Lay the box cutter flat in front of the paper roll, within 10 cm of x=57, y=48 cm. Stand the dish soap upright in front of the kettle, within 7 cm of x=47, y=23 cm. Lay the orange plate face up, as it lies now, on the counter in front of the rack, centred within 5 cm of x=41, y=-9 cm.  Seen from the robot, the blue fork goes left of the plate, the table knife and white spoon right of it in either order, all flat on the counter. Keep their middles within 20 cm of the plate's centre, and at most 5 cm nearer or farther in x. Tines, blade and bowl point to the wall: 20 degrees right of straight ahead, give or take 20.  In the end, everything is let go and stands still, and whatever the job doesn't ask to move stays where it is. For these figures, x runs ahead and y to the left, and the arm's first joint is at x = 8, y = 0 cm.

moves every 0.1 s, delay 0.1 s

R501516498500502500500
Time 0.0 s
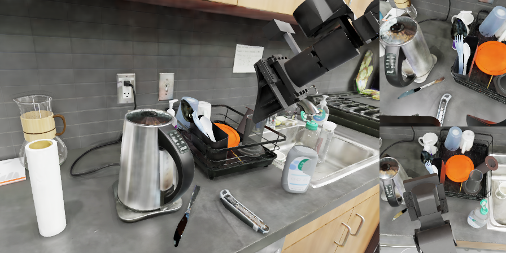C521 R542538372442567546562500578073

R502532495500505500500
R504558492500509500495
R503573490500512500495
R501579492502514502487
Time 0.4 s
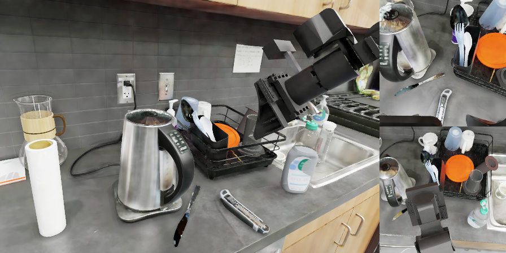C521 R545557367447570548566499575065

R499576496503516504494
R496566500505516507493
R495557502506515508500
R494540504506513508500
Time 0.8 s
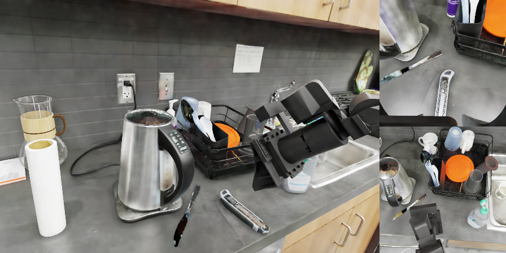C521 R547580363453570553573497568059

R494528504505511508500
R494512506504508507500
R495504505503506506500
R498502503502504503500
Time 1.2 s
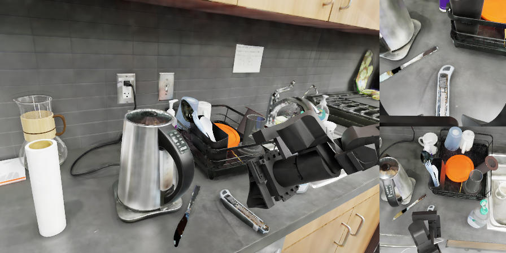C521 R546586364453565560579500562058

R500504501
R502506498
R503507498
R504508498
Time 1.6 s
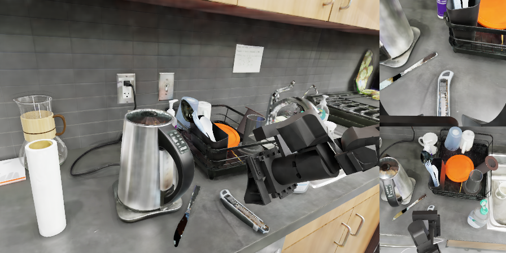C521 R545586365453564561580500561058

R504506498
R502503499
hold
hold
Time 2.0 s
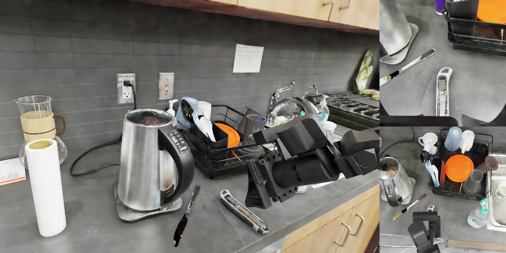C521 R546587364454565561580499560058

hold
R494508507
R488517515500501500500
R485526520
R484531522
R487528519
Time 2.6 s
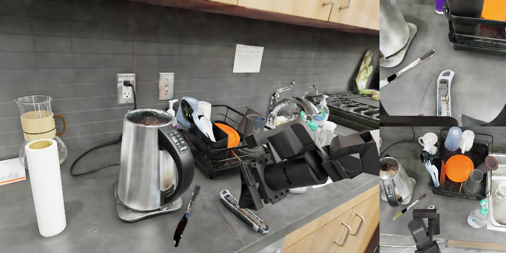C521 R543595369457566562581499558058

R487522516
R490512510501498503500
R493506506
R495502505501498501460
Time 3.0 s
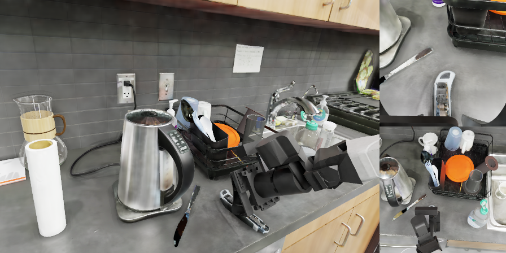C521 R540599371456564562581500558051

R497502504501498500460
R499504502500499499460
R500505502499499499477
R501506501
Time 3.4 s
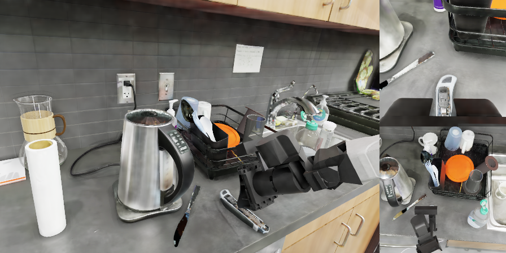C521 R539599372455563563581501558000

R501504501
R501504501
R501504501
R503492499
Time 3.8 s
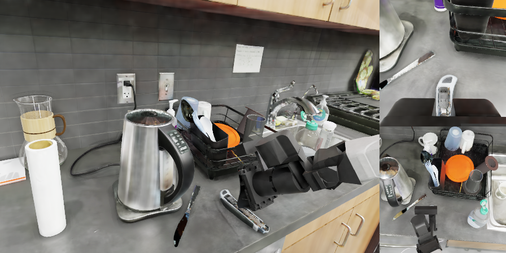C521 R539599372454563562581500559000

R504480498
R505472497
R504466496
R503472497
R504485497
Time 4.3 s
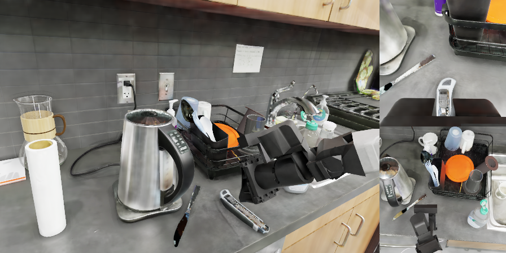C521 R539591372454563562581501559000

R505495496
R505497496
R503495497
R502494498
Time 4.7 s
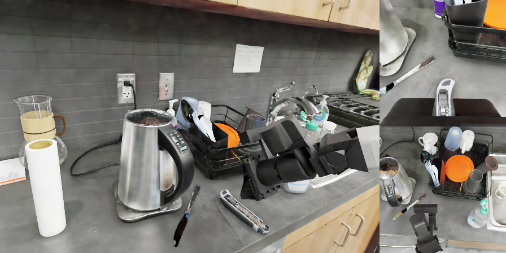C521 R541592371455565561581500559000

R500493499
R499492500
R498494500
R499497500
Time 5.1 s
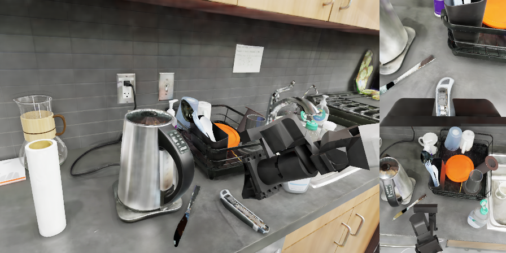C521 R541590371455564562581500559000

hold
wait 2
R500500500500500500540
R500500500500500500540
R500500500500500500540
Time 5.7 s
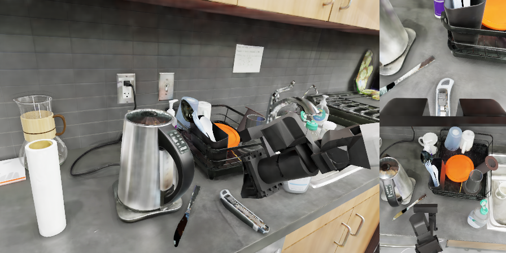C521 R541590371455565562581500559037

R500500500500500500527
R500500501500500500510
R500500500500500500505
hold
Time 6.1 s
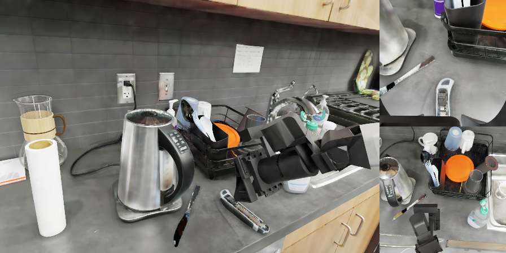C521 R541590371455565562581500559057

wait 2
R498508504
R496515507
R493522509
R492528511
R493531511
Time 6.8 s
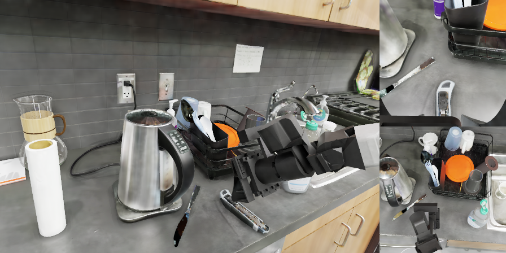C521 R539594373456565562581500558056

R493530510
R494524508
R496520505
R498516503
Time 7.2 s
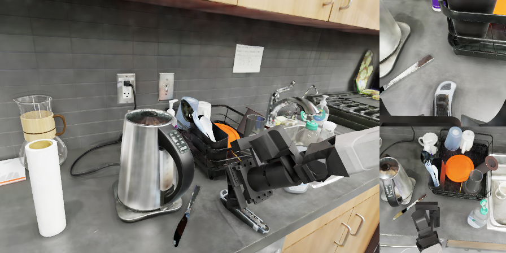C521 R537599375456565562582501558056

R499516502
R501518501
R502519501
R503517500
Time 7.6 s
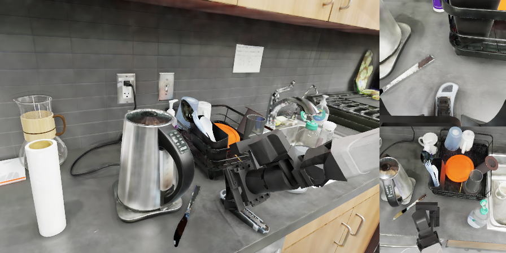C521 R537601375455564562581501558056

R502514500
R502511500
R502511500
R503512499
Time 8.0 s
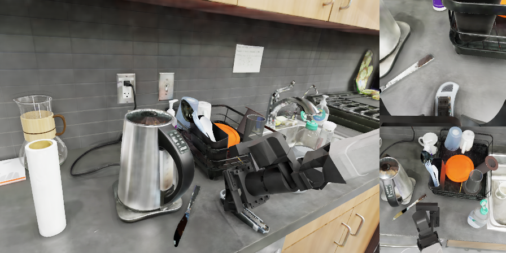C521 R536602375454563562581502558056

R503512499
R504511499
R503507500
R503507499
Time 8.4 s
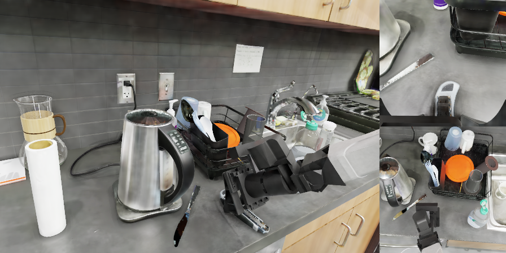C521 R536603376454563562581501559056

R503507499
R503507499
R504507499
R504507498
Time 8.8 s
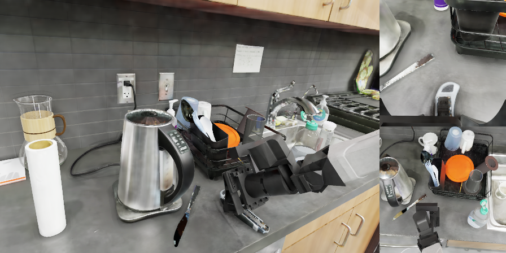C521 R536603376453563562581501559056

R504507498
R504507498
R504507498
R504506498
R504502498
R504497498
R504497498499500498460
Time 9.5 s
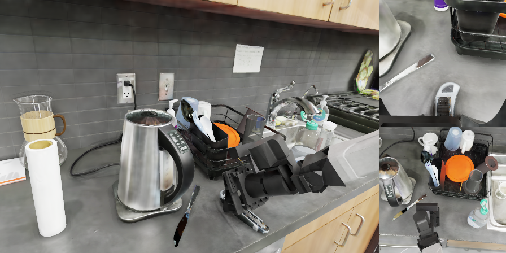C521 R536603376453563563581501559056

R504498498499500498460
R502497496498499499460
R501497495498499499469
R501497495498500499469
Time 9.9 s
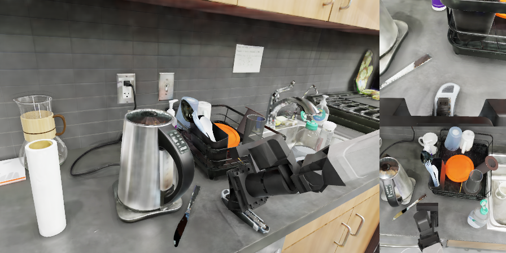C521 R537603377455563563581500559031

R501497496498500499469
R502485494
R503473493
R503466493
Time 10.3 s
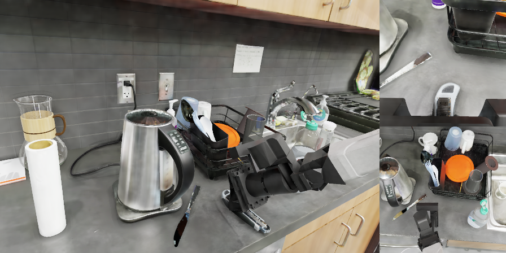C521 R539602375457567560581498559031

R499461497502500502490
R494466501503500505490
R491474503504500506490
R491480504504500506490
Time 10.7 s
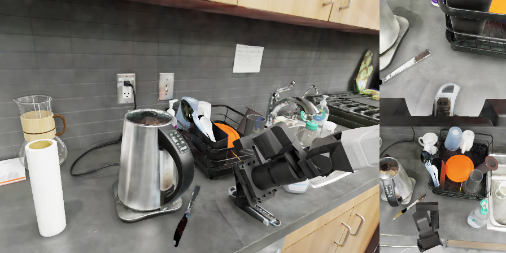C521 R541597373458569559580498559031

R490481505504501506490
R488480506505501507490
R487479506505501507490
R487480507505501507490
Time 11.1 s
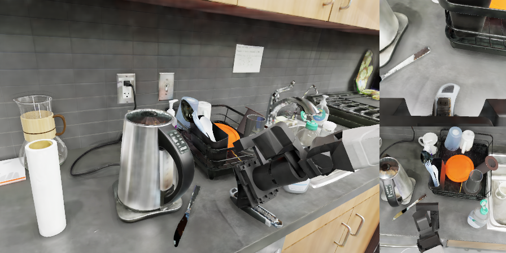C521 R541596373458569559580498560031

R489482507505501506490
R493488506504501505490
R497494504503501503490
R499499502
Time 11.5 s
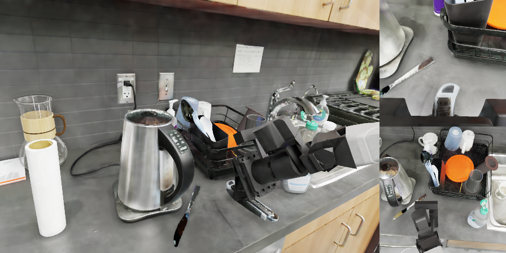C521 R538592374455565562581500559031

hold
R501503500
R501504499
R502504498
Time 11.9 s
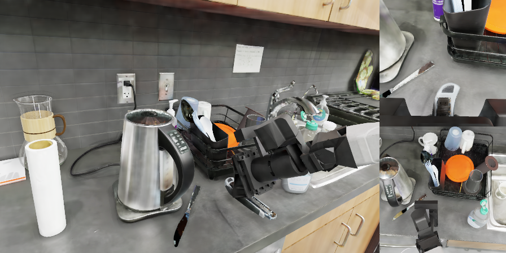C521 R538591375454563563581500559031

R502504498
R502504498
R502504499
R502504499
R502504499
R502503499
R501502499
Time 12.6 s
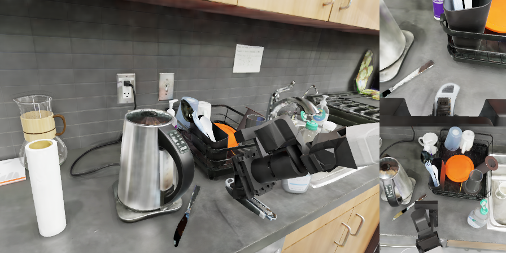C521 R538592375455564562581500559031

hold
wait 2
R496501484499495499490
R492501469499491499490
R485501446499484499490
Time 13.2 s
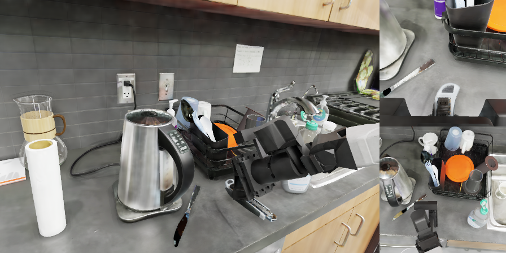C521 R536592369451564559577500564031

R481500432499480500490
R470500432499479499490
R460501439499480499490
R447501453500483498490
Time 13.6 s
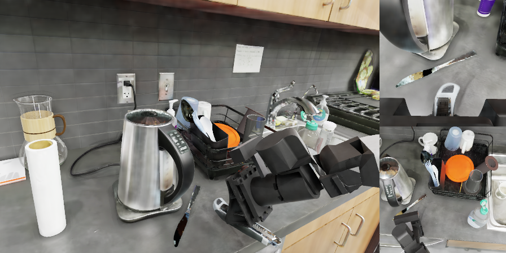C521 R526593346438565544557500582031

R434498464500484499490
R423492473501486502490
R418488477501485504490
R416488476501484504490
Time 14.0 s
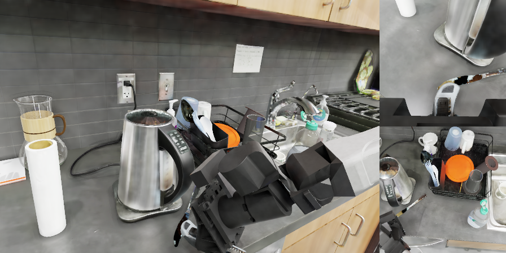C521 R507595337434567535546499589031

R417489473500482504490
R419492469500481503490
R422494467500480501490
R424497464501480500490
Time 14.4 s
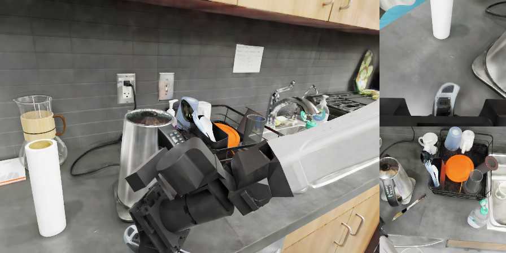C521 R476591327425563522529501596031

R428500462501480498490
R435504462501481497490
R440506463501481495490
R453514470501484494490
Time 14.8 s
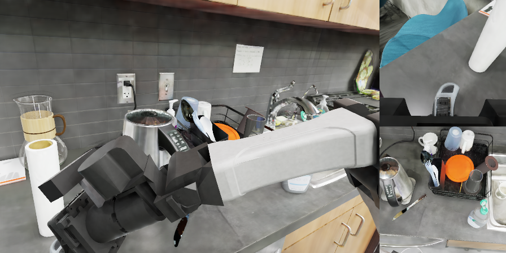C521 R451589316420559510513501599031

R465520476501486493490
R485533486502490492490
R497542493502493492490
R505542497501495492490
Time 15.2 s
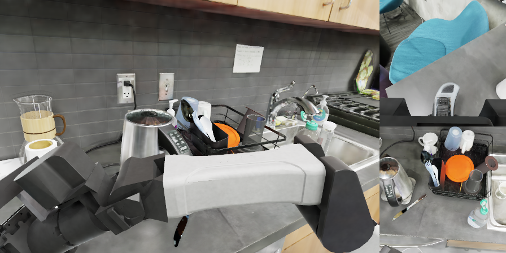C521 R444594311421561505506500600031

R504536498501496494490
R500526498500497497490
R497517498500497499490
R496512498500497500519
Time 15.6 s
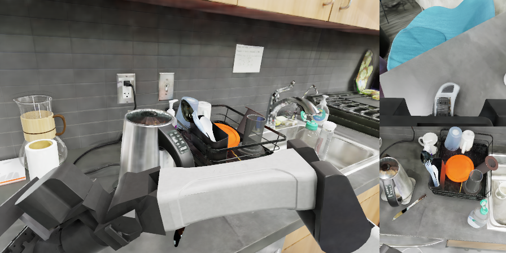C521 R445599311424564504505500600031

R496510498500497500519
R496511498500497500519
R498512499
R500513499
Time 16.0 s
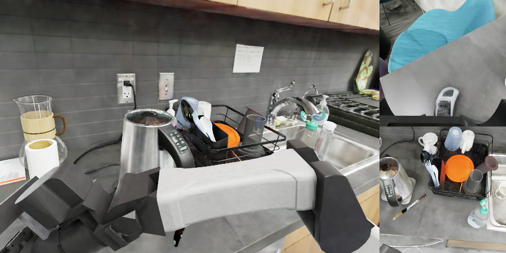C521 R444599311422562503504500600051

R501513500501499497500
R502511501
R502506501
hold
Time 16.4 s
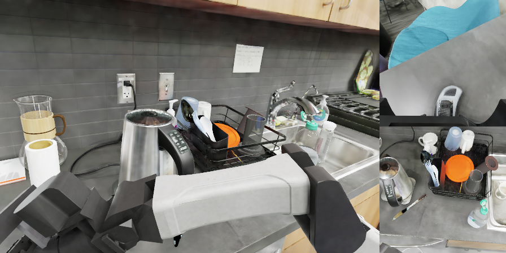C521 R444603311424564502503499600050

R501495501
R501495501
R501495501
R501495501
R501495500
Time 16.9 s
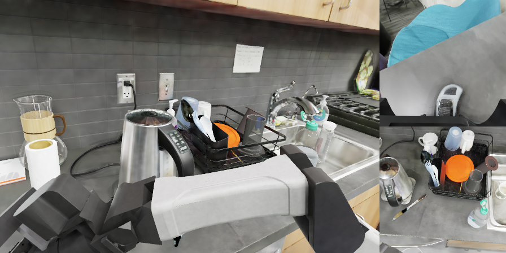C521 R444603311424565502503499600050

R500495500
R500495500
R499495500
R499496500
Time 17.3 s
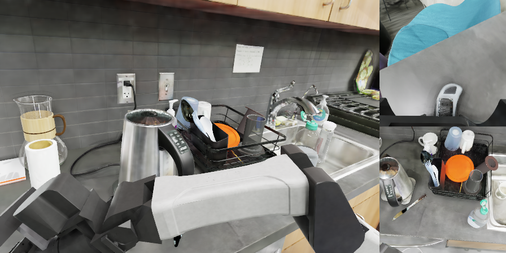C521 R444603311424565502503499600050

R499496500
R499497500
R499497500
R499497500
R499497500
R499497500
R499497500
R499497500
R499497500
R500497500
R500498500
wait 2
R508485500
R516471499
R528456501
R536445502
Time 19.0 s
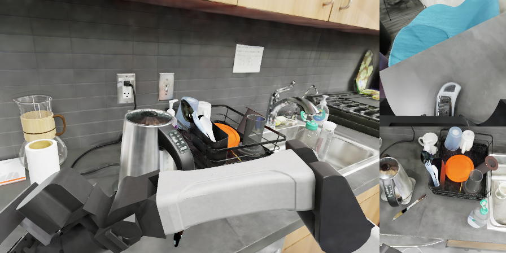C521 R447597311424565502503499600050

R550456511499500503500
R561474519499500503500
R570492527498501503505
R566497535498502506505
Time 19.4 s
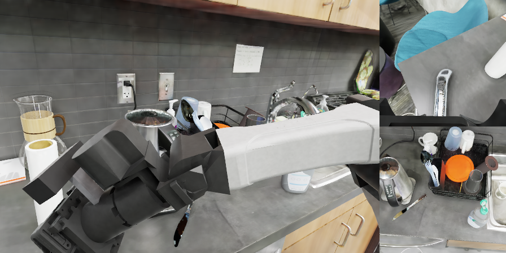C521 R468583314423564502503501600051

R563494538498502509507
R562488536499501511500
R561483532499500513506
R561482531500500513500
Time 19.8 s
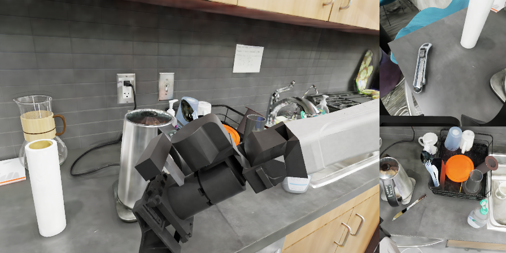C521 R496581329419558505509504600058

R563486531500502511506
R565489532501503510500
R567493532501504508506
R569496532501505507500
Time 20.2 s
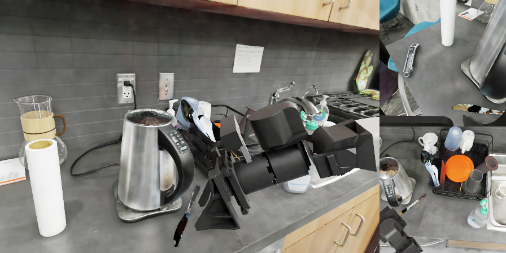C521 R516575340413549511515505599063

R570497531501506506506
R572502529501507504500
R573507528500509501506
R572510527500509500500
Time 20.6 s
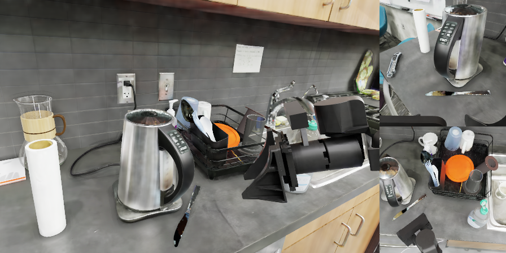C521 R539567354410535528530503595069

R571512528499510499500
R569514527498511499500
R566513527498512500500
R562512527498512501500
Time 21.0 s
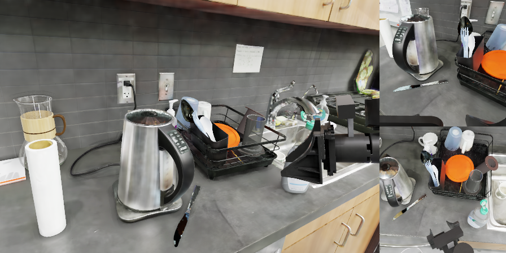C521 R565564370419529551553499585071

R559509529499513502500
R557505533501514503500
R550500533502513504500
R546496534504513504500
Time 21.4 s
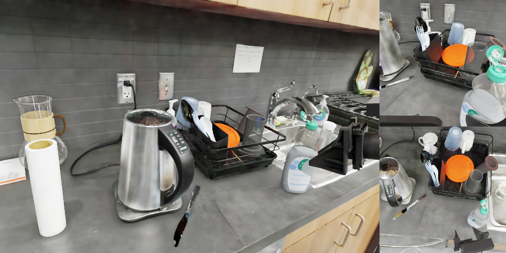C521 R589565382435527571574501568071

R535492529506509503500
R528490525507507502500
R514490516506503501500
R506494510503501501500
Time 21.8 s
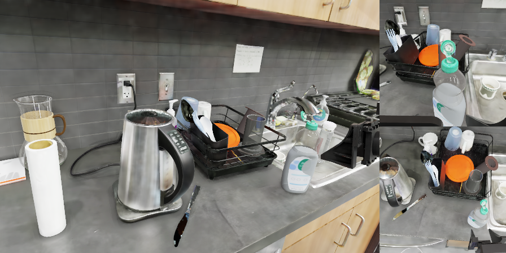C521 R598564389441523578579499561071

R501496506
R501498504
R501499504
R501499504
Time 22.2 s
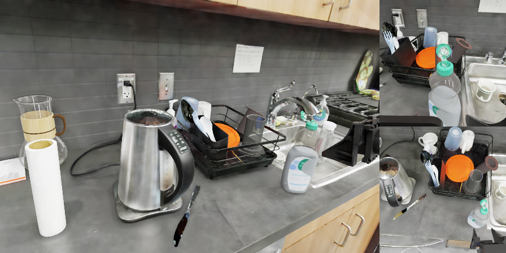C521 R598563389441522578579499561071

R501499503
R501499502
hold
hold
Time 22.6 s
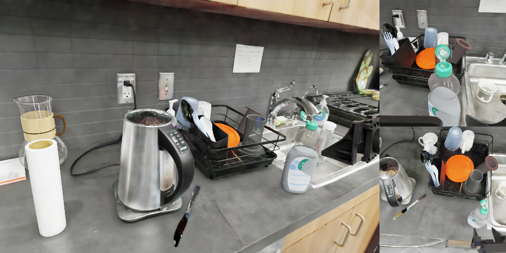C521 R598563390440521577579499561071

hold
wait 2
R498502507500494500500
R497503514500487500500
R490504521501486500500
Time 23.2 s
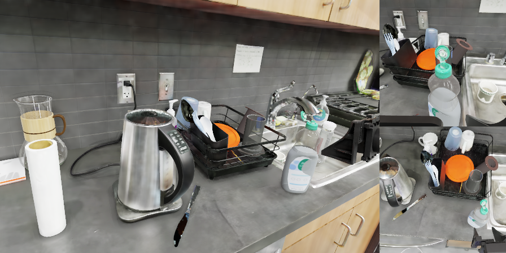C521 R598563393436522574576502565071

R484504523503488499500
R478504519504492498500
R476499518505495498500
R481500519504499498500
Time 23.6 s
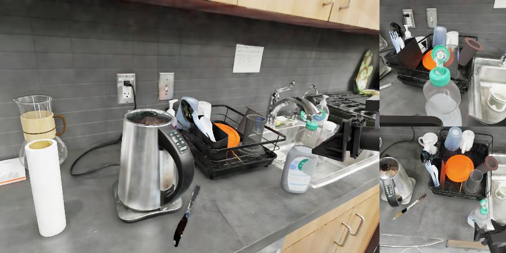C521 R591566399428521566568502573071

R485502521503502498500
R487503520502503499500
R488504519501504499500
R494502514501504499500
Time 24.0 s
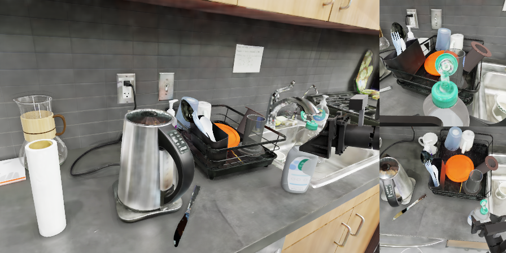C521 R586567404428521566568501573071

R498501509501504499500
R501500506501503499460
R500500504501502499460
R500501502500502499460
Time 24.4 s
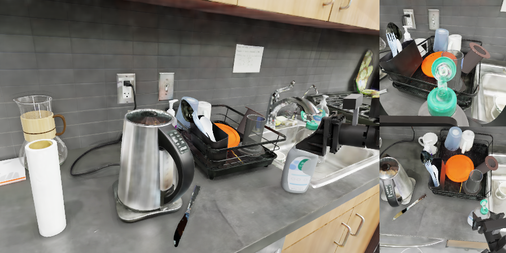C521 R586567405429520567569500572051

R500501503500502499460
R500501502500501499460
R500501502500501499460
R500490501
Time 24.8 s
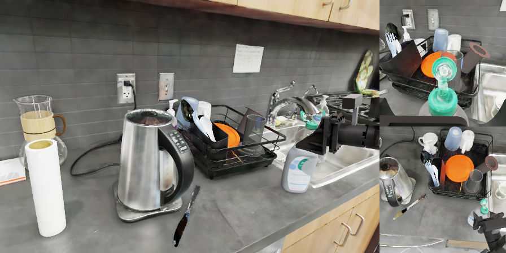C521 R586567405430521568569500572051

R500479500
R500473500
R500468499
R498468500506498500490
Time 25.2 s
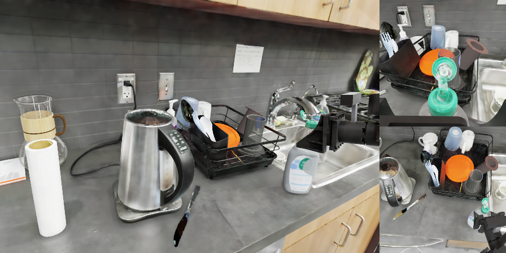C521 R587566405432526569572505569051

R497471500508497500490
R497475500508497500490
R497476500509496500490
R497474501509496500490
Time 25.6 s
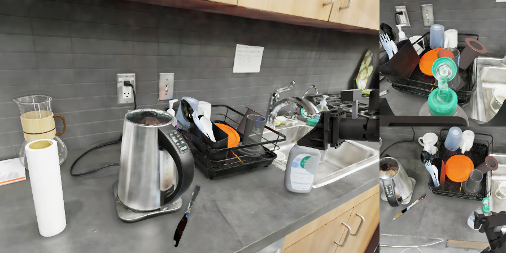C521 R587565405433527569572506569051

R497473502510496500490
R497474501510496500490
R497480500508497500490
R497486499507497500490
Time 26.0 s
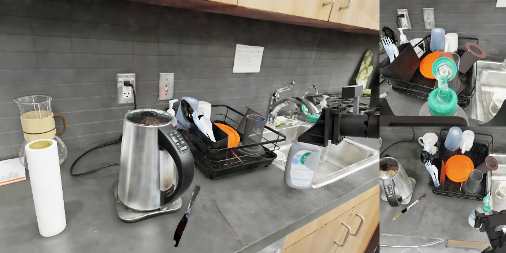C521 R586561405431524568571503571051

R498490499505498500490
R500493501504499500490
R500496501
R501498501
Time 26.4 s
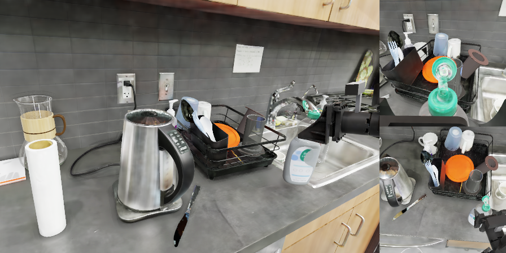C521 R585559405429521568569501572051

R501500501
hold
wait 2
R489502488500499500490
R478502476500497500490
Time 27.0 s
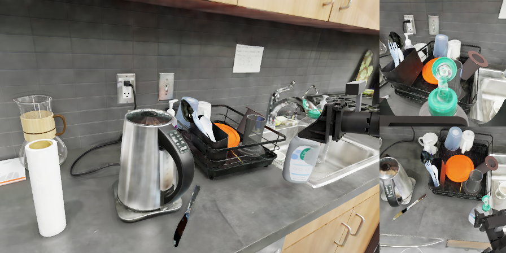C521 R584557404429520568569499572051

R463504460499494500490
R453511449496492501490
R451518446492493501490
R453525447489495501490
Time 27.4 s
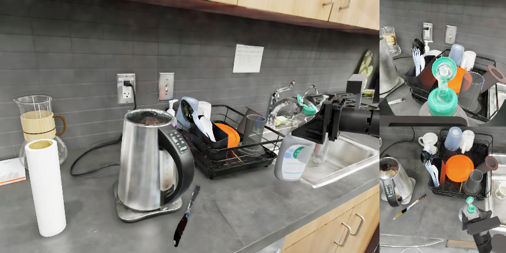C521 R570552390421514559559492580051

R454528451487497500490
R455529456488499499490
R454528461488500498490
R455526466489502497490
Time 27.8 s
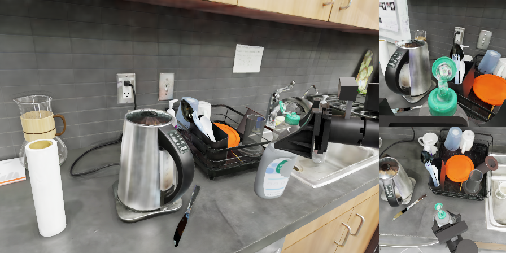C521 R548553367411515543543496590051

R454524471491503496490
R452523475493504496490
R448519480495504497490
R445511482497505499490
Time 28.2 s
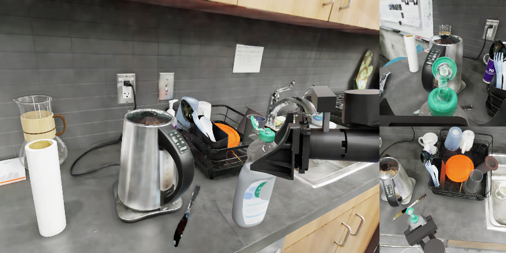C521 R531561351408525531532499595050

R441499483499505502490
R437488483501504505490
R434481483501503508490
R432480482501502509490
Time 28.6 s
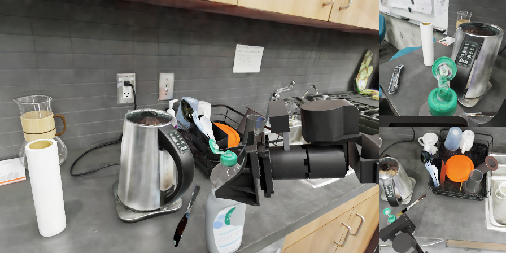C521 R514564342408528526526498596050

R433483481500501508490
R434488479500500507490
R446494483500501506490
R456500488500502505490
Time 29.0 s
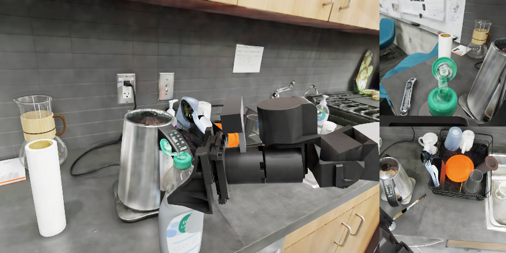C521 R493562332405525520520498598050

R473507498499504504490
R483511505499505504490
R491513508499506503490
R494514507500506503490
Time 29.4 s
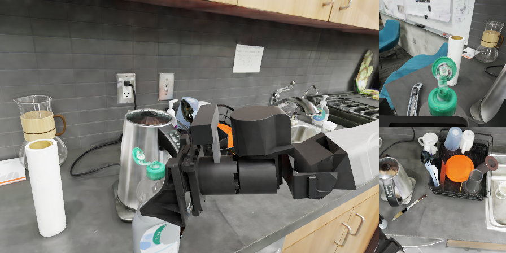C521 R486564330404523518518499598050

R497513507499506503490
R499515507499505501490
R500515506499505500490
R500515506499505499490
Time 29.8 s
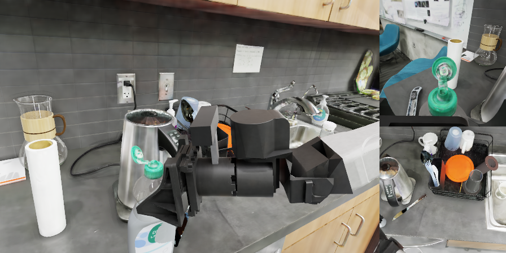C521 R486564330404520519519499598050

R500514506499505499524
R500515506499505499524
R501514505499504498523
R503519503499503495500
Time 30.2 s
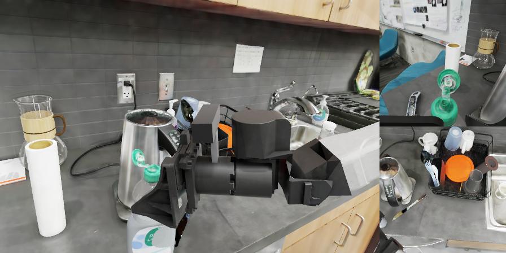C521 R484559332403511522522501598075

R507533501499501489500
R508537499499500487500
R507535498499500487500
R506529498499499489500
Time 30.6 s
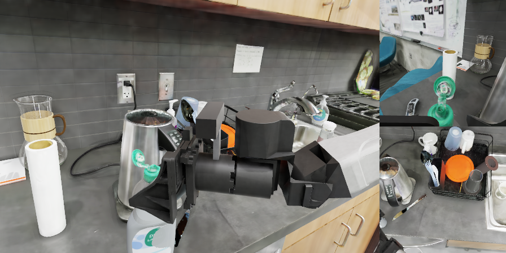C521 R484562332404513523524501597074

R505521498499499491500
R505515498500499493500
R503511498500499495500
R502506498500499497500
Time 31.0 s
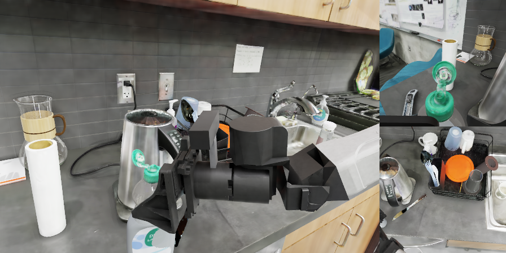C521 R486566332405519523524500597074

R501503498
hold
hold
hold
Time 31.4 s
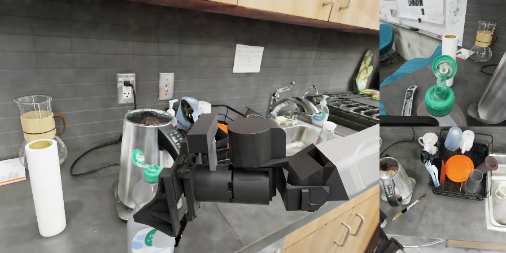C521 R486568332405521523524500597074

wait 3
R499498500
hold
R499498500
R499498501
R515496497
R531494493
R549490489
R558479488500501502500
R553485506500504500500
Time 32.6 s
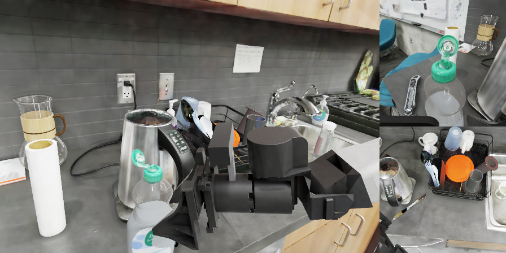C521 R500567327405521521521499598074

R547499524499507496500
R540523548498511489488
R538541565498513483488
R530546573496512481460
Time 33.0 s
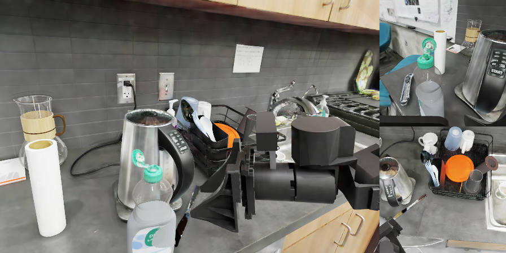C521 R511569340409526531532499595057

R522544572495509481466
R509541570494506483460
R499535569493504485478
R490521564494502490500
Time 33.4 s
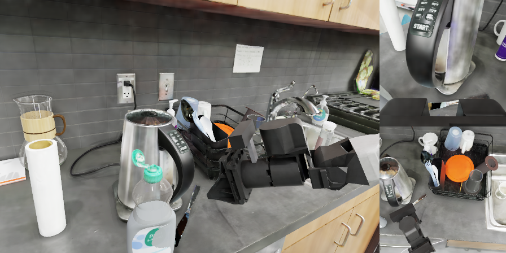C521 R517587365422548540545498589006

R485512561495501493500
R487506546497500496500
R490503535498499497500
R496500518
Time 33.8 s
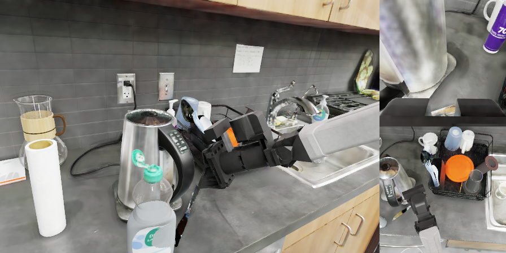C521 R513592382427555541548499588005

R498496509
R499494505
R499493505
R499492506
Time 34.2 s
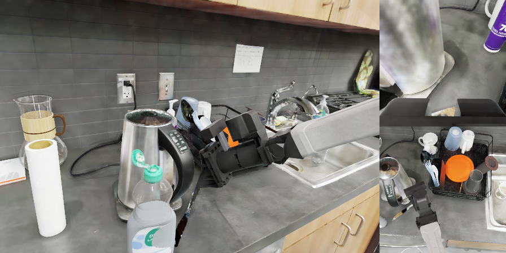C521 R513594383427557539547500588005

R499492506
R499493506
R500496504
R501499502
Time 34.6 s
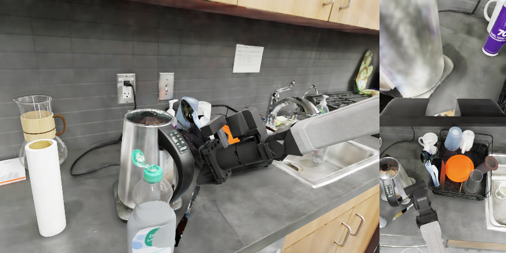C521 R512591385427556539547499588005

hold
hold
hold
hold
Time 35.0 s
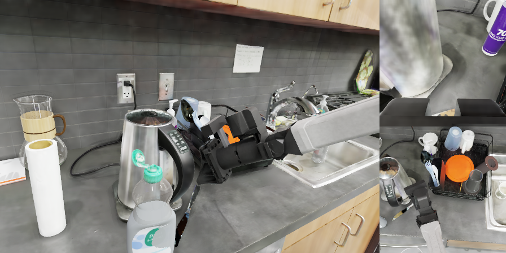C521 R513592385427556539547499588005

hold
R491507504
R481515508
R476522510
R475522509
R481515507502501503500
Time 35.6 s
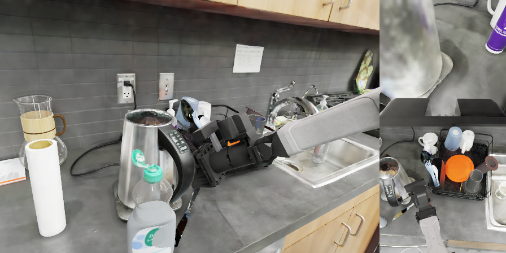C521 R509600387429560537547500588005

R484507505503501504500
R487501503504501505500
R490502502503501504500
R492505500502501503500
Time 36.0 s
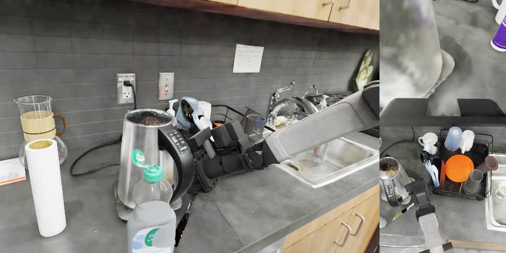C521 R506603389428558538546500589005

R494508498
R495507497
R497507496
R498507495
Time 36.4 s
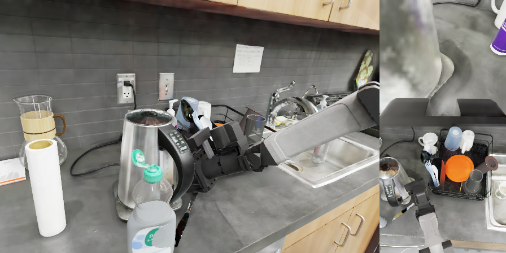C521 R505603390427556539546499589005

R498507495
R499507495
R499507495
R500507495
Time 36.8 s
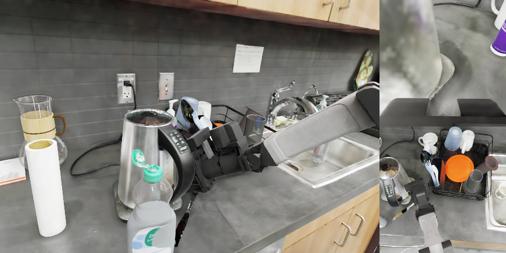C521 R504603390426555539547499588005

R501507496
R502507496
R503507497
R503507497
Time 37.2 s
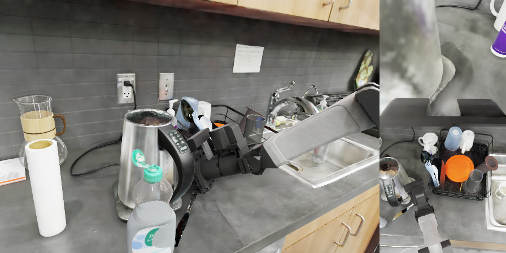C521 R504603389426554540547499588005

R503507497
R503506497
R503506497
R503506497
R503506497
R503506497
R503506497
R503506497
R503506497
R503506497
R509504494
R515502491
R525502485
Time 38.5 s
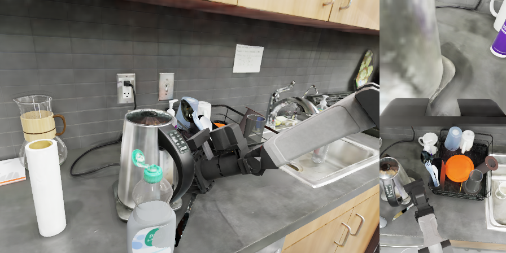C521 R505603389425552541547499588005

R534502481498500497500
R540502478497500496500
R542502479498500496500
R541502481498500496500
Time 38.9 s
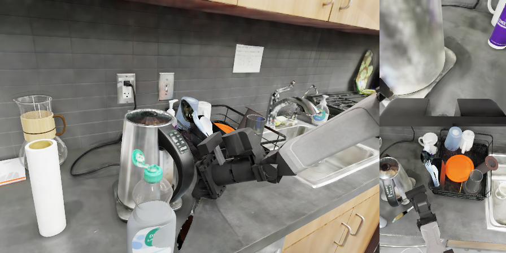C521 R514603382425553541547499588005

R542503481498499497500
R542503483498499497500
R543503483498500497500
R542503482498500496500
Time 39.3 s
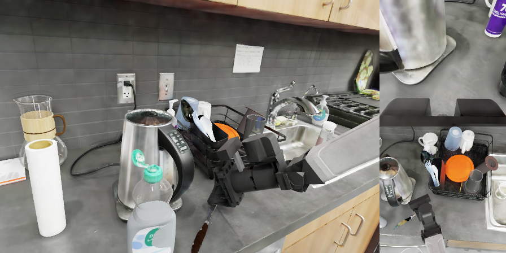C521 R524602377425552540547500588005

R542504481498500496500
R539504484498499496500
R535504486498499496500
R525505491498499496500
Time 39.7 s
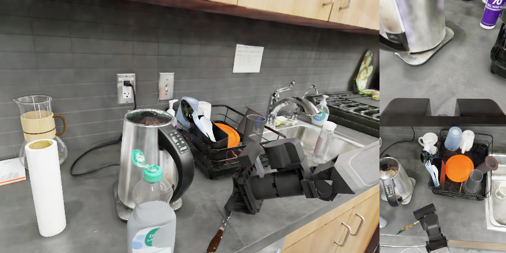C521 R534602372425552540547500588005

R517505494498499496500
R512505497498500496500
R511505497498500496500
R508504499498500496500
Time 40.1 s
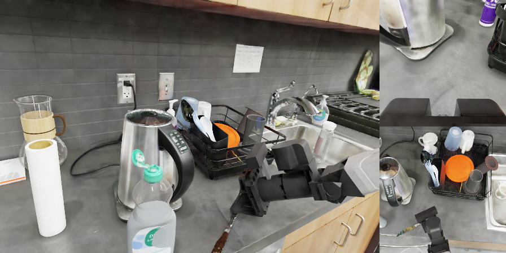C521 R535602371425552540547500588005

R504503501498500496500
R502494502498500496500
R501486503499500496500
R501478503499500497500
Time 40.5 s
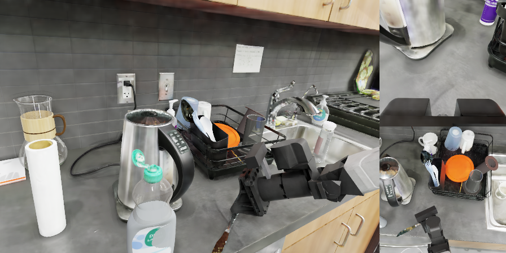C521 R535602371426555539547501588005

R500470504
R499471505
R496471507504500503500
R492471510506500505500
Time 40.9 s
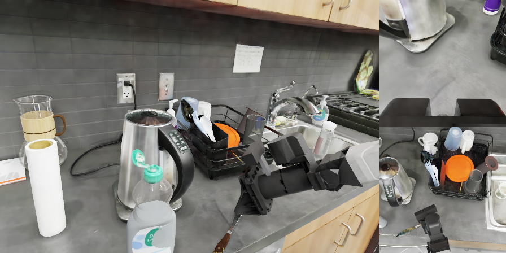C521 R538602369430562535547502588005

R491471511507500506500
R490471512508500507500
R490471512508500507500
R489472512508500507500
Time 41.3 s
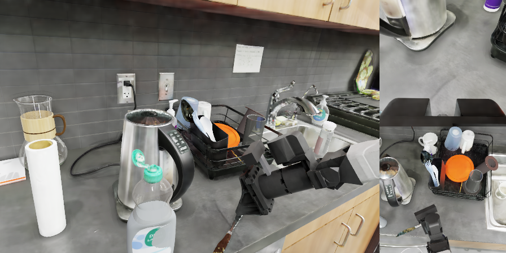C521 R538601369430563535547502588005

R490475512507500507500
R493484508505501505500
R496493505503501503500
R498497504
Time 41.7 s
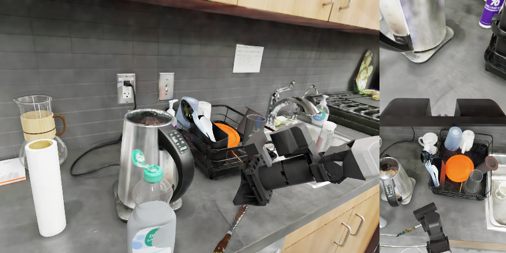C521 R536595371427557538546500589005

R499499502
hold
hold
hold
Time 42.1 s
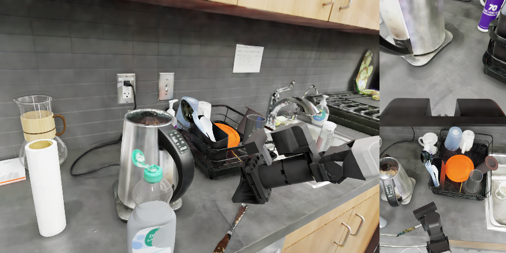C521 R535594372426555539546500589005

R501503499
R501503499
R501503499
R501503499
R501503499
R501503499
R501503498501492493500
R502503496502484487500
R502502495504472478509
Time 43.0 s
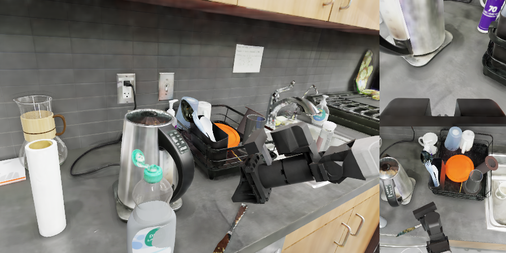C521 R535594372427559536541495591006

R502502492505462472509
R505505487505454469513
R510510482503450468505
R514514477500446470510
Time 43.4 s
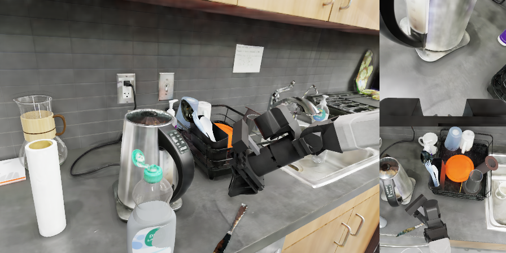C521 R532591374433572518506481598020

R516513476498444472506
R517510475495442477508
R517507475492441481500
R516504474489443487500
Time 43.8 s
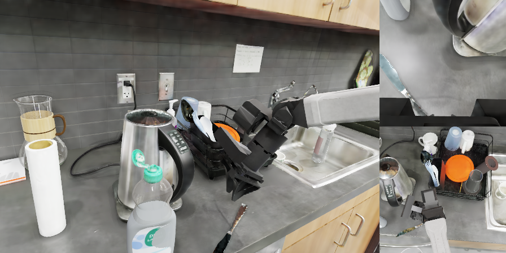C521 R533593372453587485447486583028

R515502474487447491500
R515501475487456494500
R513499477488465496500
R510498480490477498500
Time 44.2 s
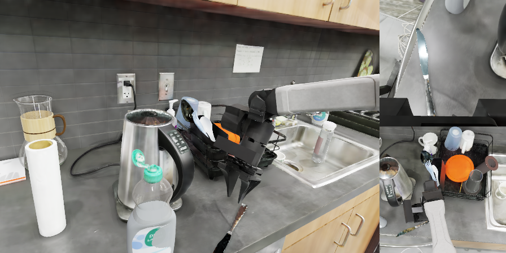C521 R536593369469588463419496558028

R507498485492486499500
R504498489494493500500
R501498493496496500500
R499499495496498500500
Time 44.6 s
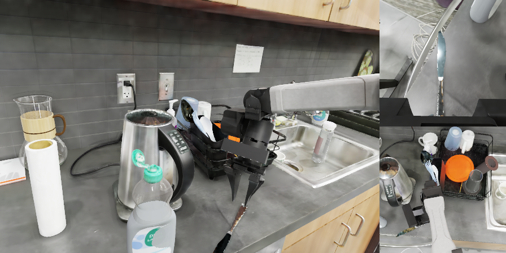C521 R538593367474586457413499549028

R499499496497499500500
R499499497
R499500497
hold
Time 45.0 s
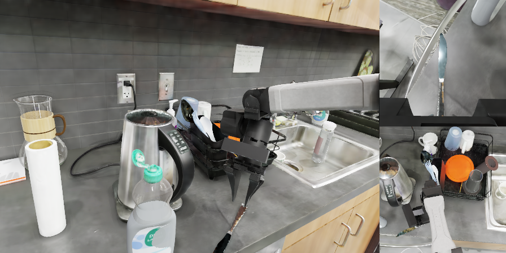C521 R537593366474585455413499549028

hold
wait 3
R494507490
R489514480500501500500
R487521474499502500500
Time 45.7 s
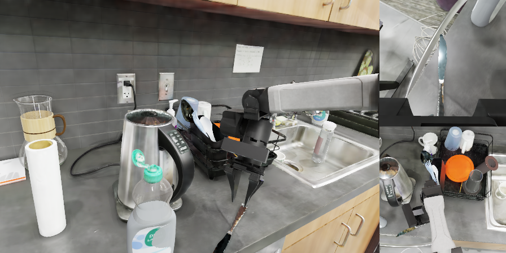C521 R536596363476585453412502548028

R485522472500503501500
R486516484502504503500
R489511495503504504500
R492506501504504505500
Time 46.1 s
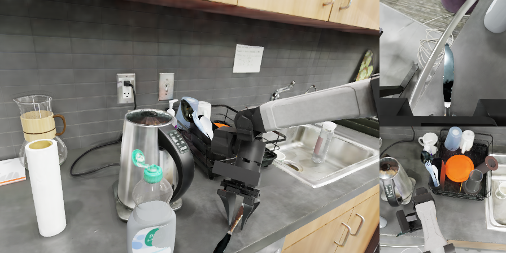C521 R534603356477585452413504549028

R494504502503503504500
R496507502503502503500
R496509502502501503500
R496509502503500503500
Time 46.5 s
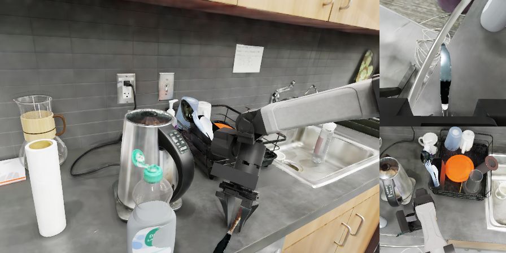C521 R534603356475585453414503551028

R496509502502500503500
R496509502502500502500
R496509502502500502500
R496509502502500502500
R496509502502500502500
R496509502502500502500
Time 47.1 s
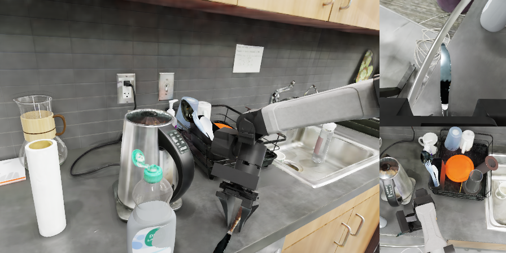C521 R534603356475585453414502551028

R496509502
R496509502
R496509502
R496509502
R496509502
R496508502
R496508502502500502472
R496509502502500502472
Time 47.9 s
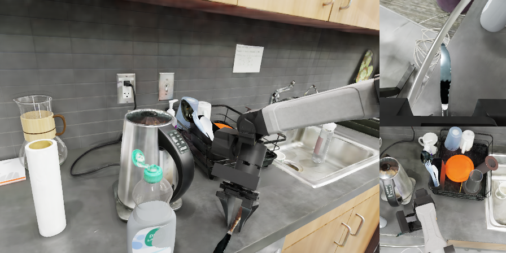C521 R532603357473585454414500551013

R500508499501500500484
R502508498500500499491
R502508498500500499491
R502508498500500499491
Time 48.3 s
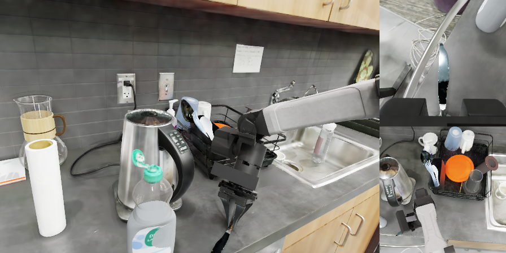C521 R532603357472585455414499551009

R503497500
R505486502
R505479503
R506472504
R505476504
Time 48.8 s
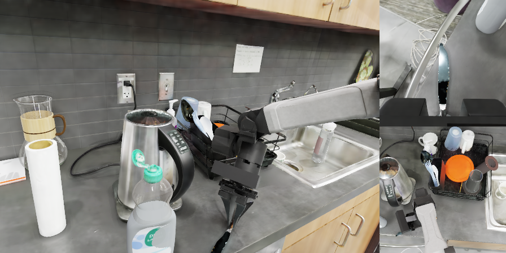C521 R532600357472585455414499551009

R507483502
R508490500
R507491500
R505491501
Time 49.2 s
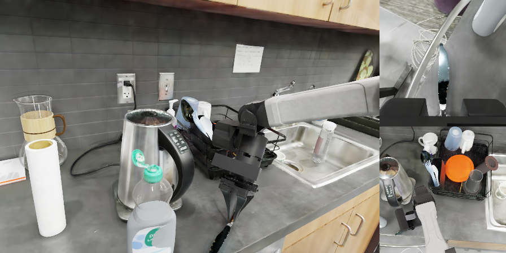C521 R532599358473585454414500551009

R504491501
R503491501
R502492502
R501494502
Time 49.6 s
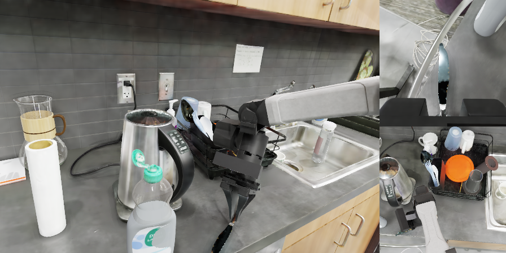C521 R533597358474584453414501551009

R501496501
R500496501
R499497501
R499498501
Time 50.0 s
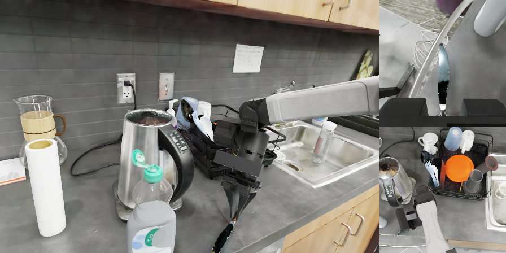C521 R533596358473585454414500551009

hold
hold
hold
R514500507500502500491
R528501515500504500491
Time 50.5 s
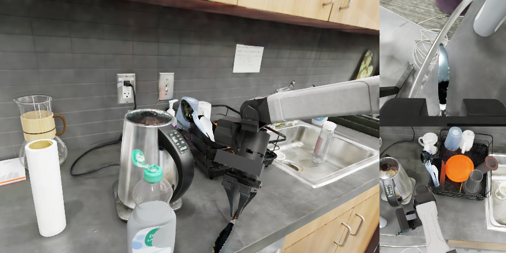C521 R534596358473585454414500551009

R551501525500514499491
R568504529499521498491
R567506526498531498491
R558506524498538499491
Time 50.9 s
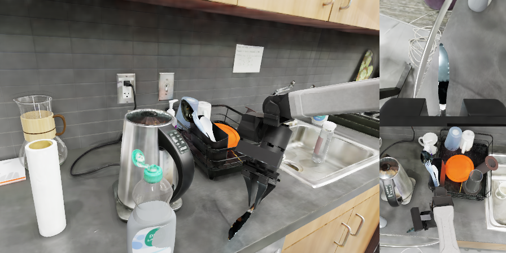C521 R552595369463585463428499569009

R544507521499543500491
R535506520499547500491
R529506520498550501491
R527506521498552501491
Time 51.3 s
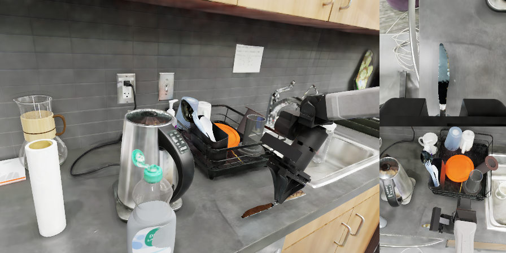C521 R568595376450585486471498596009

R526507520498553501491
R525507519498554501491
R524506519498555502491
R524506520498555502491
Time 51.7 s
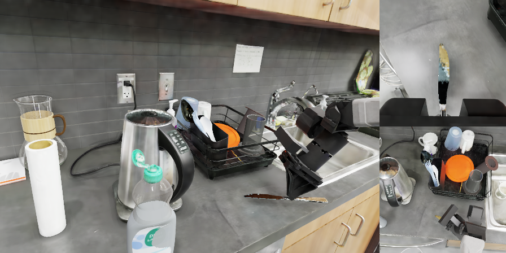C521 R576595380449585510516498599009

R523506520498555503491
R523506519498554503491
R520507517498549503491
R517508516499543502491
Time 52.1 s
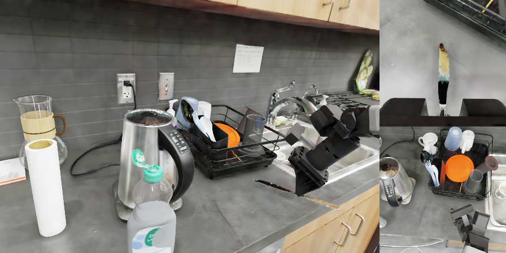C521 R584595385460585534561498579009

R506512521499532502491
R497517525499523502491
R490520526498514502491
R487520526498509501491
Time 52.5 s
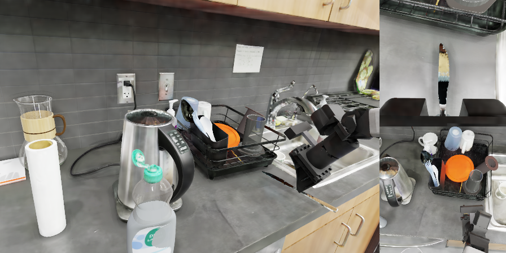C521 R585599391470586542580499560009

R485514523500505501491
R485508523502503502491
R486507520502502502491
R487509518
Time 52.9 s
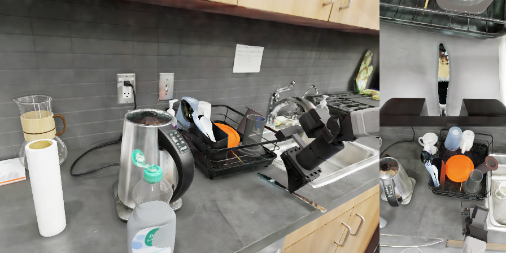C521 R582601396471585543582499558009

R489508513
R492507509
R494506506
R494506505
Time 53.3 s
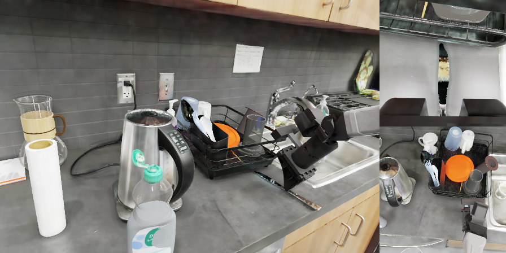C521 R581601397471585544582498558009

R495506504500501501515
R495506504500501501515
R495505503500501501514
R497504501
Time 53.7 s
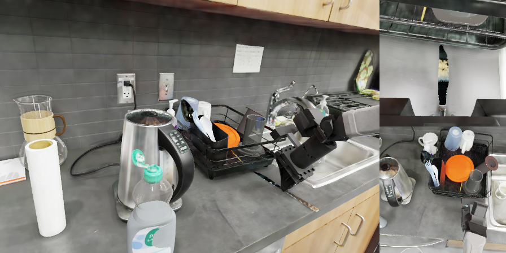C521 R580602399470585545582499557024

R499503499
R500502498
R501502498
R501502498
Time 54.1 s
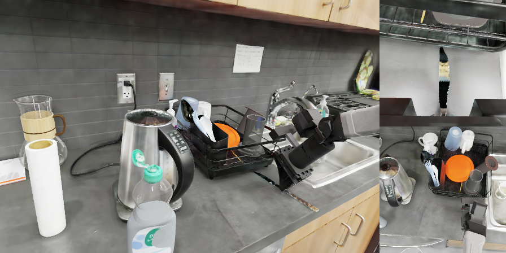C521 R580603399471585545583499556024

R501502498
R501502498
R501502498
R501502498
R501502498
R501502498
R501502498
R501502498
R501502498
R501502498
R501502498
R501502498
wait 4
R505486493
R510474485
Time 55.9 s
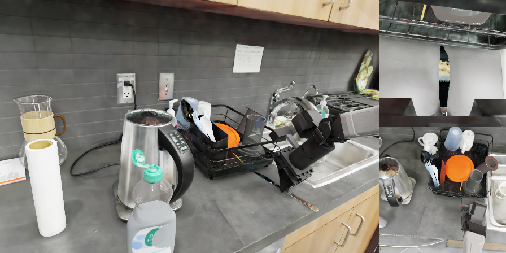C521 R580603398471585543583499556024

R505458484500497501500
R499444487502494503500
R479436501504489507500
R462435510505484511500
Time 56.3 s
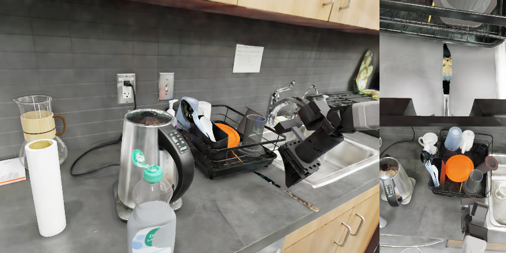C521 R579588397466583545580500560024

R448438514505480513500
R439443515503476514500
R434450515502475514500
R433453516502475515500
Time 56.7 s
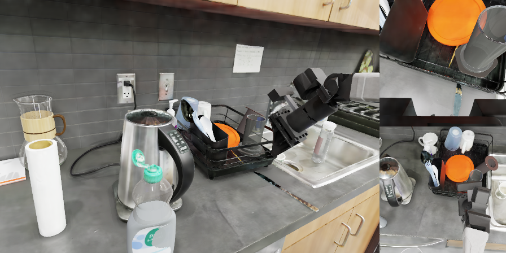C521 R560570405447574541565505575024

R430457516502475516500
R428460517502475517500
R431468516502476516500
R436474514502478515500
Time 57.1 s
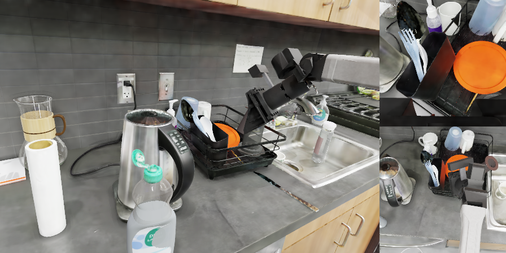C521 R538560414428563529546511588024

R451481508501482512500
R462484504501486510500
R478487498500490507500
R488488495500494504500
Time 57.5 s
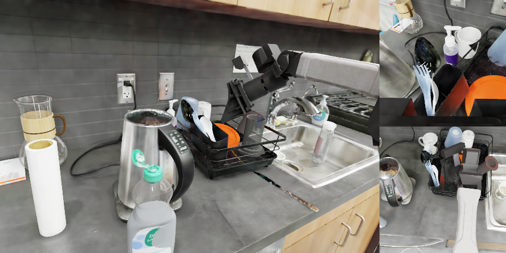C521 R528557418420556521534514593024

R494490494500495503500
R496492495501496502500
R496493496501497502500
R496494496501497501500
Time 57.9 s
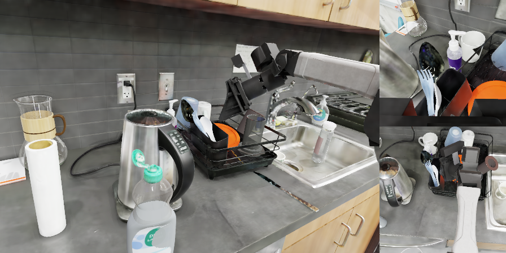C521 R527557417419556520533514593024

R497494497
R497495497
R499498499
R500502499
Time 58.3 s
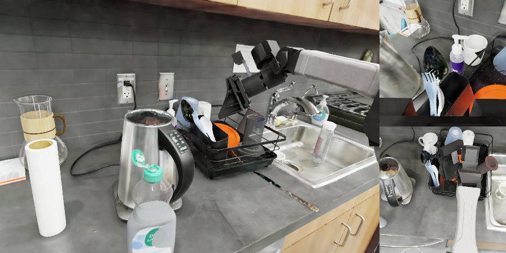C521 R526555416418554519530514594024

R501502500
hold
hold
R491507503498500500500
R482512504497500499500
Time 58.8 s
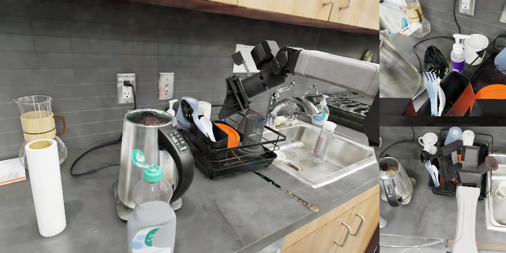C521 R526555416418555518530514594024

R476515505497500499500
R476515504497501498500
R482510504498502499500
R488505507499504500500
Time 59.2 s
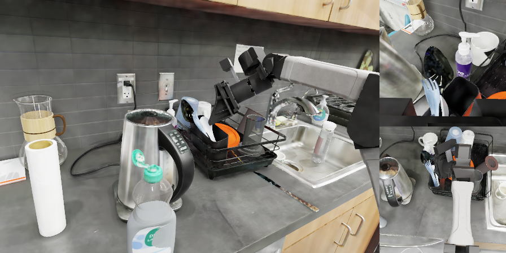C521 R517562416419557513527517595024

R492503507500504500500
R491503509501504500500
R492500509502504500500
R494499508502504501500
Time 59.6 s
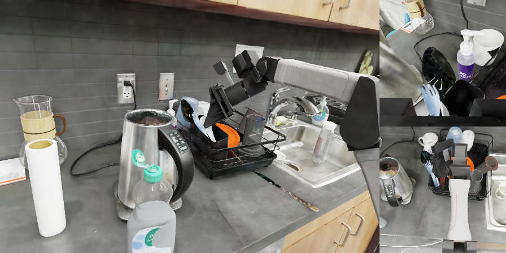C521 R515563416419557512527518594024

R497498507502504501500
R499497508502504501500
R500498507502503501500
R500498507502503500500
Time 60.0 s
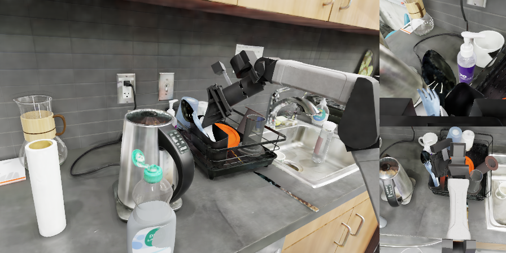C521 R515563417419557513528518594024

R500499506501503500500
R500499504
R500499502
hold
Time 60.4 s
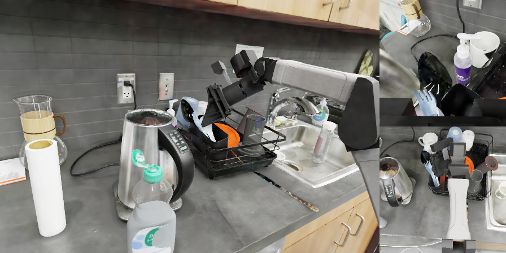C521 R515563418419557516530517594024

hold
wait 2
R500500500500500500495
R500500500500500500495
R500500500500500500494
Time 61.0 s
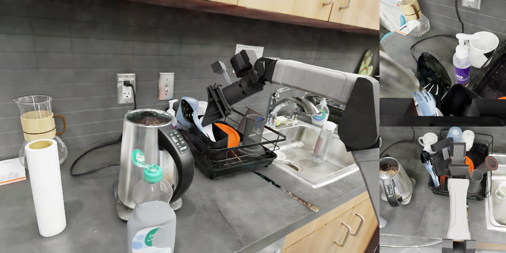C521 R515563418419557516531517594016

R500500500500500500494
R500500500500499500494
R500500500500500500495
R500500500500500500495
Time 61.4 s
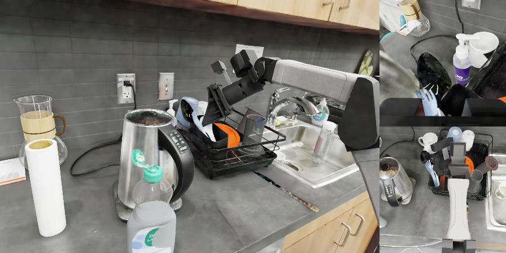C521 R515562418419557516531517594013

R500501500500500500495
R500501500500500500507
R501490499501500501500
R502480498502500503500
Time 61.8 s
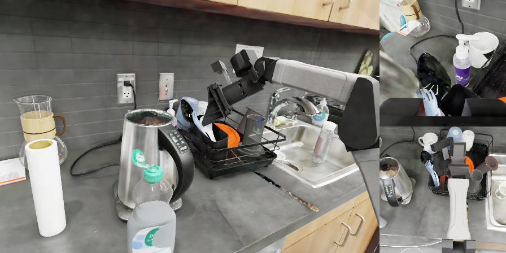C521 R515562418419556517531516594012

R503464496504502506500
R505453492506504509500
R508438487509508513500
R511422484513511517500
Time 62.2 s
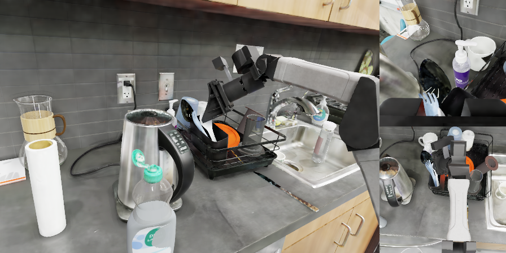C521 R515557417418553519533517593012

R511415485516512520500
R508416488517513520500
R505433492514511517500
R502451494510509513500
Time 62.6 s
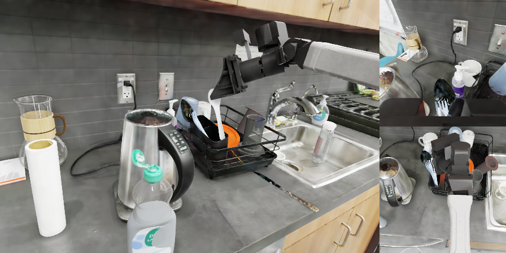C521 R519534413413534536541509591012

R501472497506506508500
R502486497503504505500
R503491496501502503500
R503491494
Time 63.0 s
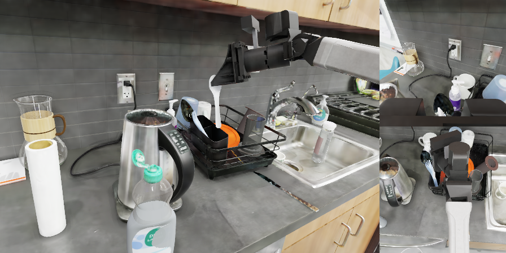C521 R518531414414529541545509589012

R504488494502501502500
R504487494502500502500
R503489494
R502492495
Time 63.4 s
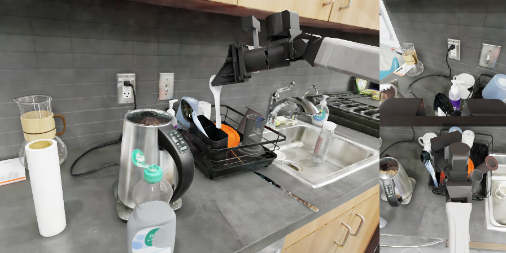C521 R519529413413527542546508589012

R501497497
R500502499
R499505500
R499504500
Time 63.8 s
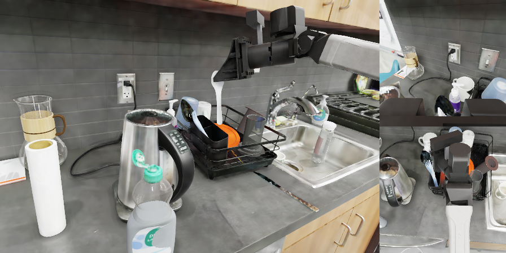C521 R519527412413526543546508589012

R499503500
R499503500
R499503500
R499503500
R499503500
R499503500
R499503500
R515506501497501495500
R532509502495503491500
R556516503491504484500
R575520505489506480500
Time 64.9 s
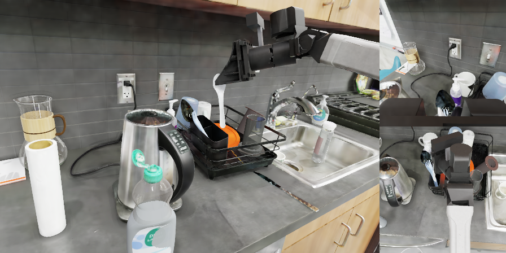C521 R524529412415533542547510588012

R580534503488505479500
R576553499485504479500
R567571494482502480500
R563575491483501483500
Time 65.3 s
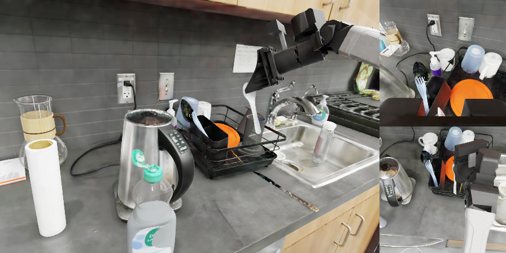C521 R548540416427553543556511582012

R562569491485502485500
R563560493487502488500
R565549496488503490500
R567545498488503491500
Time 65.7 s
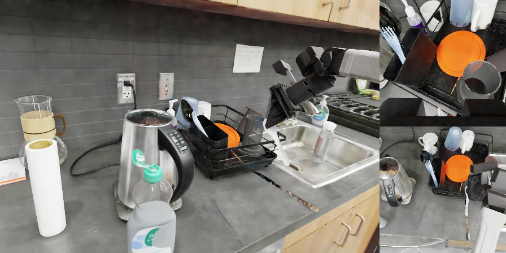C521 R571563415438571535563518575012

R561547500487503492500
R554553499485502492500
R532552499488500494500
R515547500492499496500
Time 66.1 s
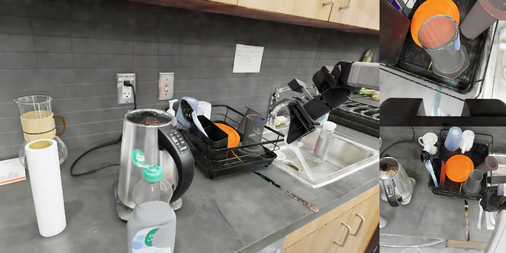C521 R586578416444578527568525569012

R502538503500499500500
R496531510507500503500
R492524515512502507500
R489514519517503510500
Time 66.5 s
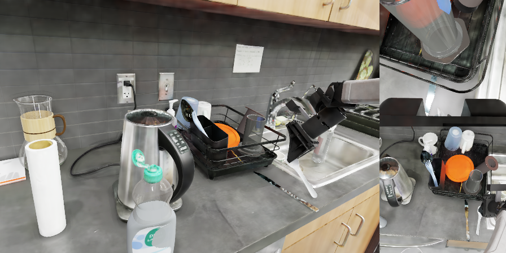C521 R585592414442578525568529567012

R488504521521504512500
R488498523523505513500
R490497523522505513500
R490497523521505513500
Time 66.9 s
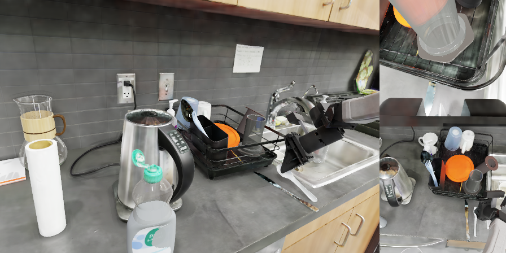C521 R581599414435567536567529568012

R492497521520504512500
R494496520520504511500
R497494519520504510500
R499498516517505509500
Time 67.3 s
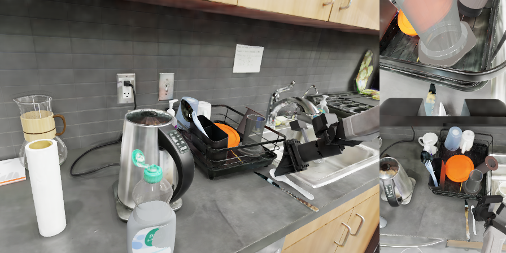C521 R578601416430555545566527570012

R501498513512504506500
R504498510508504503500
R507497510507504498514
R509496510508503495506
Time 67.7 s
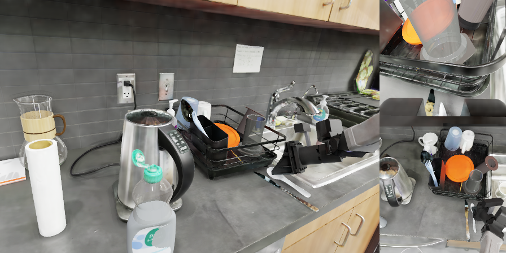C521 R577601418427547551566525571016

R511494512510503492517
R513493513512503490509
R515492514515502487518
R517490515517502485505
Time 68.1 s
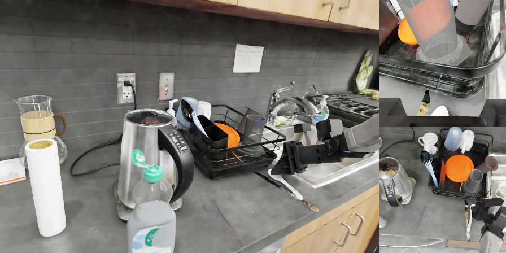C521 R579601420431548555568516572038

R517490516515502487500
R517491516512502490500
R517493517509502493500
R518493518507502495500
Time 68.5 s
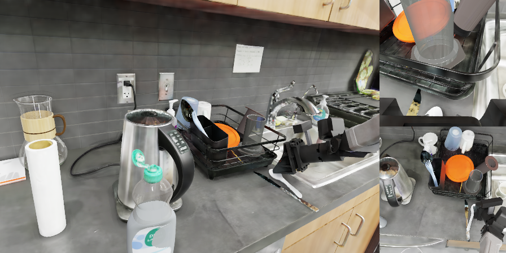C521 R581600422434548558568506573040

R516493517506502495500
R514494514505502496500
R509498509503502497500
R508500507502502497500
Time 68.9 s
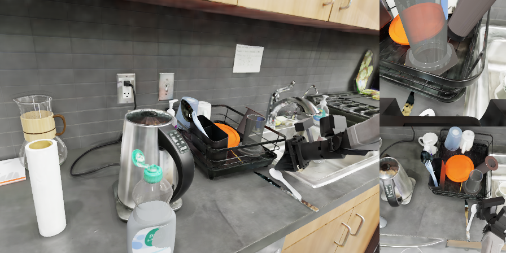C521 R583598425435547560569502573040

R508500507502502497500
R508500507502502497500
R507500506502502498500
R506499505
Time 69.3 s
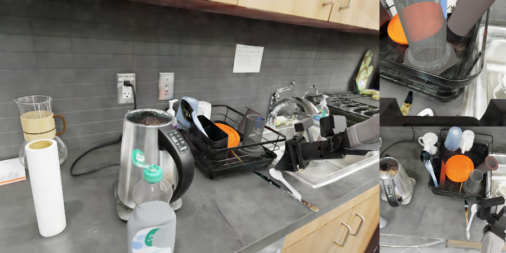C521 R585599426436547561569500572040

R503499503
R501498502
R500498502
R500498502
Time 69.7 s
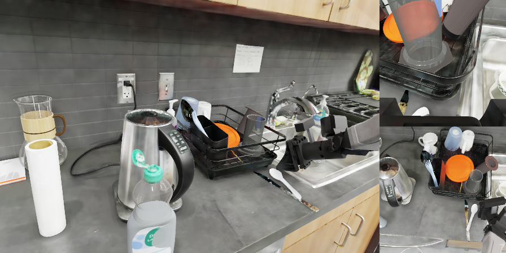C521 R585599426437547562570500572040

R499498501
hold
hold
hold
R506490491499501500494
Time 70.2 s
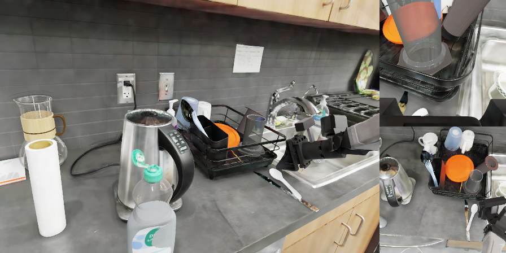C521 R585598427437547562570499571039

R512479483498502500494
R507478467494513497493
R499478454490523495500
R489491443484532494495
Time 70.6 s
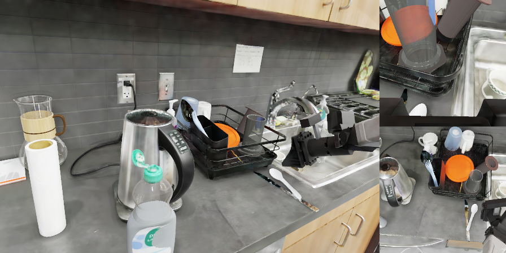C521 R587589420447549569578496562031

R484505439479537495500
R494517447478537495500
R505522455479534495500
R513522469484526496500
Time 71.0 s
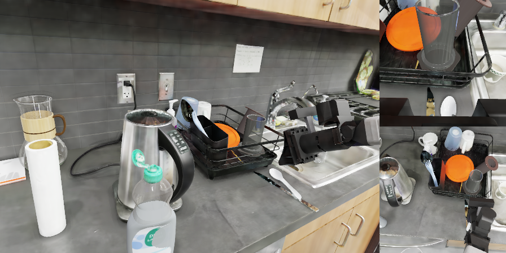C521 R579587408465559573590499544027

R516518478488518497500
R512513483492511499500
R507509485494506500500
R504507487495503500500
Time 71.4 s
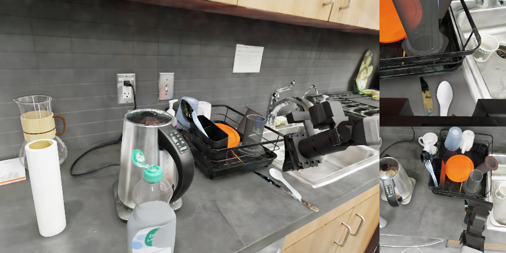C521 R583590406478565573595499530027

R503507487496502500500
R501506489497501500500
R500505492
R499503496
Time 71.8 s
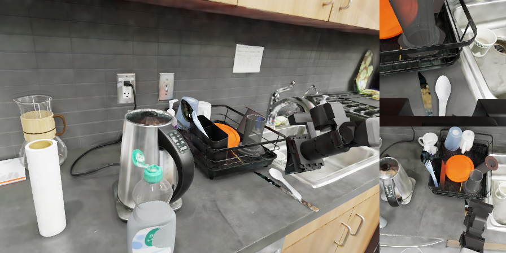C521 R584592403480567571596499528027

R498501499
hold
hold
hold
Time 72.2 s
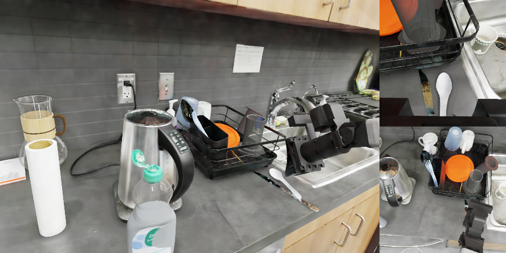C521 R583592403479567571596499528027

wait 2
R498505508500501500500
R497511516500502500500
R496517520
R496519523501503501500
R496513521503503501500
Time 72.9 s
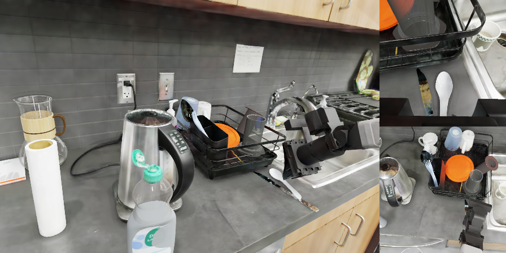C521 R583598405481570569596499528027

R496509519505502501500
R497509515504502501500
R498512511503501501500
R499509508
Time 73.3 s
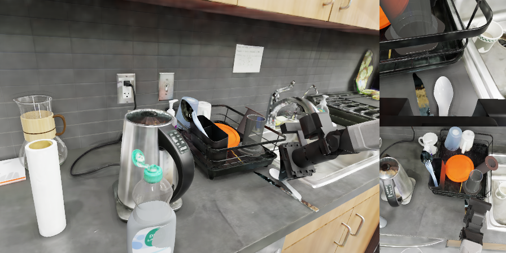C521 R582601408481568571597500526027

R499506507
R499502507502501501495
R499501507502501501495
R500503506501501500494
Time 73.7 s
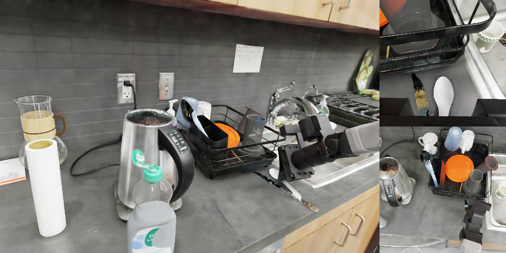C521 R582601408481567571597500526019

R500503505500500500494
R500503504500500500494
R500501503500500500494
R501500502500500500495
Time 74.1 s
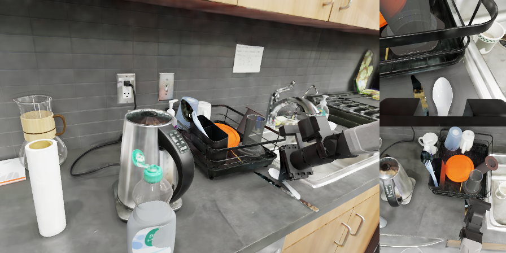C521 R582602409481567572597500526015

R501500501500500500495
R501500500500500500495
R500496500499498500507
R501492501500496499500
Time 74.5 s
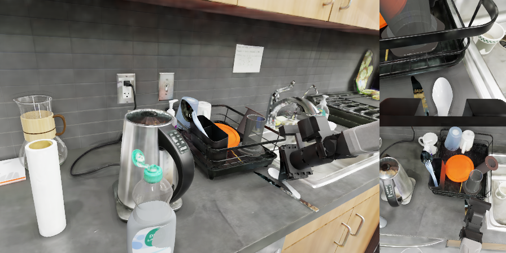C521 R582602410481567572597500526014

R504492505500488499500
R508493509500481499500
R509494510500478499500
R505497508500476499500
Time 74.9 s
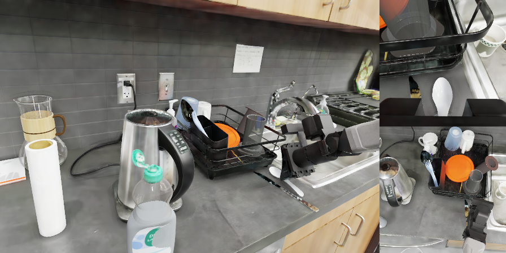C521 R586601413473567569593500537014

R498501503500480499500
R494504500500485500500
R494502498501490500500
R496500498500493500500
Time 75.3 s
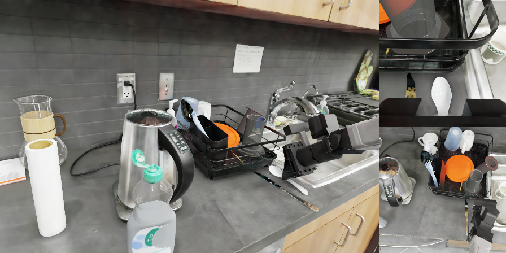C521 R585602414465567565588499548013

R498500498500495500514
R499500498500496500514
R499500499500497500509
hold
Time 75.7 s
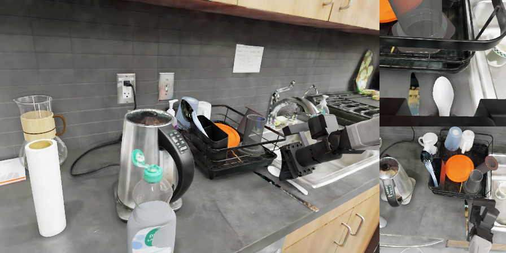C521 R585602413463567565587499550028

hold
hold
hold
hold
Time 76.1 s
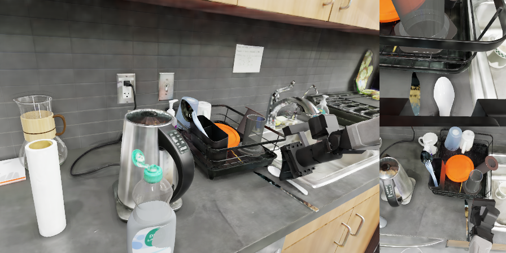C521 R585602413462567564586499551026

hold
hold
hold
hold
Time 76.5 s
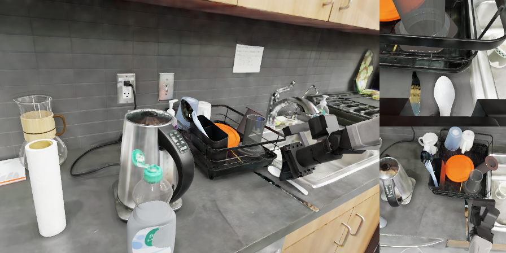C521 R585603413462567564586500551026

R505486493
R509474486
R504457480501498501500
R496444478503495501500
R474439480504488503505
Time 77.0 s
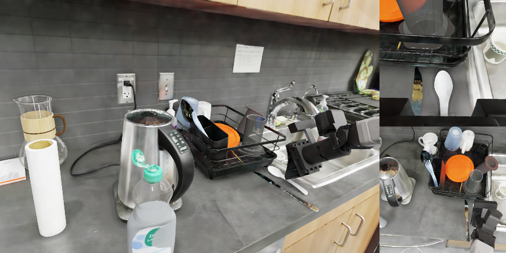C521 R587593409462567564586500551026

R458442480504483503505
R443448480502478504508
R437451480501476504500
R435453486502477505507
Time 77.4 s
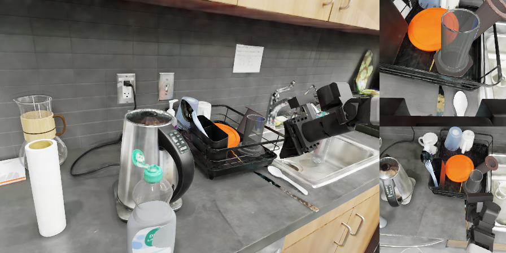C521 R569571405445560558572499569034

R433457492502478505500
R430467499501479505506
R429474503500480505500
R428479507500482505500
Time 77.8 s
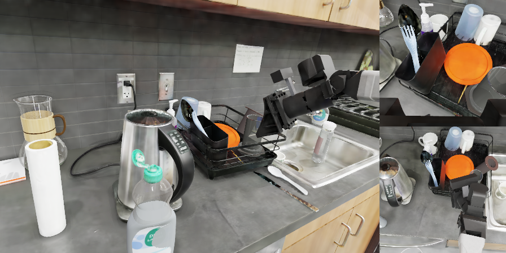C521 R547559407430554546555500584040

R427481510501483505500
R432484511502486505500
R438487511501488505500
R453491507501491504500
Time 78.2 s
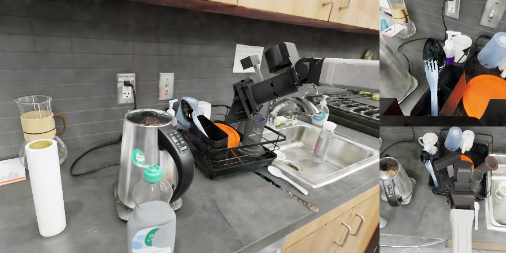C521 R525554412421549536541499591040

R464492505500493503500
R479496500499496502500
R488497498499497501500
R494500495
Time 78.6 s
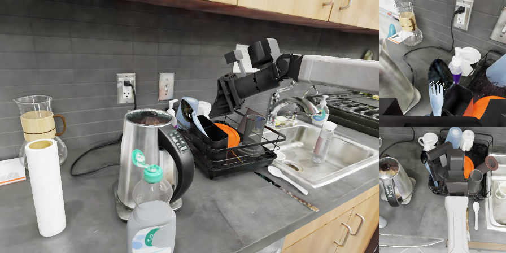C521 R520552414419548533538499593040

R494501495
R494501496
R494501496
R495501497
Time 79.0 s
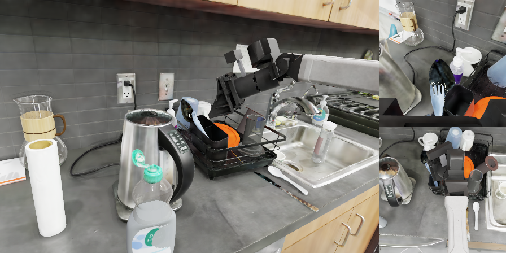C521 R519552413419548532537500593040

R496501498
R498500499
hold
hold
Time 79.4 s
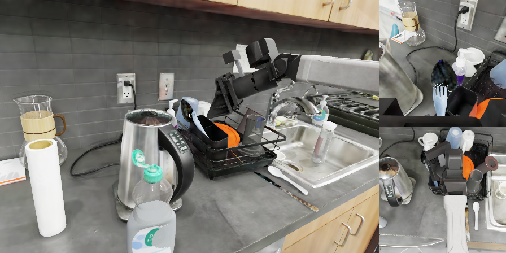C521 R518553413418548532536500593040

hold
R494502499505506501500
R488504498509510501500
R481509503510511501500
R478503511511510502500
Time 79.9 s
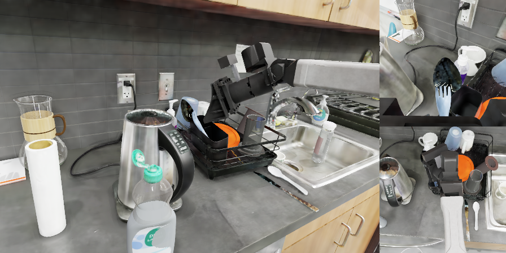C521 R514559410421550534539499592040

R482493521511509504500
R486495525509508504500
R489502523505506502500
R491503520504505501500
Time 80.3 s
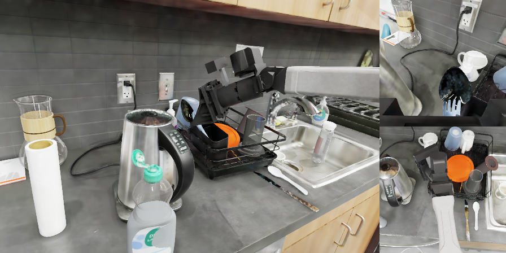C521 R508559413421546541543494590040

R494498514504504502500
R497497510504503502500
R498495508504503502500
R499494507504502502500
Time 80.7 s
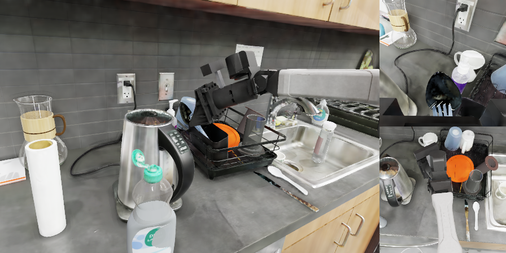C521 R507560415422546542544493589040

R499495507503502501495
R499496506503502501495
R500496505503502501495
R499497504502501501493
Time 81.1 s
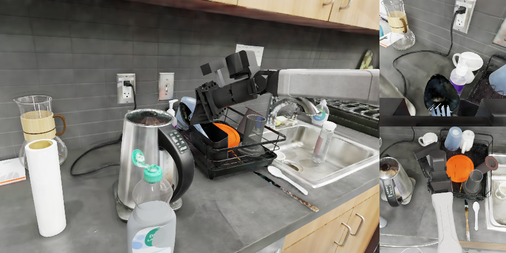C521 R507559416422544545546492588032

R500499502501501500493
R500501501500500500493
R500501500500500500493
R500501500500500500495
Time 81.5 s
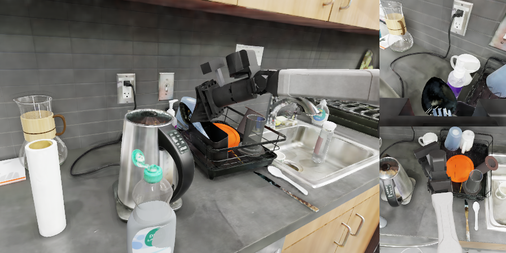C521 R507558417422543545546491588026

R500501500500500500495
R501491499501500501507
R502480498501500502500
R503465495503501504500
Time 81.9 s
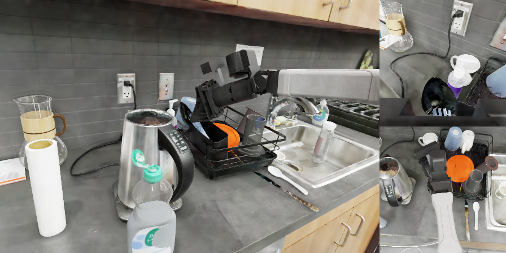C521 R507558417422543545546491588026

R505451492504502506500
R509441486505504507500
R513433480506505508500
R515426477507505509500
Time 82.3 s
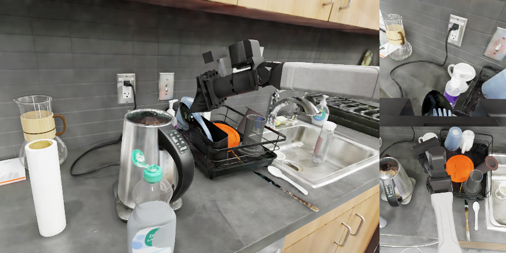C521 R506544415421535550550489586026

R515424477507505509500
R515437481505505508500
R514454485503505505500
R513476488500504502500
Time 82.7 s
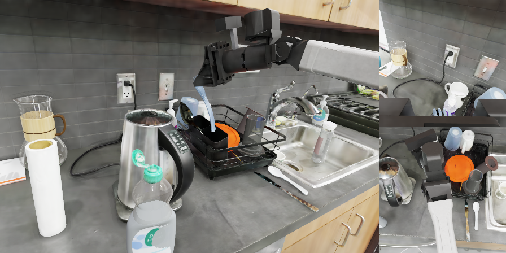C521 R507526412420523555553488584026

R511490491498502499500
R510496492498501499500
R509494492
R509492493
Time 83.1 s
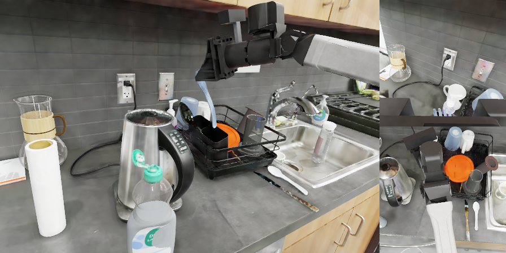C521 R508526411420524556555488583026

R509492493
R508492493
R507492494
R504495497
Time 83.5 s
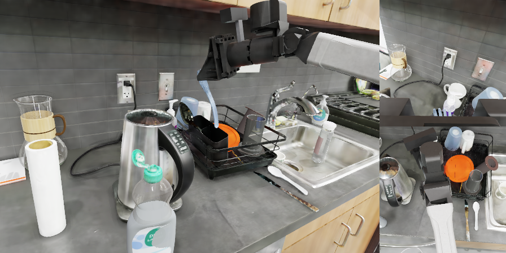C521 R510524410421524556555488583026

hold
R499505502
R499506502
R499505502
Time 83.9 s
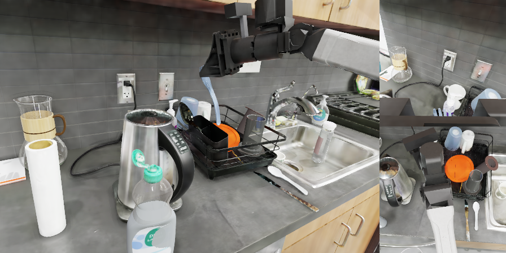C521 R510522409420523556555488583026

R499505502
R499505502
R498505502
R498505501
R498504501
R499504502
R505517491491505495500
R512530481484509492500
R521550467475514487500
R527563456469518484500
R533572452469520483500
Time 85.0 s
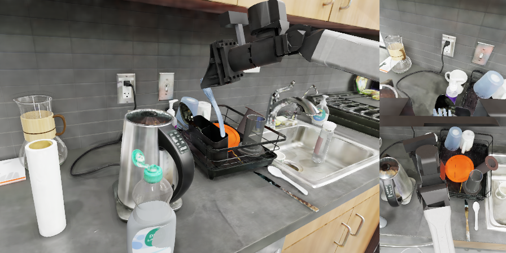C521 R513536402430543557562498578026

R536573453472522483500
R536574457477521484500
R532572462481521485500
R527568468485519487500
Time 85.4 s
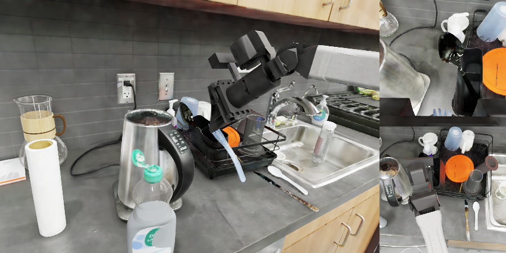C521 R524566387456574552578502563026

R522563473489517489500
R513550485494513494500
R505540495497509498500
R494528507502506503500
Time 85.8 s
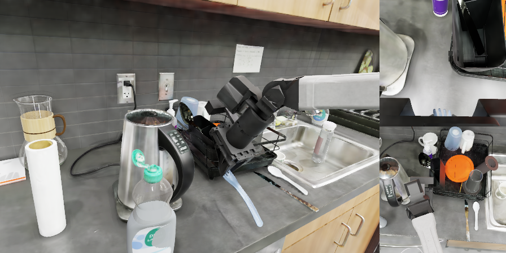C521 R531585380472584547585498553026

R487524513504503505500
R485523515505502505500
R486522515505501505500
R487519512506501506500
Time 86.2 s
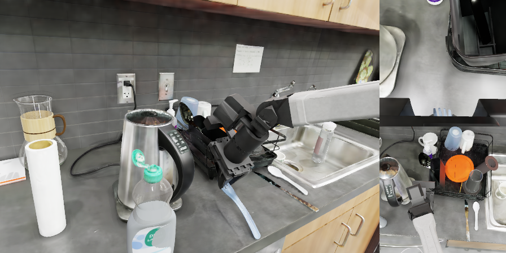C521 R529593381473583549586498552026

R488518511506500506500
R490516509506500506500
R490515508506500505500
R491514506506500505500
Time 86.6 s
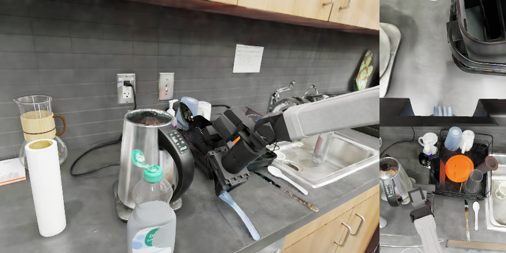C521 R529599382471581551586499551026

R492513506505500505500
R492508505504500504500
R492502505504499504500
R492499505503499503516
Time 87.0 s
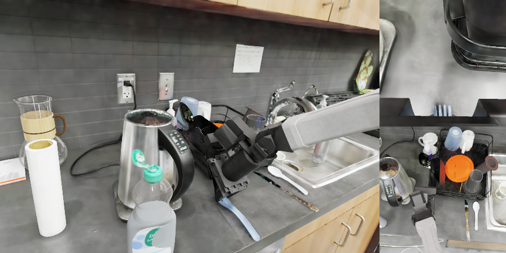C521 R529603383469579553586499551028

R493498504503499503516
R494498503503499502511
R495498502
R496499501
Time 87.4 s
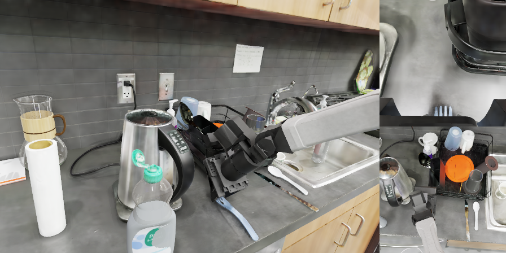C521 R528603384468577555586500551042

R497500500
hold
hold
hold
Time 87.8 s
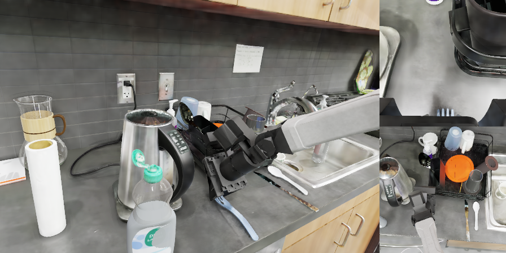C521 R527602384467576556586500551042

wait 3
R506490490
R512479481
R522463478498507502500
R530447480498513506500
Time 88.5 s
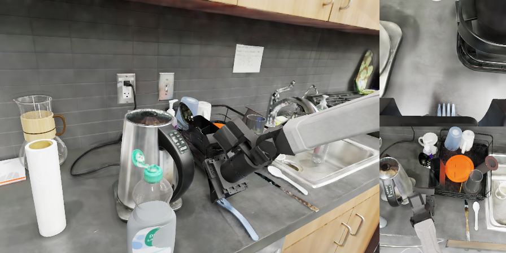C521 R529600380468577555585499552042

R537439499497527511500
R543440514496538514500
R541438530495546517500
R539436539495550519500
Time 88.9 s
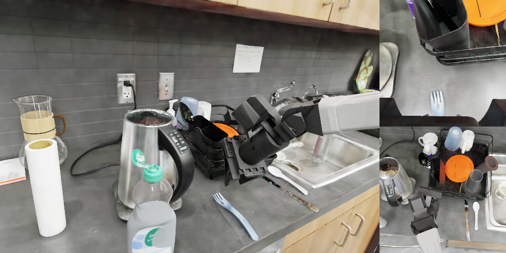C521 R539580384477574563597513520042

R529434544496549520500
R521435548497547521500
R512460556496546520500
R508483561496544519500
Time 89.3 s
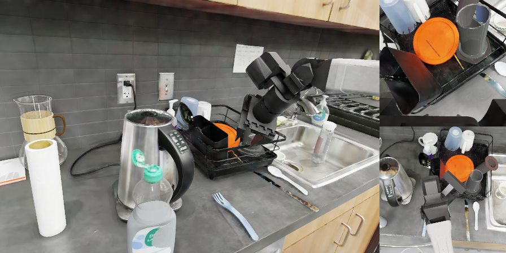C521 R542560403492569571591535477042

R504511564496541517500
R500526565498538517500
R498528560500533516500
R496523557503529516500
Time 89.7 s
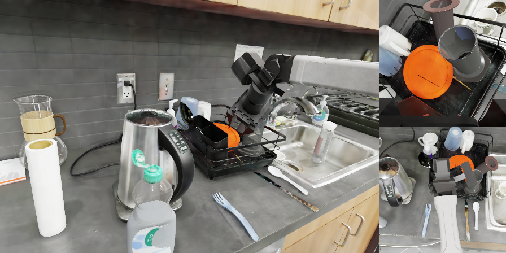C521 R540572423509573568573542446042

R496509548505523515500
R496498540507519513500
R498489527507513510500
R500485517506509508500
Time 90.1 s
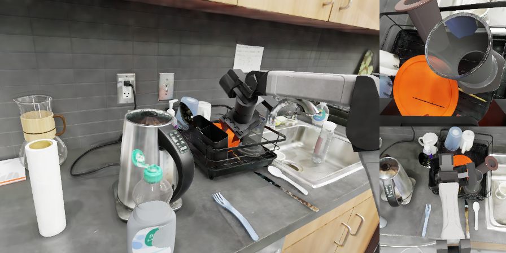C521 R538577432513573568561548437042

R503486510504506506500
R503487509504505505500
R503488508503504504500
R503488508503504504500
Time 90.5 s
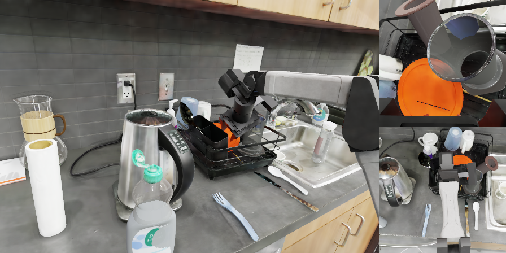C521 R538576433513572568558550436042

R503489507503503503500
R503494504
R502499501
hold
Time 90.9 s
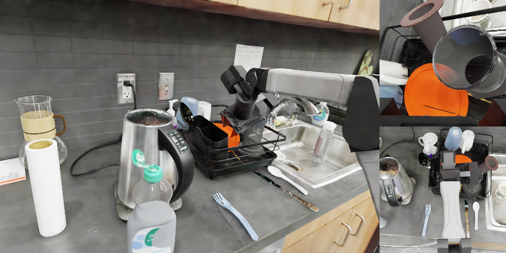C521 R539574435514570570555553436042

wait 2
R499511500497501501500
R499523500494502501500
R499533500495502501500
R499541500495501500500
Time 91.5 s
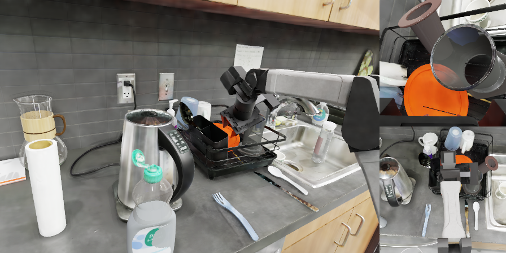C521 R539576436515571569553553434042

R498539498496500500500
R497534499497499501500
R496525501
R496521501
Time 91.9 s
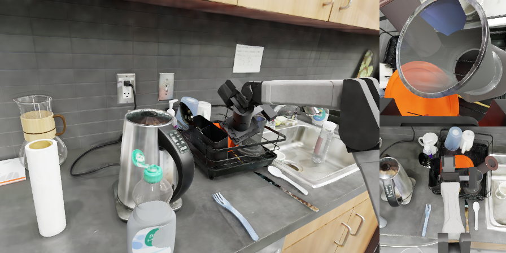C521 R539586435516573567553550432042

R496518500
R497518499
R497516498
R498513497
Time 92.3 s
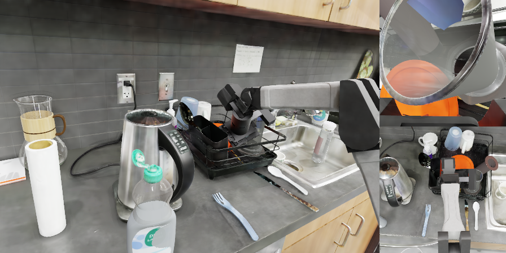C521 R539588436515572567553552433042

R498511497
R498512497497499500500
R499512496497499500500
R499512496497499500500
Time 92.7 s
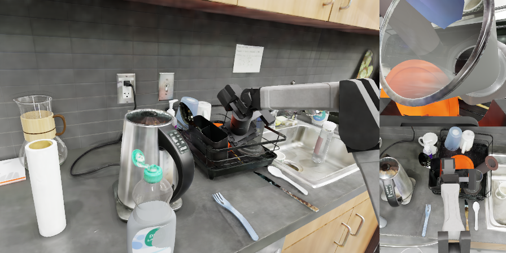C521 R539588436515572568553552433042

R499512496497499500500
R499509497
R499507498
R499507498
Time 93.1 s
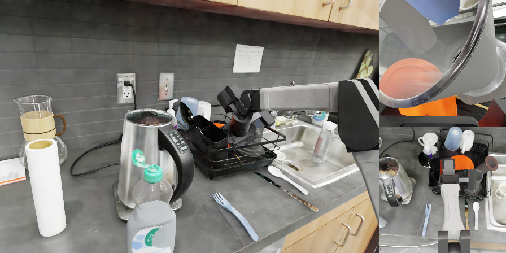C521 R539589436515573567553552433042

R499506498
R500506498
R500506499
R500506499
R500506499
R500506498
R500506499
R500506499
R500506499
R500506499
R499503500500500500500
R498500501
R497498503502500501500
R495495505503500501500
R494495508506500502500
R492494510508500502500
R490494513509500503500
R490494514510501502500
R493494511508501501500
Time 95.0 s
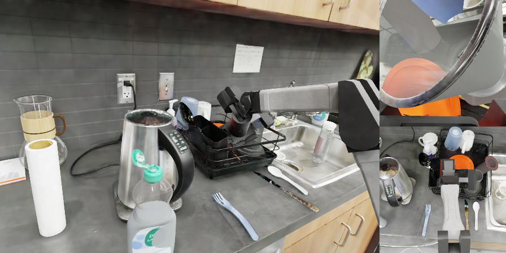C521 R537589437513570570552555435042

R494495510507501501500
R496495509511501503500
R496495508516501506500
R496495508518501507500
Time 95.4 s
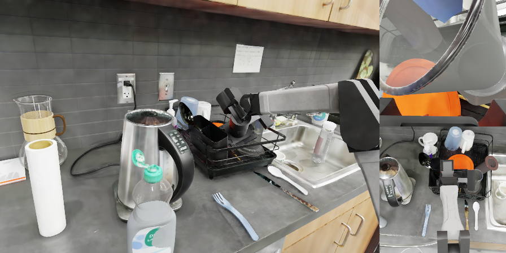C521 R537588437512564576549562439042

R497496508517501507500
R496497509512501504500
R497497508507501502500
R498498507505500500500
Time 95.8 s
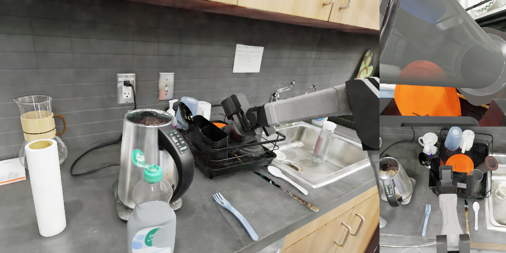C521 R536588439509556582545572446042

R499499506504500499500
R500500506504500498495
R501500506503500498495
R501500506503500498500
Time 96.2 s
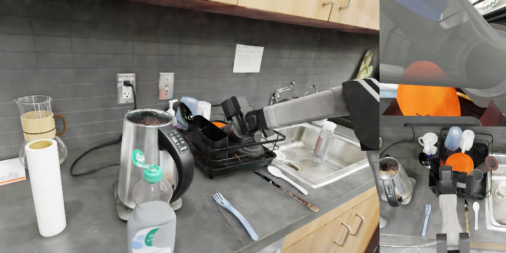C521 R535589440508554584544574448034

R501498507503500498500
R502498506503500497500
R503498504502500497500
R503498503
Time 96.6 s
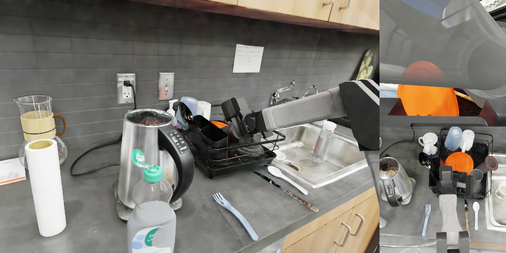C521 R535588441508552585544575450035

R503499503
R503497502501500497495
R503495502501500497495
R503492502500500498495
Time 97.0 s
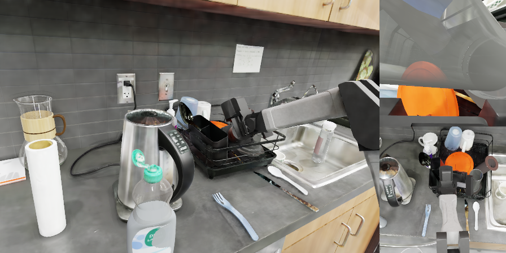C521 R535588441508551585544575451031

R503489501500500498492
R503485501500500498495
R503481501500500498495
R503479499500500498492
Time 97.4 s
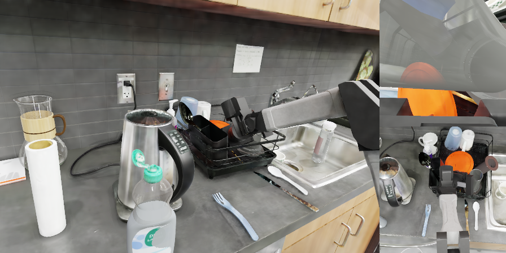C521 R535587442508551586543576451026

R504476499499500497492
R504469499500500497492
R505465497499500497492
R506456495499501497492
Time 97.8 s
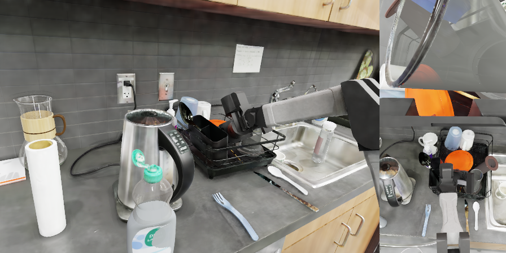C521 R534582443507551586543576451018

R506446494499501497492
R507436493499501497492
R508433491500501497494
R511432486499500497495
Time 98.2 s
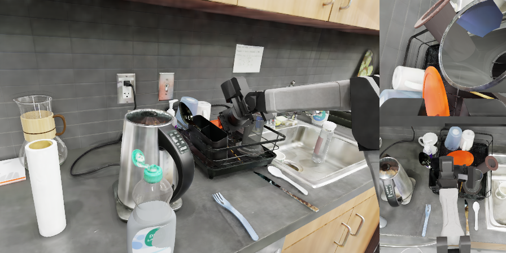C521 R533568444507551586543576451007

R513430483499501497495
R516427480499501497495
R517425478500500497495
R517438479
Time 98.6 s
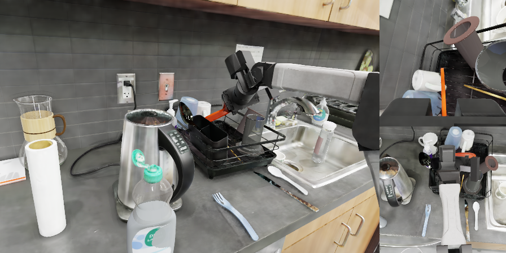C521 R535548442507550586543577452004

R516453480499501496500
R513474483498501496506
R510488487497501496500
R508496490498501496500
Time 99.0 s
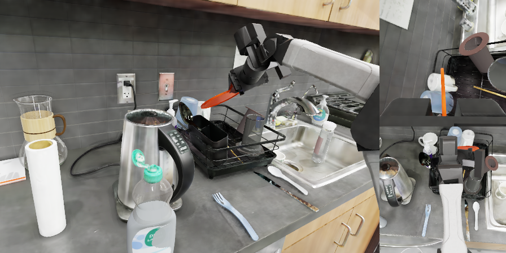C521 R537541439507551586543576451004

R507492492499501497500
R506486494
R505483494
R504483496503501500500
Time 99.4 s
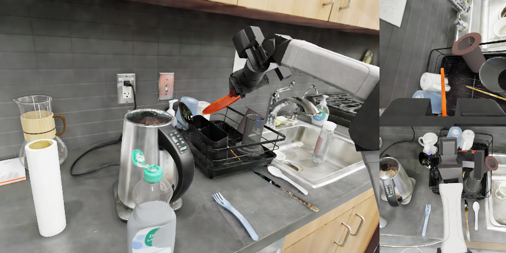C521 R538542438509553584545573449004

R504487497
R504492498
R503493498
R502493498
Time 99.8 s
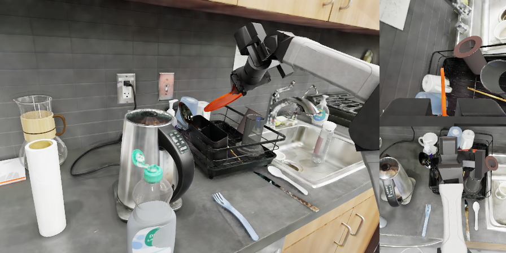C521 R539541438510552585545573449004

R501493498
R501493498
R501493498
R500493498
R500494499
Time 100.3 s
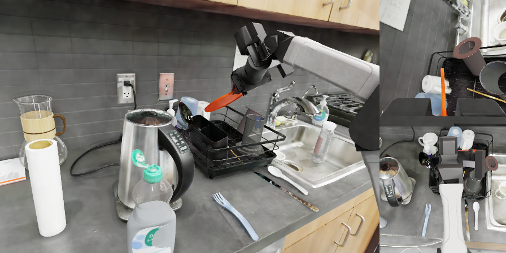C521 R539540438510552585545574450004

R500496499
R499498500
hold
hold
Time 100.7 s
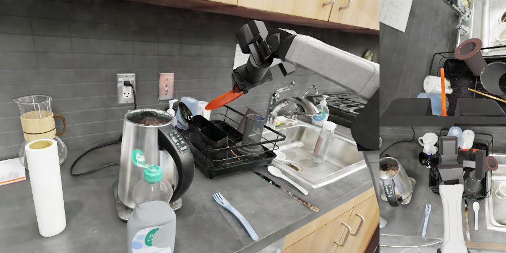C521 R539539438510551585545574450004

hold
R507499486499496502500
R515498472497493504500
R527496451495487506500
R531489441496484510500
R535489438496481512500
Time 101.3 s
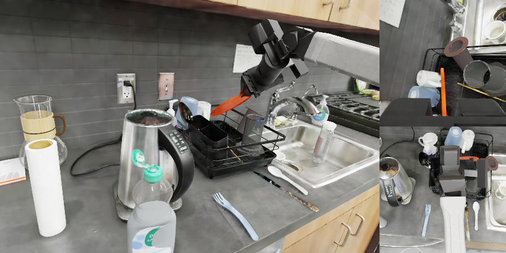C521 R548539423501556583548572450004

R533493437495480513500
R528504437492476513500
R525514435490474512500
R523528433487470512500
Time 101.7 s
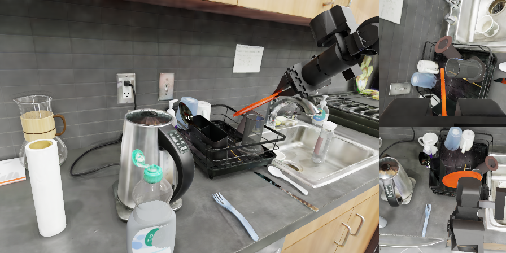C521 R564533402481557580545578456004

R522537430485466512500
R516555435483465512500
R510568442483465512500
R498581460486469511500
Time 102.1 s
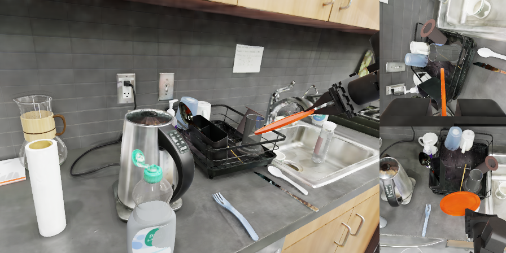C521 R577544384458561567546578458004

R492585476489475510500
R487574491495482508500
R487558503501488507500
R489542513505493505500
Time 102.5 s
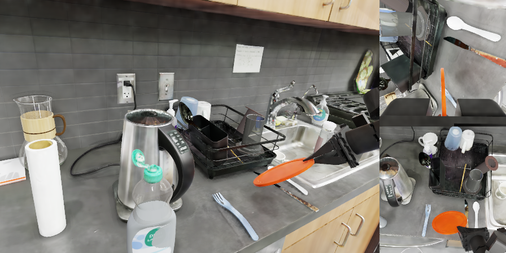C521 R576571376444567549549574455004

R488535516506495504500
R490534515504497504500
R491535510503497504500
R497536505501498503500
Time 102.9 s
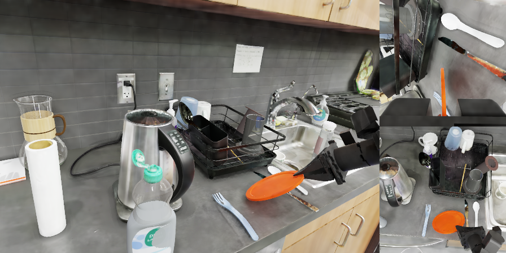C521 R574583380442563551550578461004

R499536501500499503500
R501538499499499503500
R503546496496500501500
R505546495494501500500
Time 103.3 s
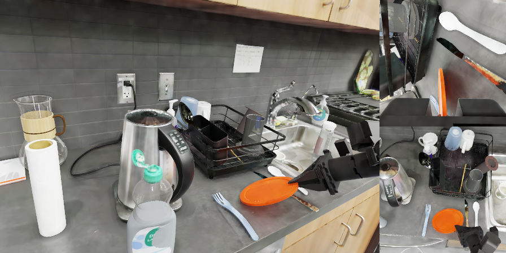C521 R573590380438559552548581466006

R505544494494501499500
R505539494494501499506
R505537494494501499500
R505532493493501499500
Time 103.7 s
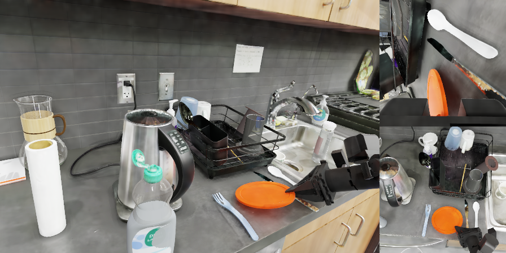C521 R573595381437556553547583468007

R505529491492501498500
R505524490491502497514
R505521489490502497512
R507519487490502498521
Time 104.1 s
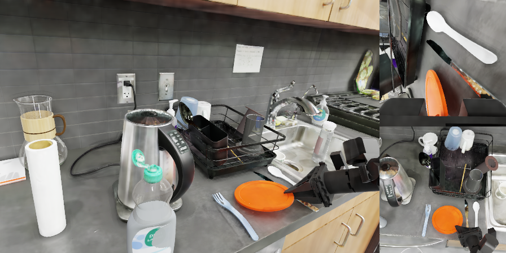C521 R574596382438558553548581467023

R507515485491501499509
R510512484492501500510
R511510482493501500500
R508510484494500501500
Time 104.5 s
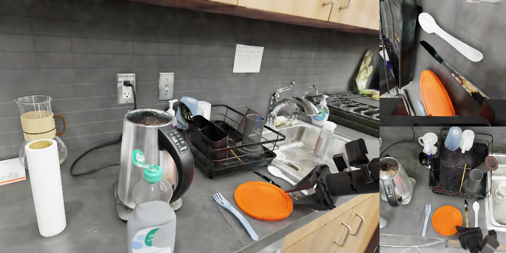C521 R577597380441560554549580465033

R502512484493499502500
R499513485492498502500
R498513486492498502500
R498513487493498502500
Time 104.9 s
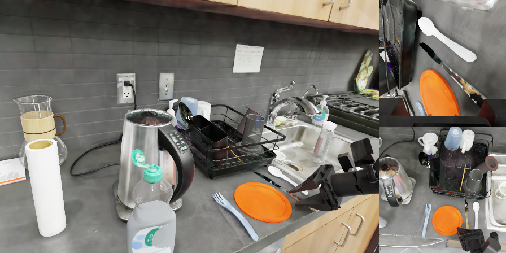C521 R578597379441560554549580465033

R498512488493499503500
R499511490494499502500
R499509493495500502500
R500504497497500501500
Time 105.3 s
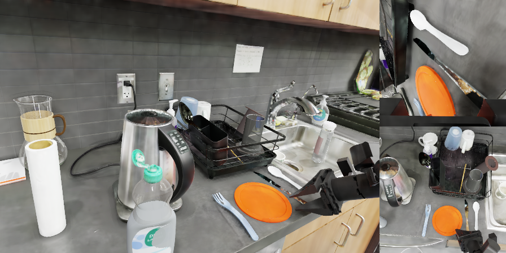C521 R577599377439562550548579461033

hold
hold
hold
hold
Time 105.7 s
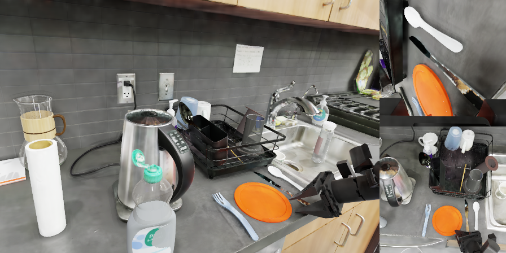C521 R577600376439562549548578460033

R504489498
R508479494
R511459489
R512442486503499499500
R511432480502498499500
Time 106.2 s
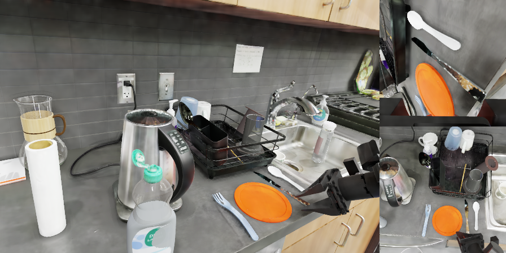C521 R582587375441561553547579461033

R509433473499497500500
R506444469495497501500
R504453468494497501500
R501465471494497501500
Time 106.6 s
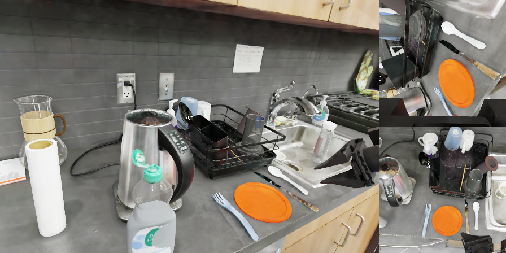C521 R585570371441560554548580463033

R500472476495497501500
R498484482497497501500
R497491488498497500500
R497496493
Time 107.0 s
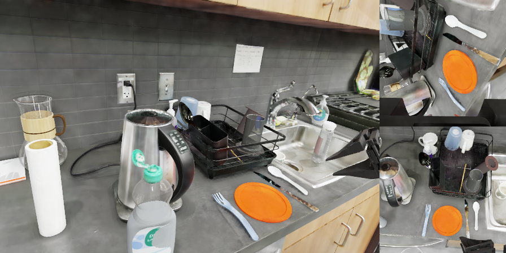C521 R586564365439562550547578460033

R499496497
R499495499
R500494500
R500495501
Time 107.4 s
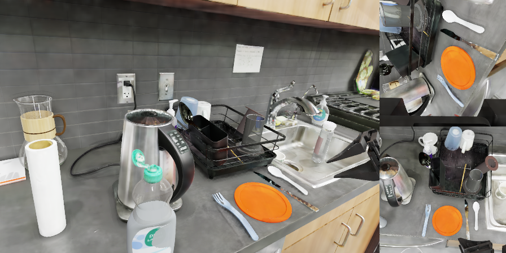C521 R586563365439562549548578460033

R500497501
hold
hold
hold
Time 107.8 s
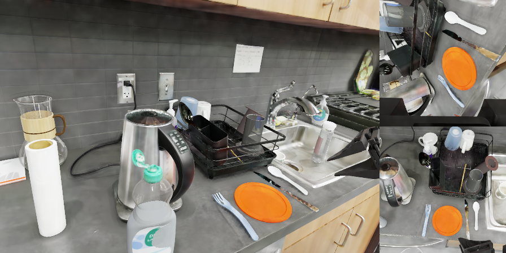C521 R586563365439562549548578461033

hold
hold
hold
hold
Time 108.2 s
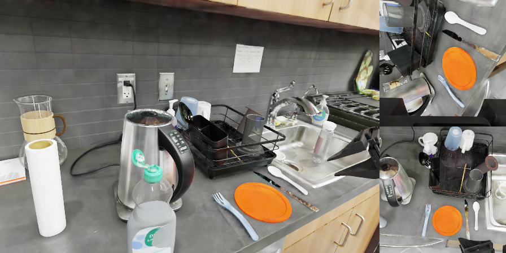C521 R586563365439562549548578461033

hold
hold
hold
hold
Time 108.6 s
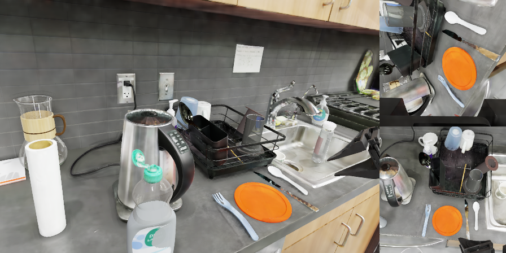C521 R586563365439562549548578461033

hold
hold
hold
hold
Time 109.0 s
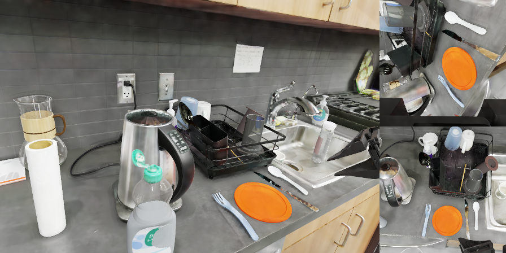C521 R586563365439562549548578461033

done
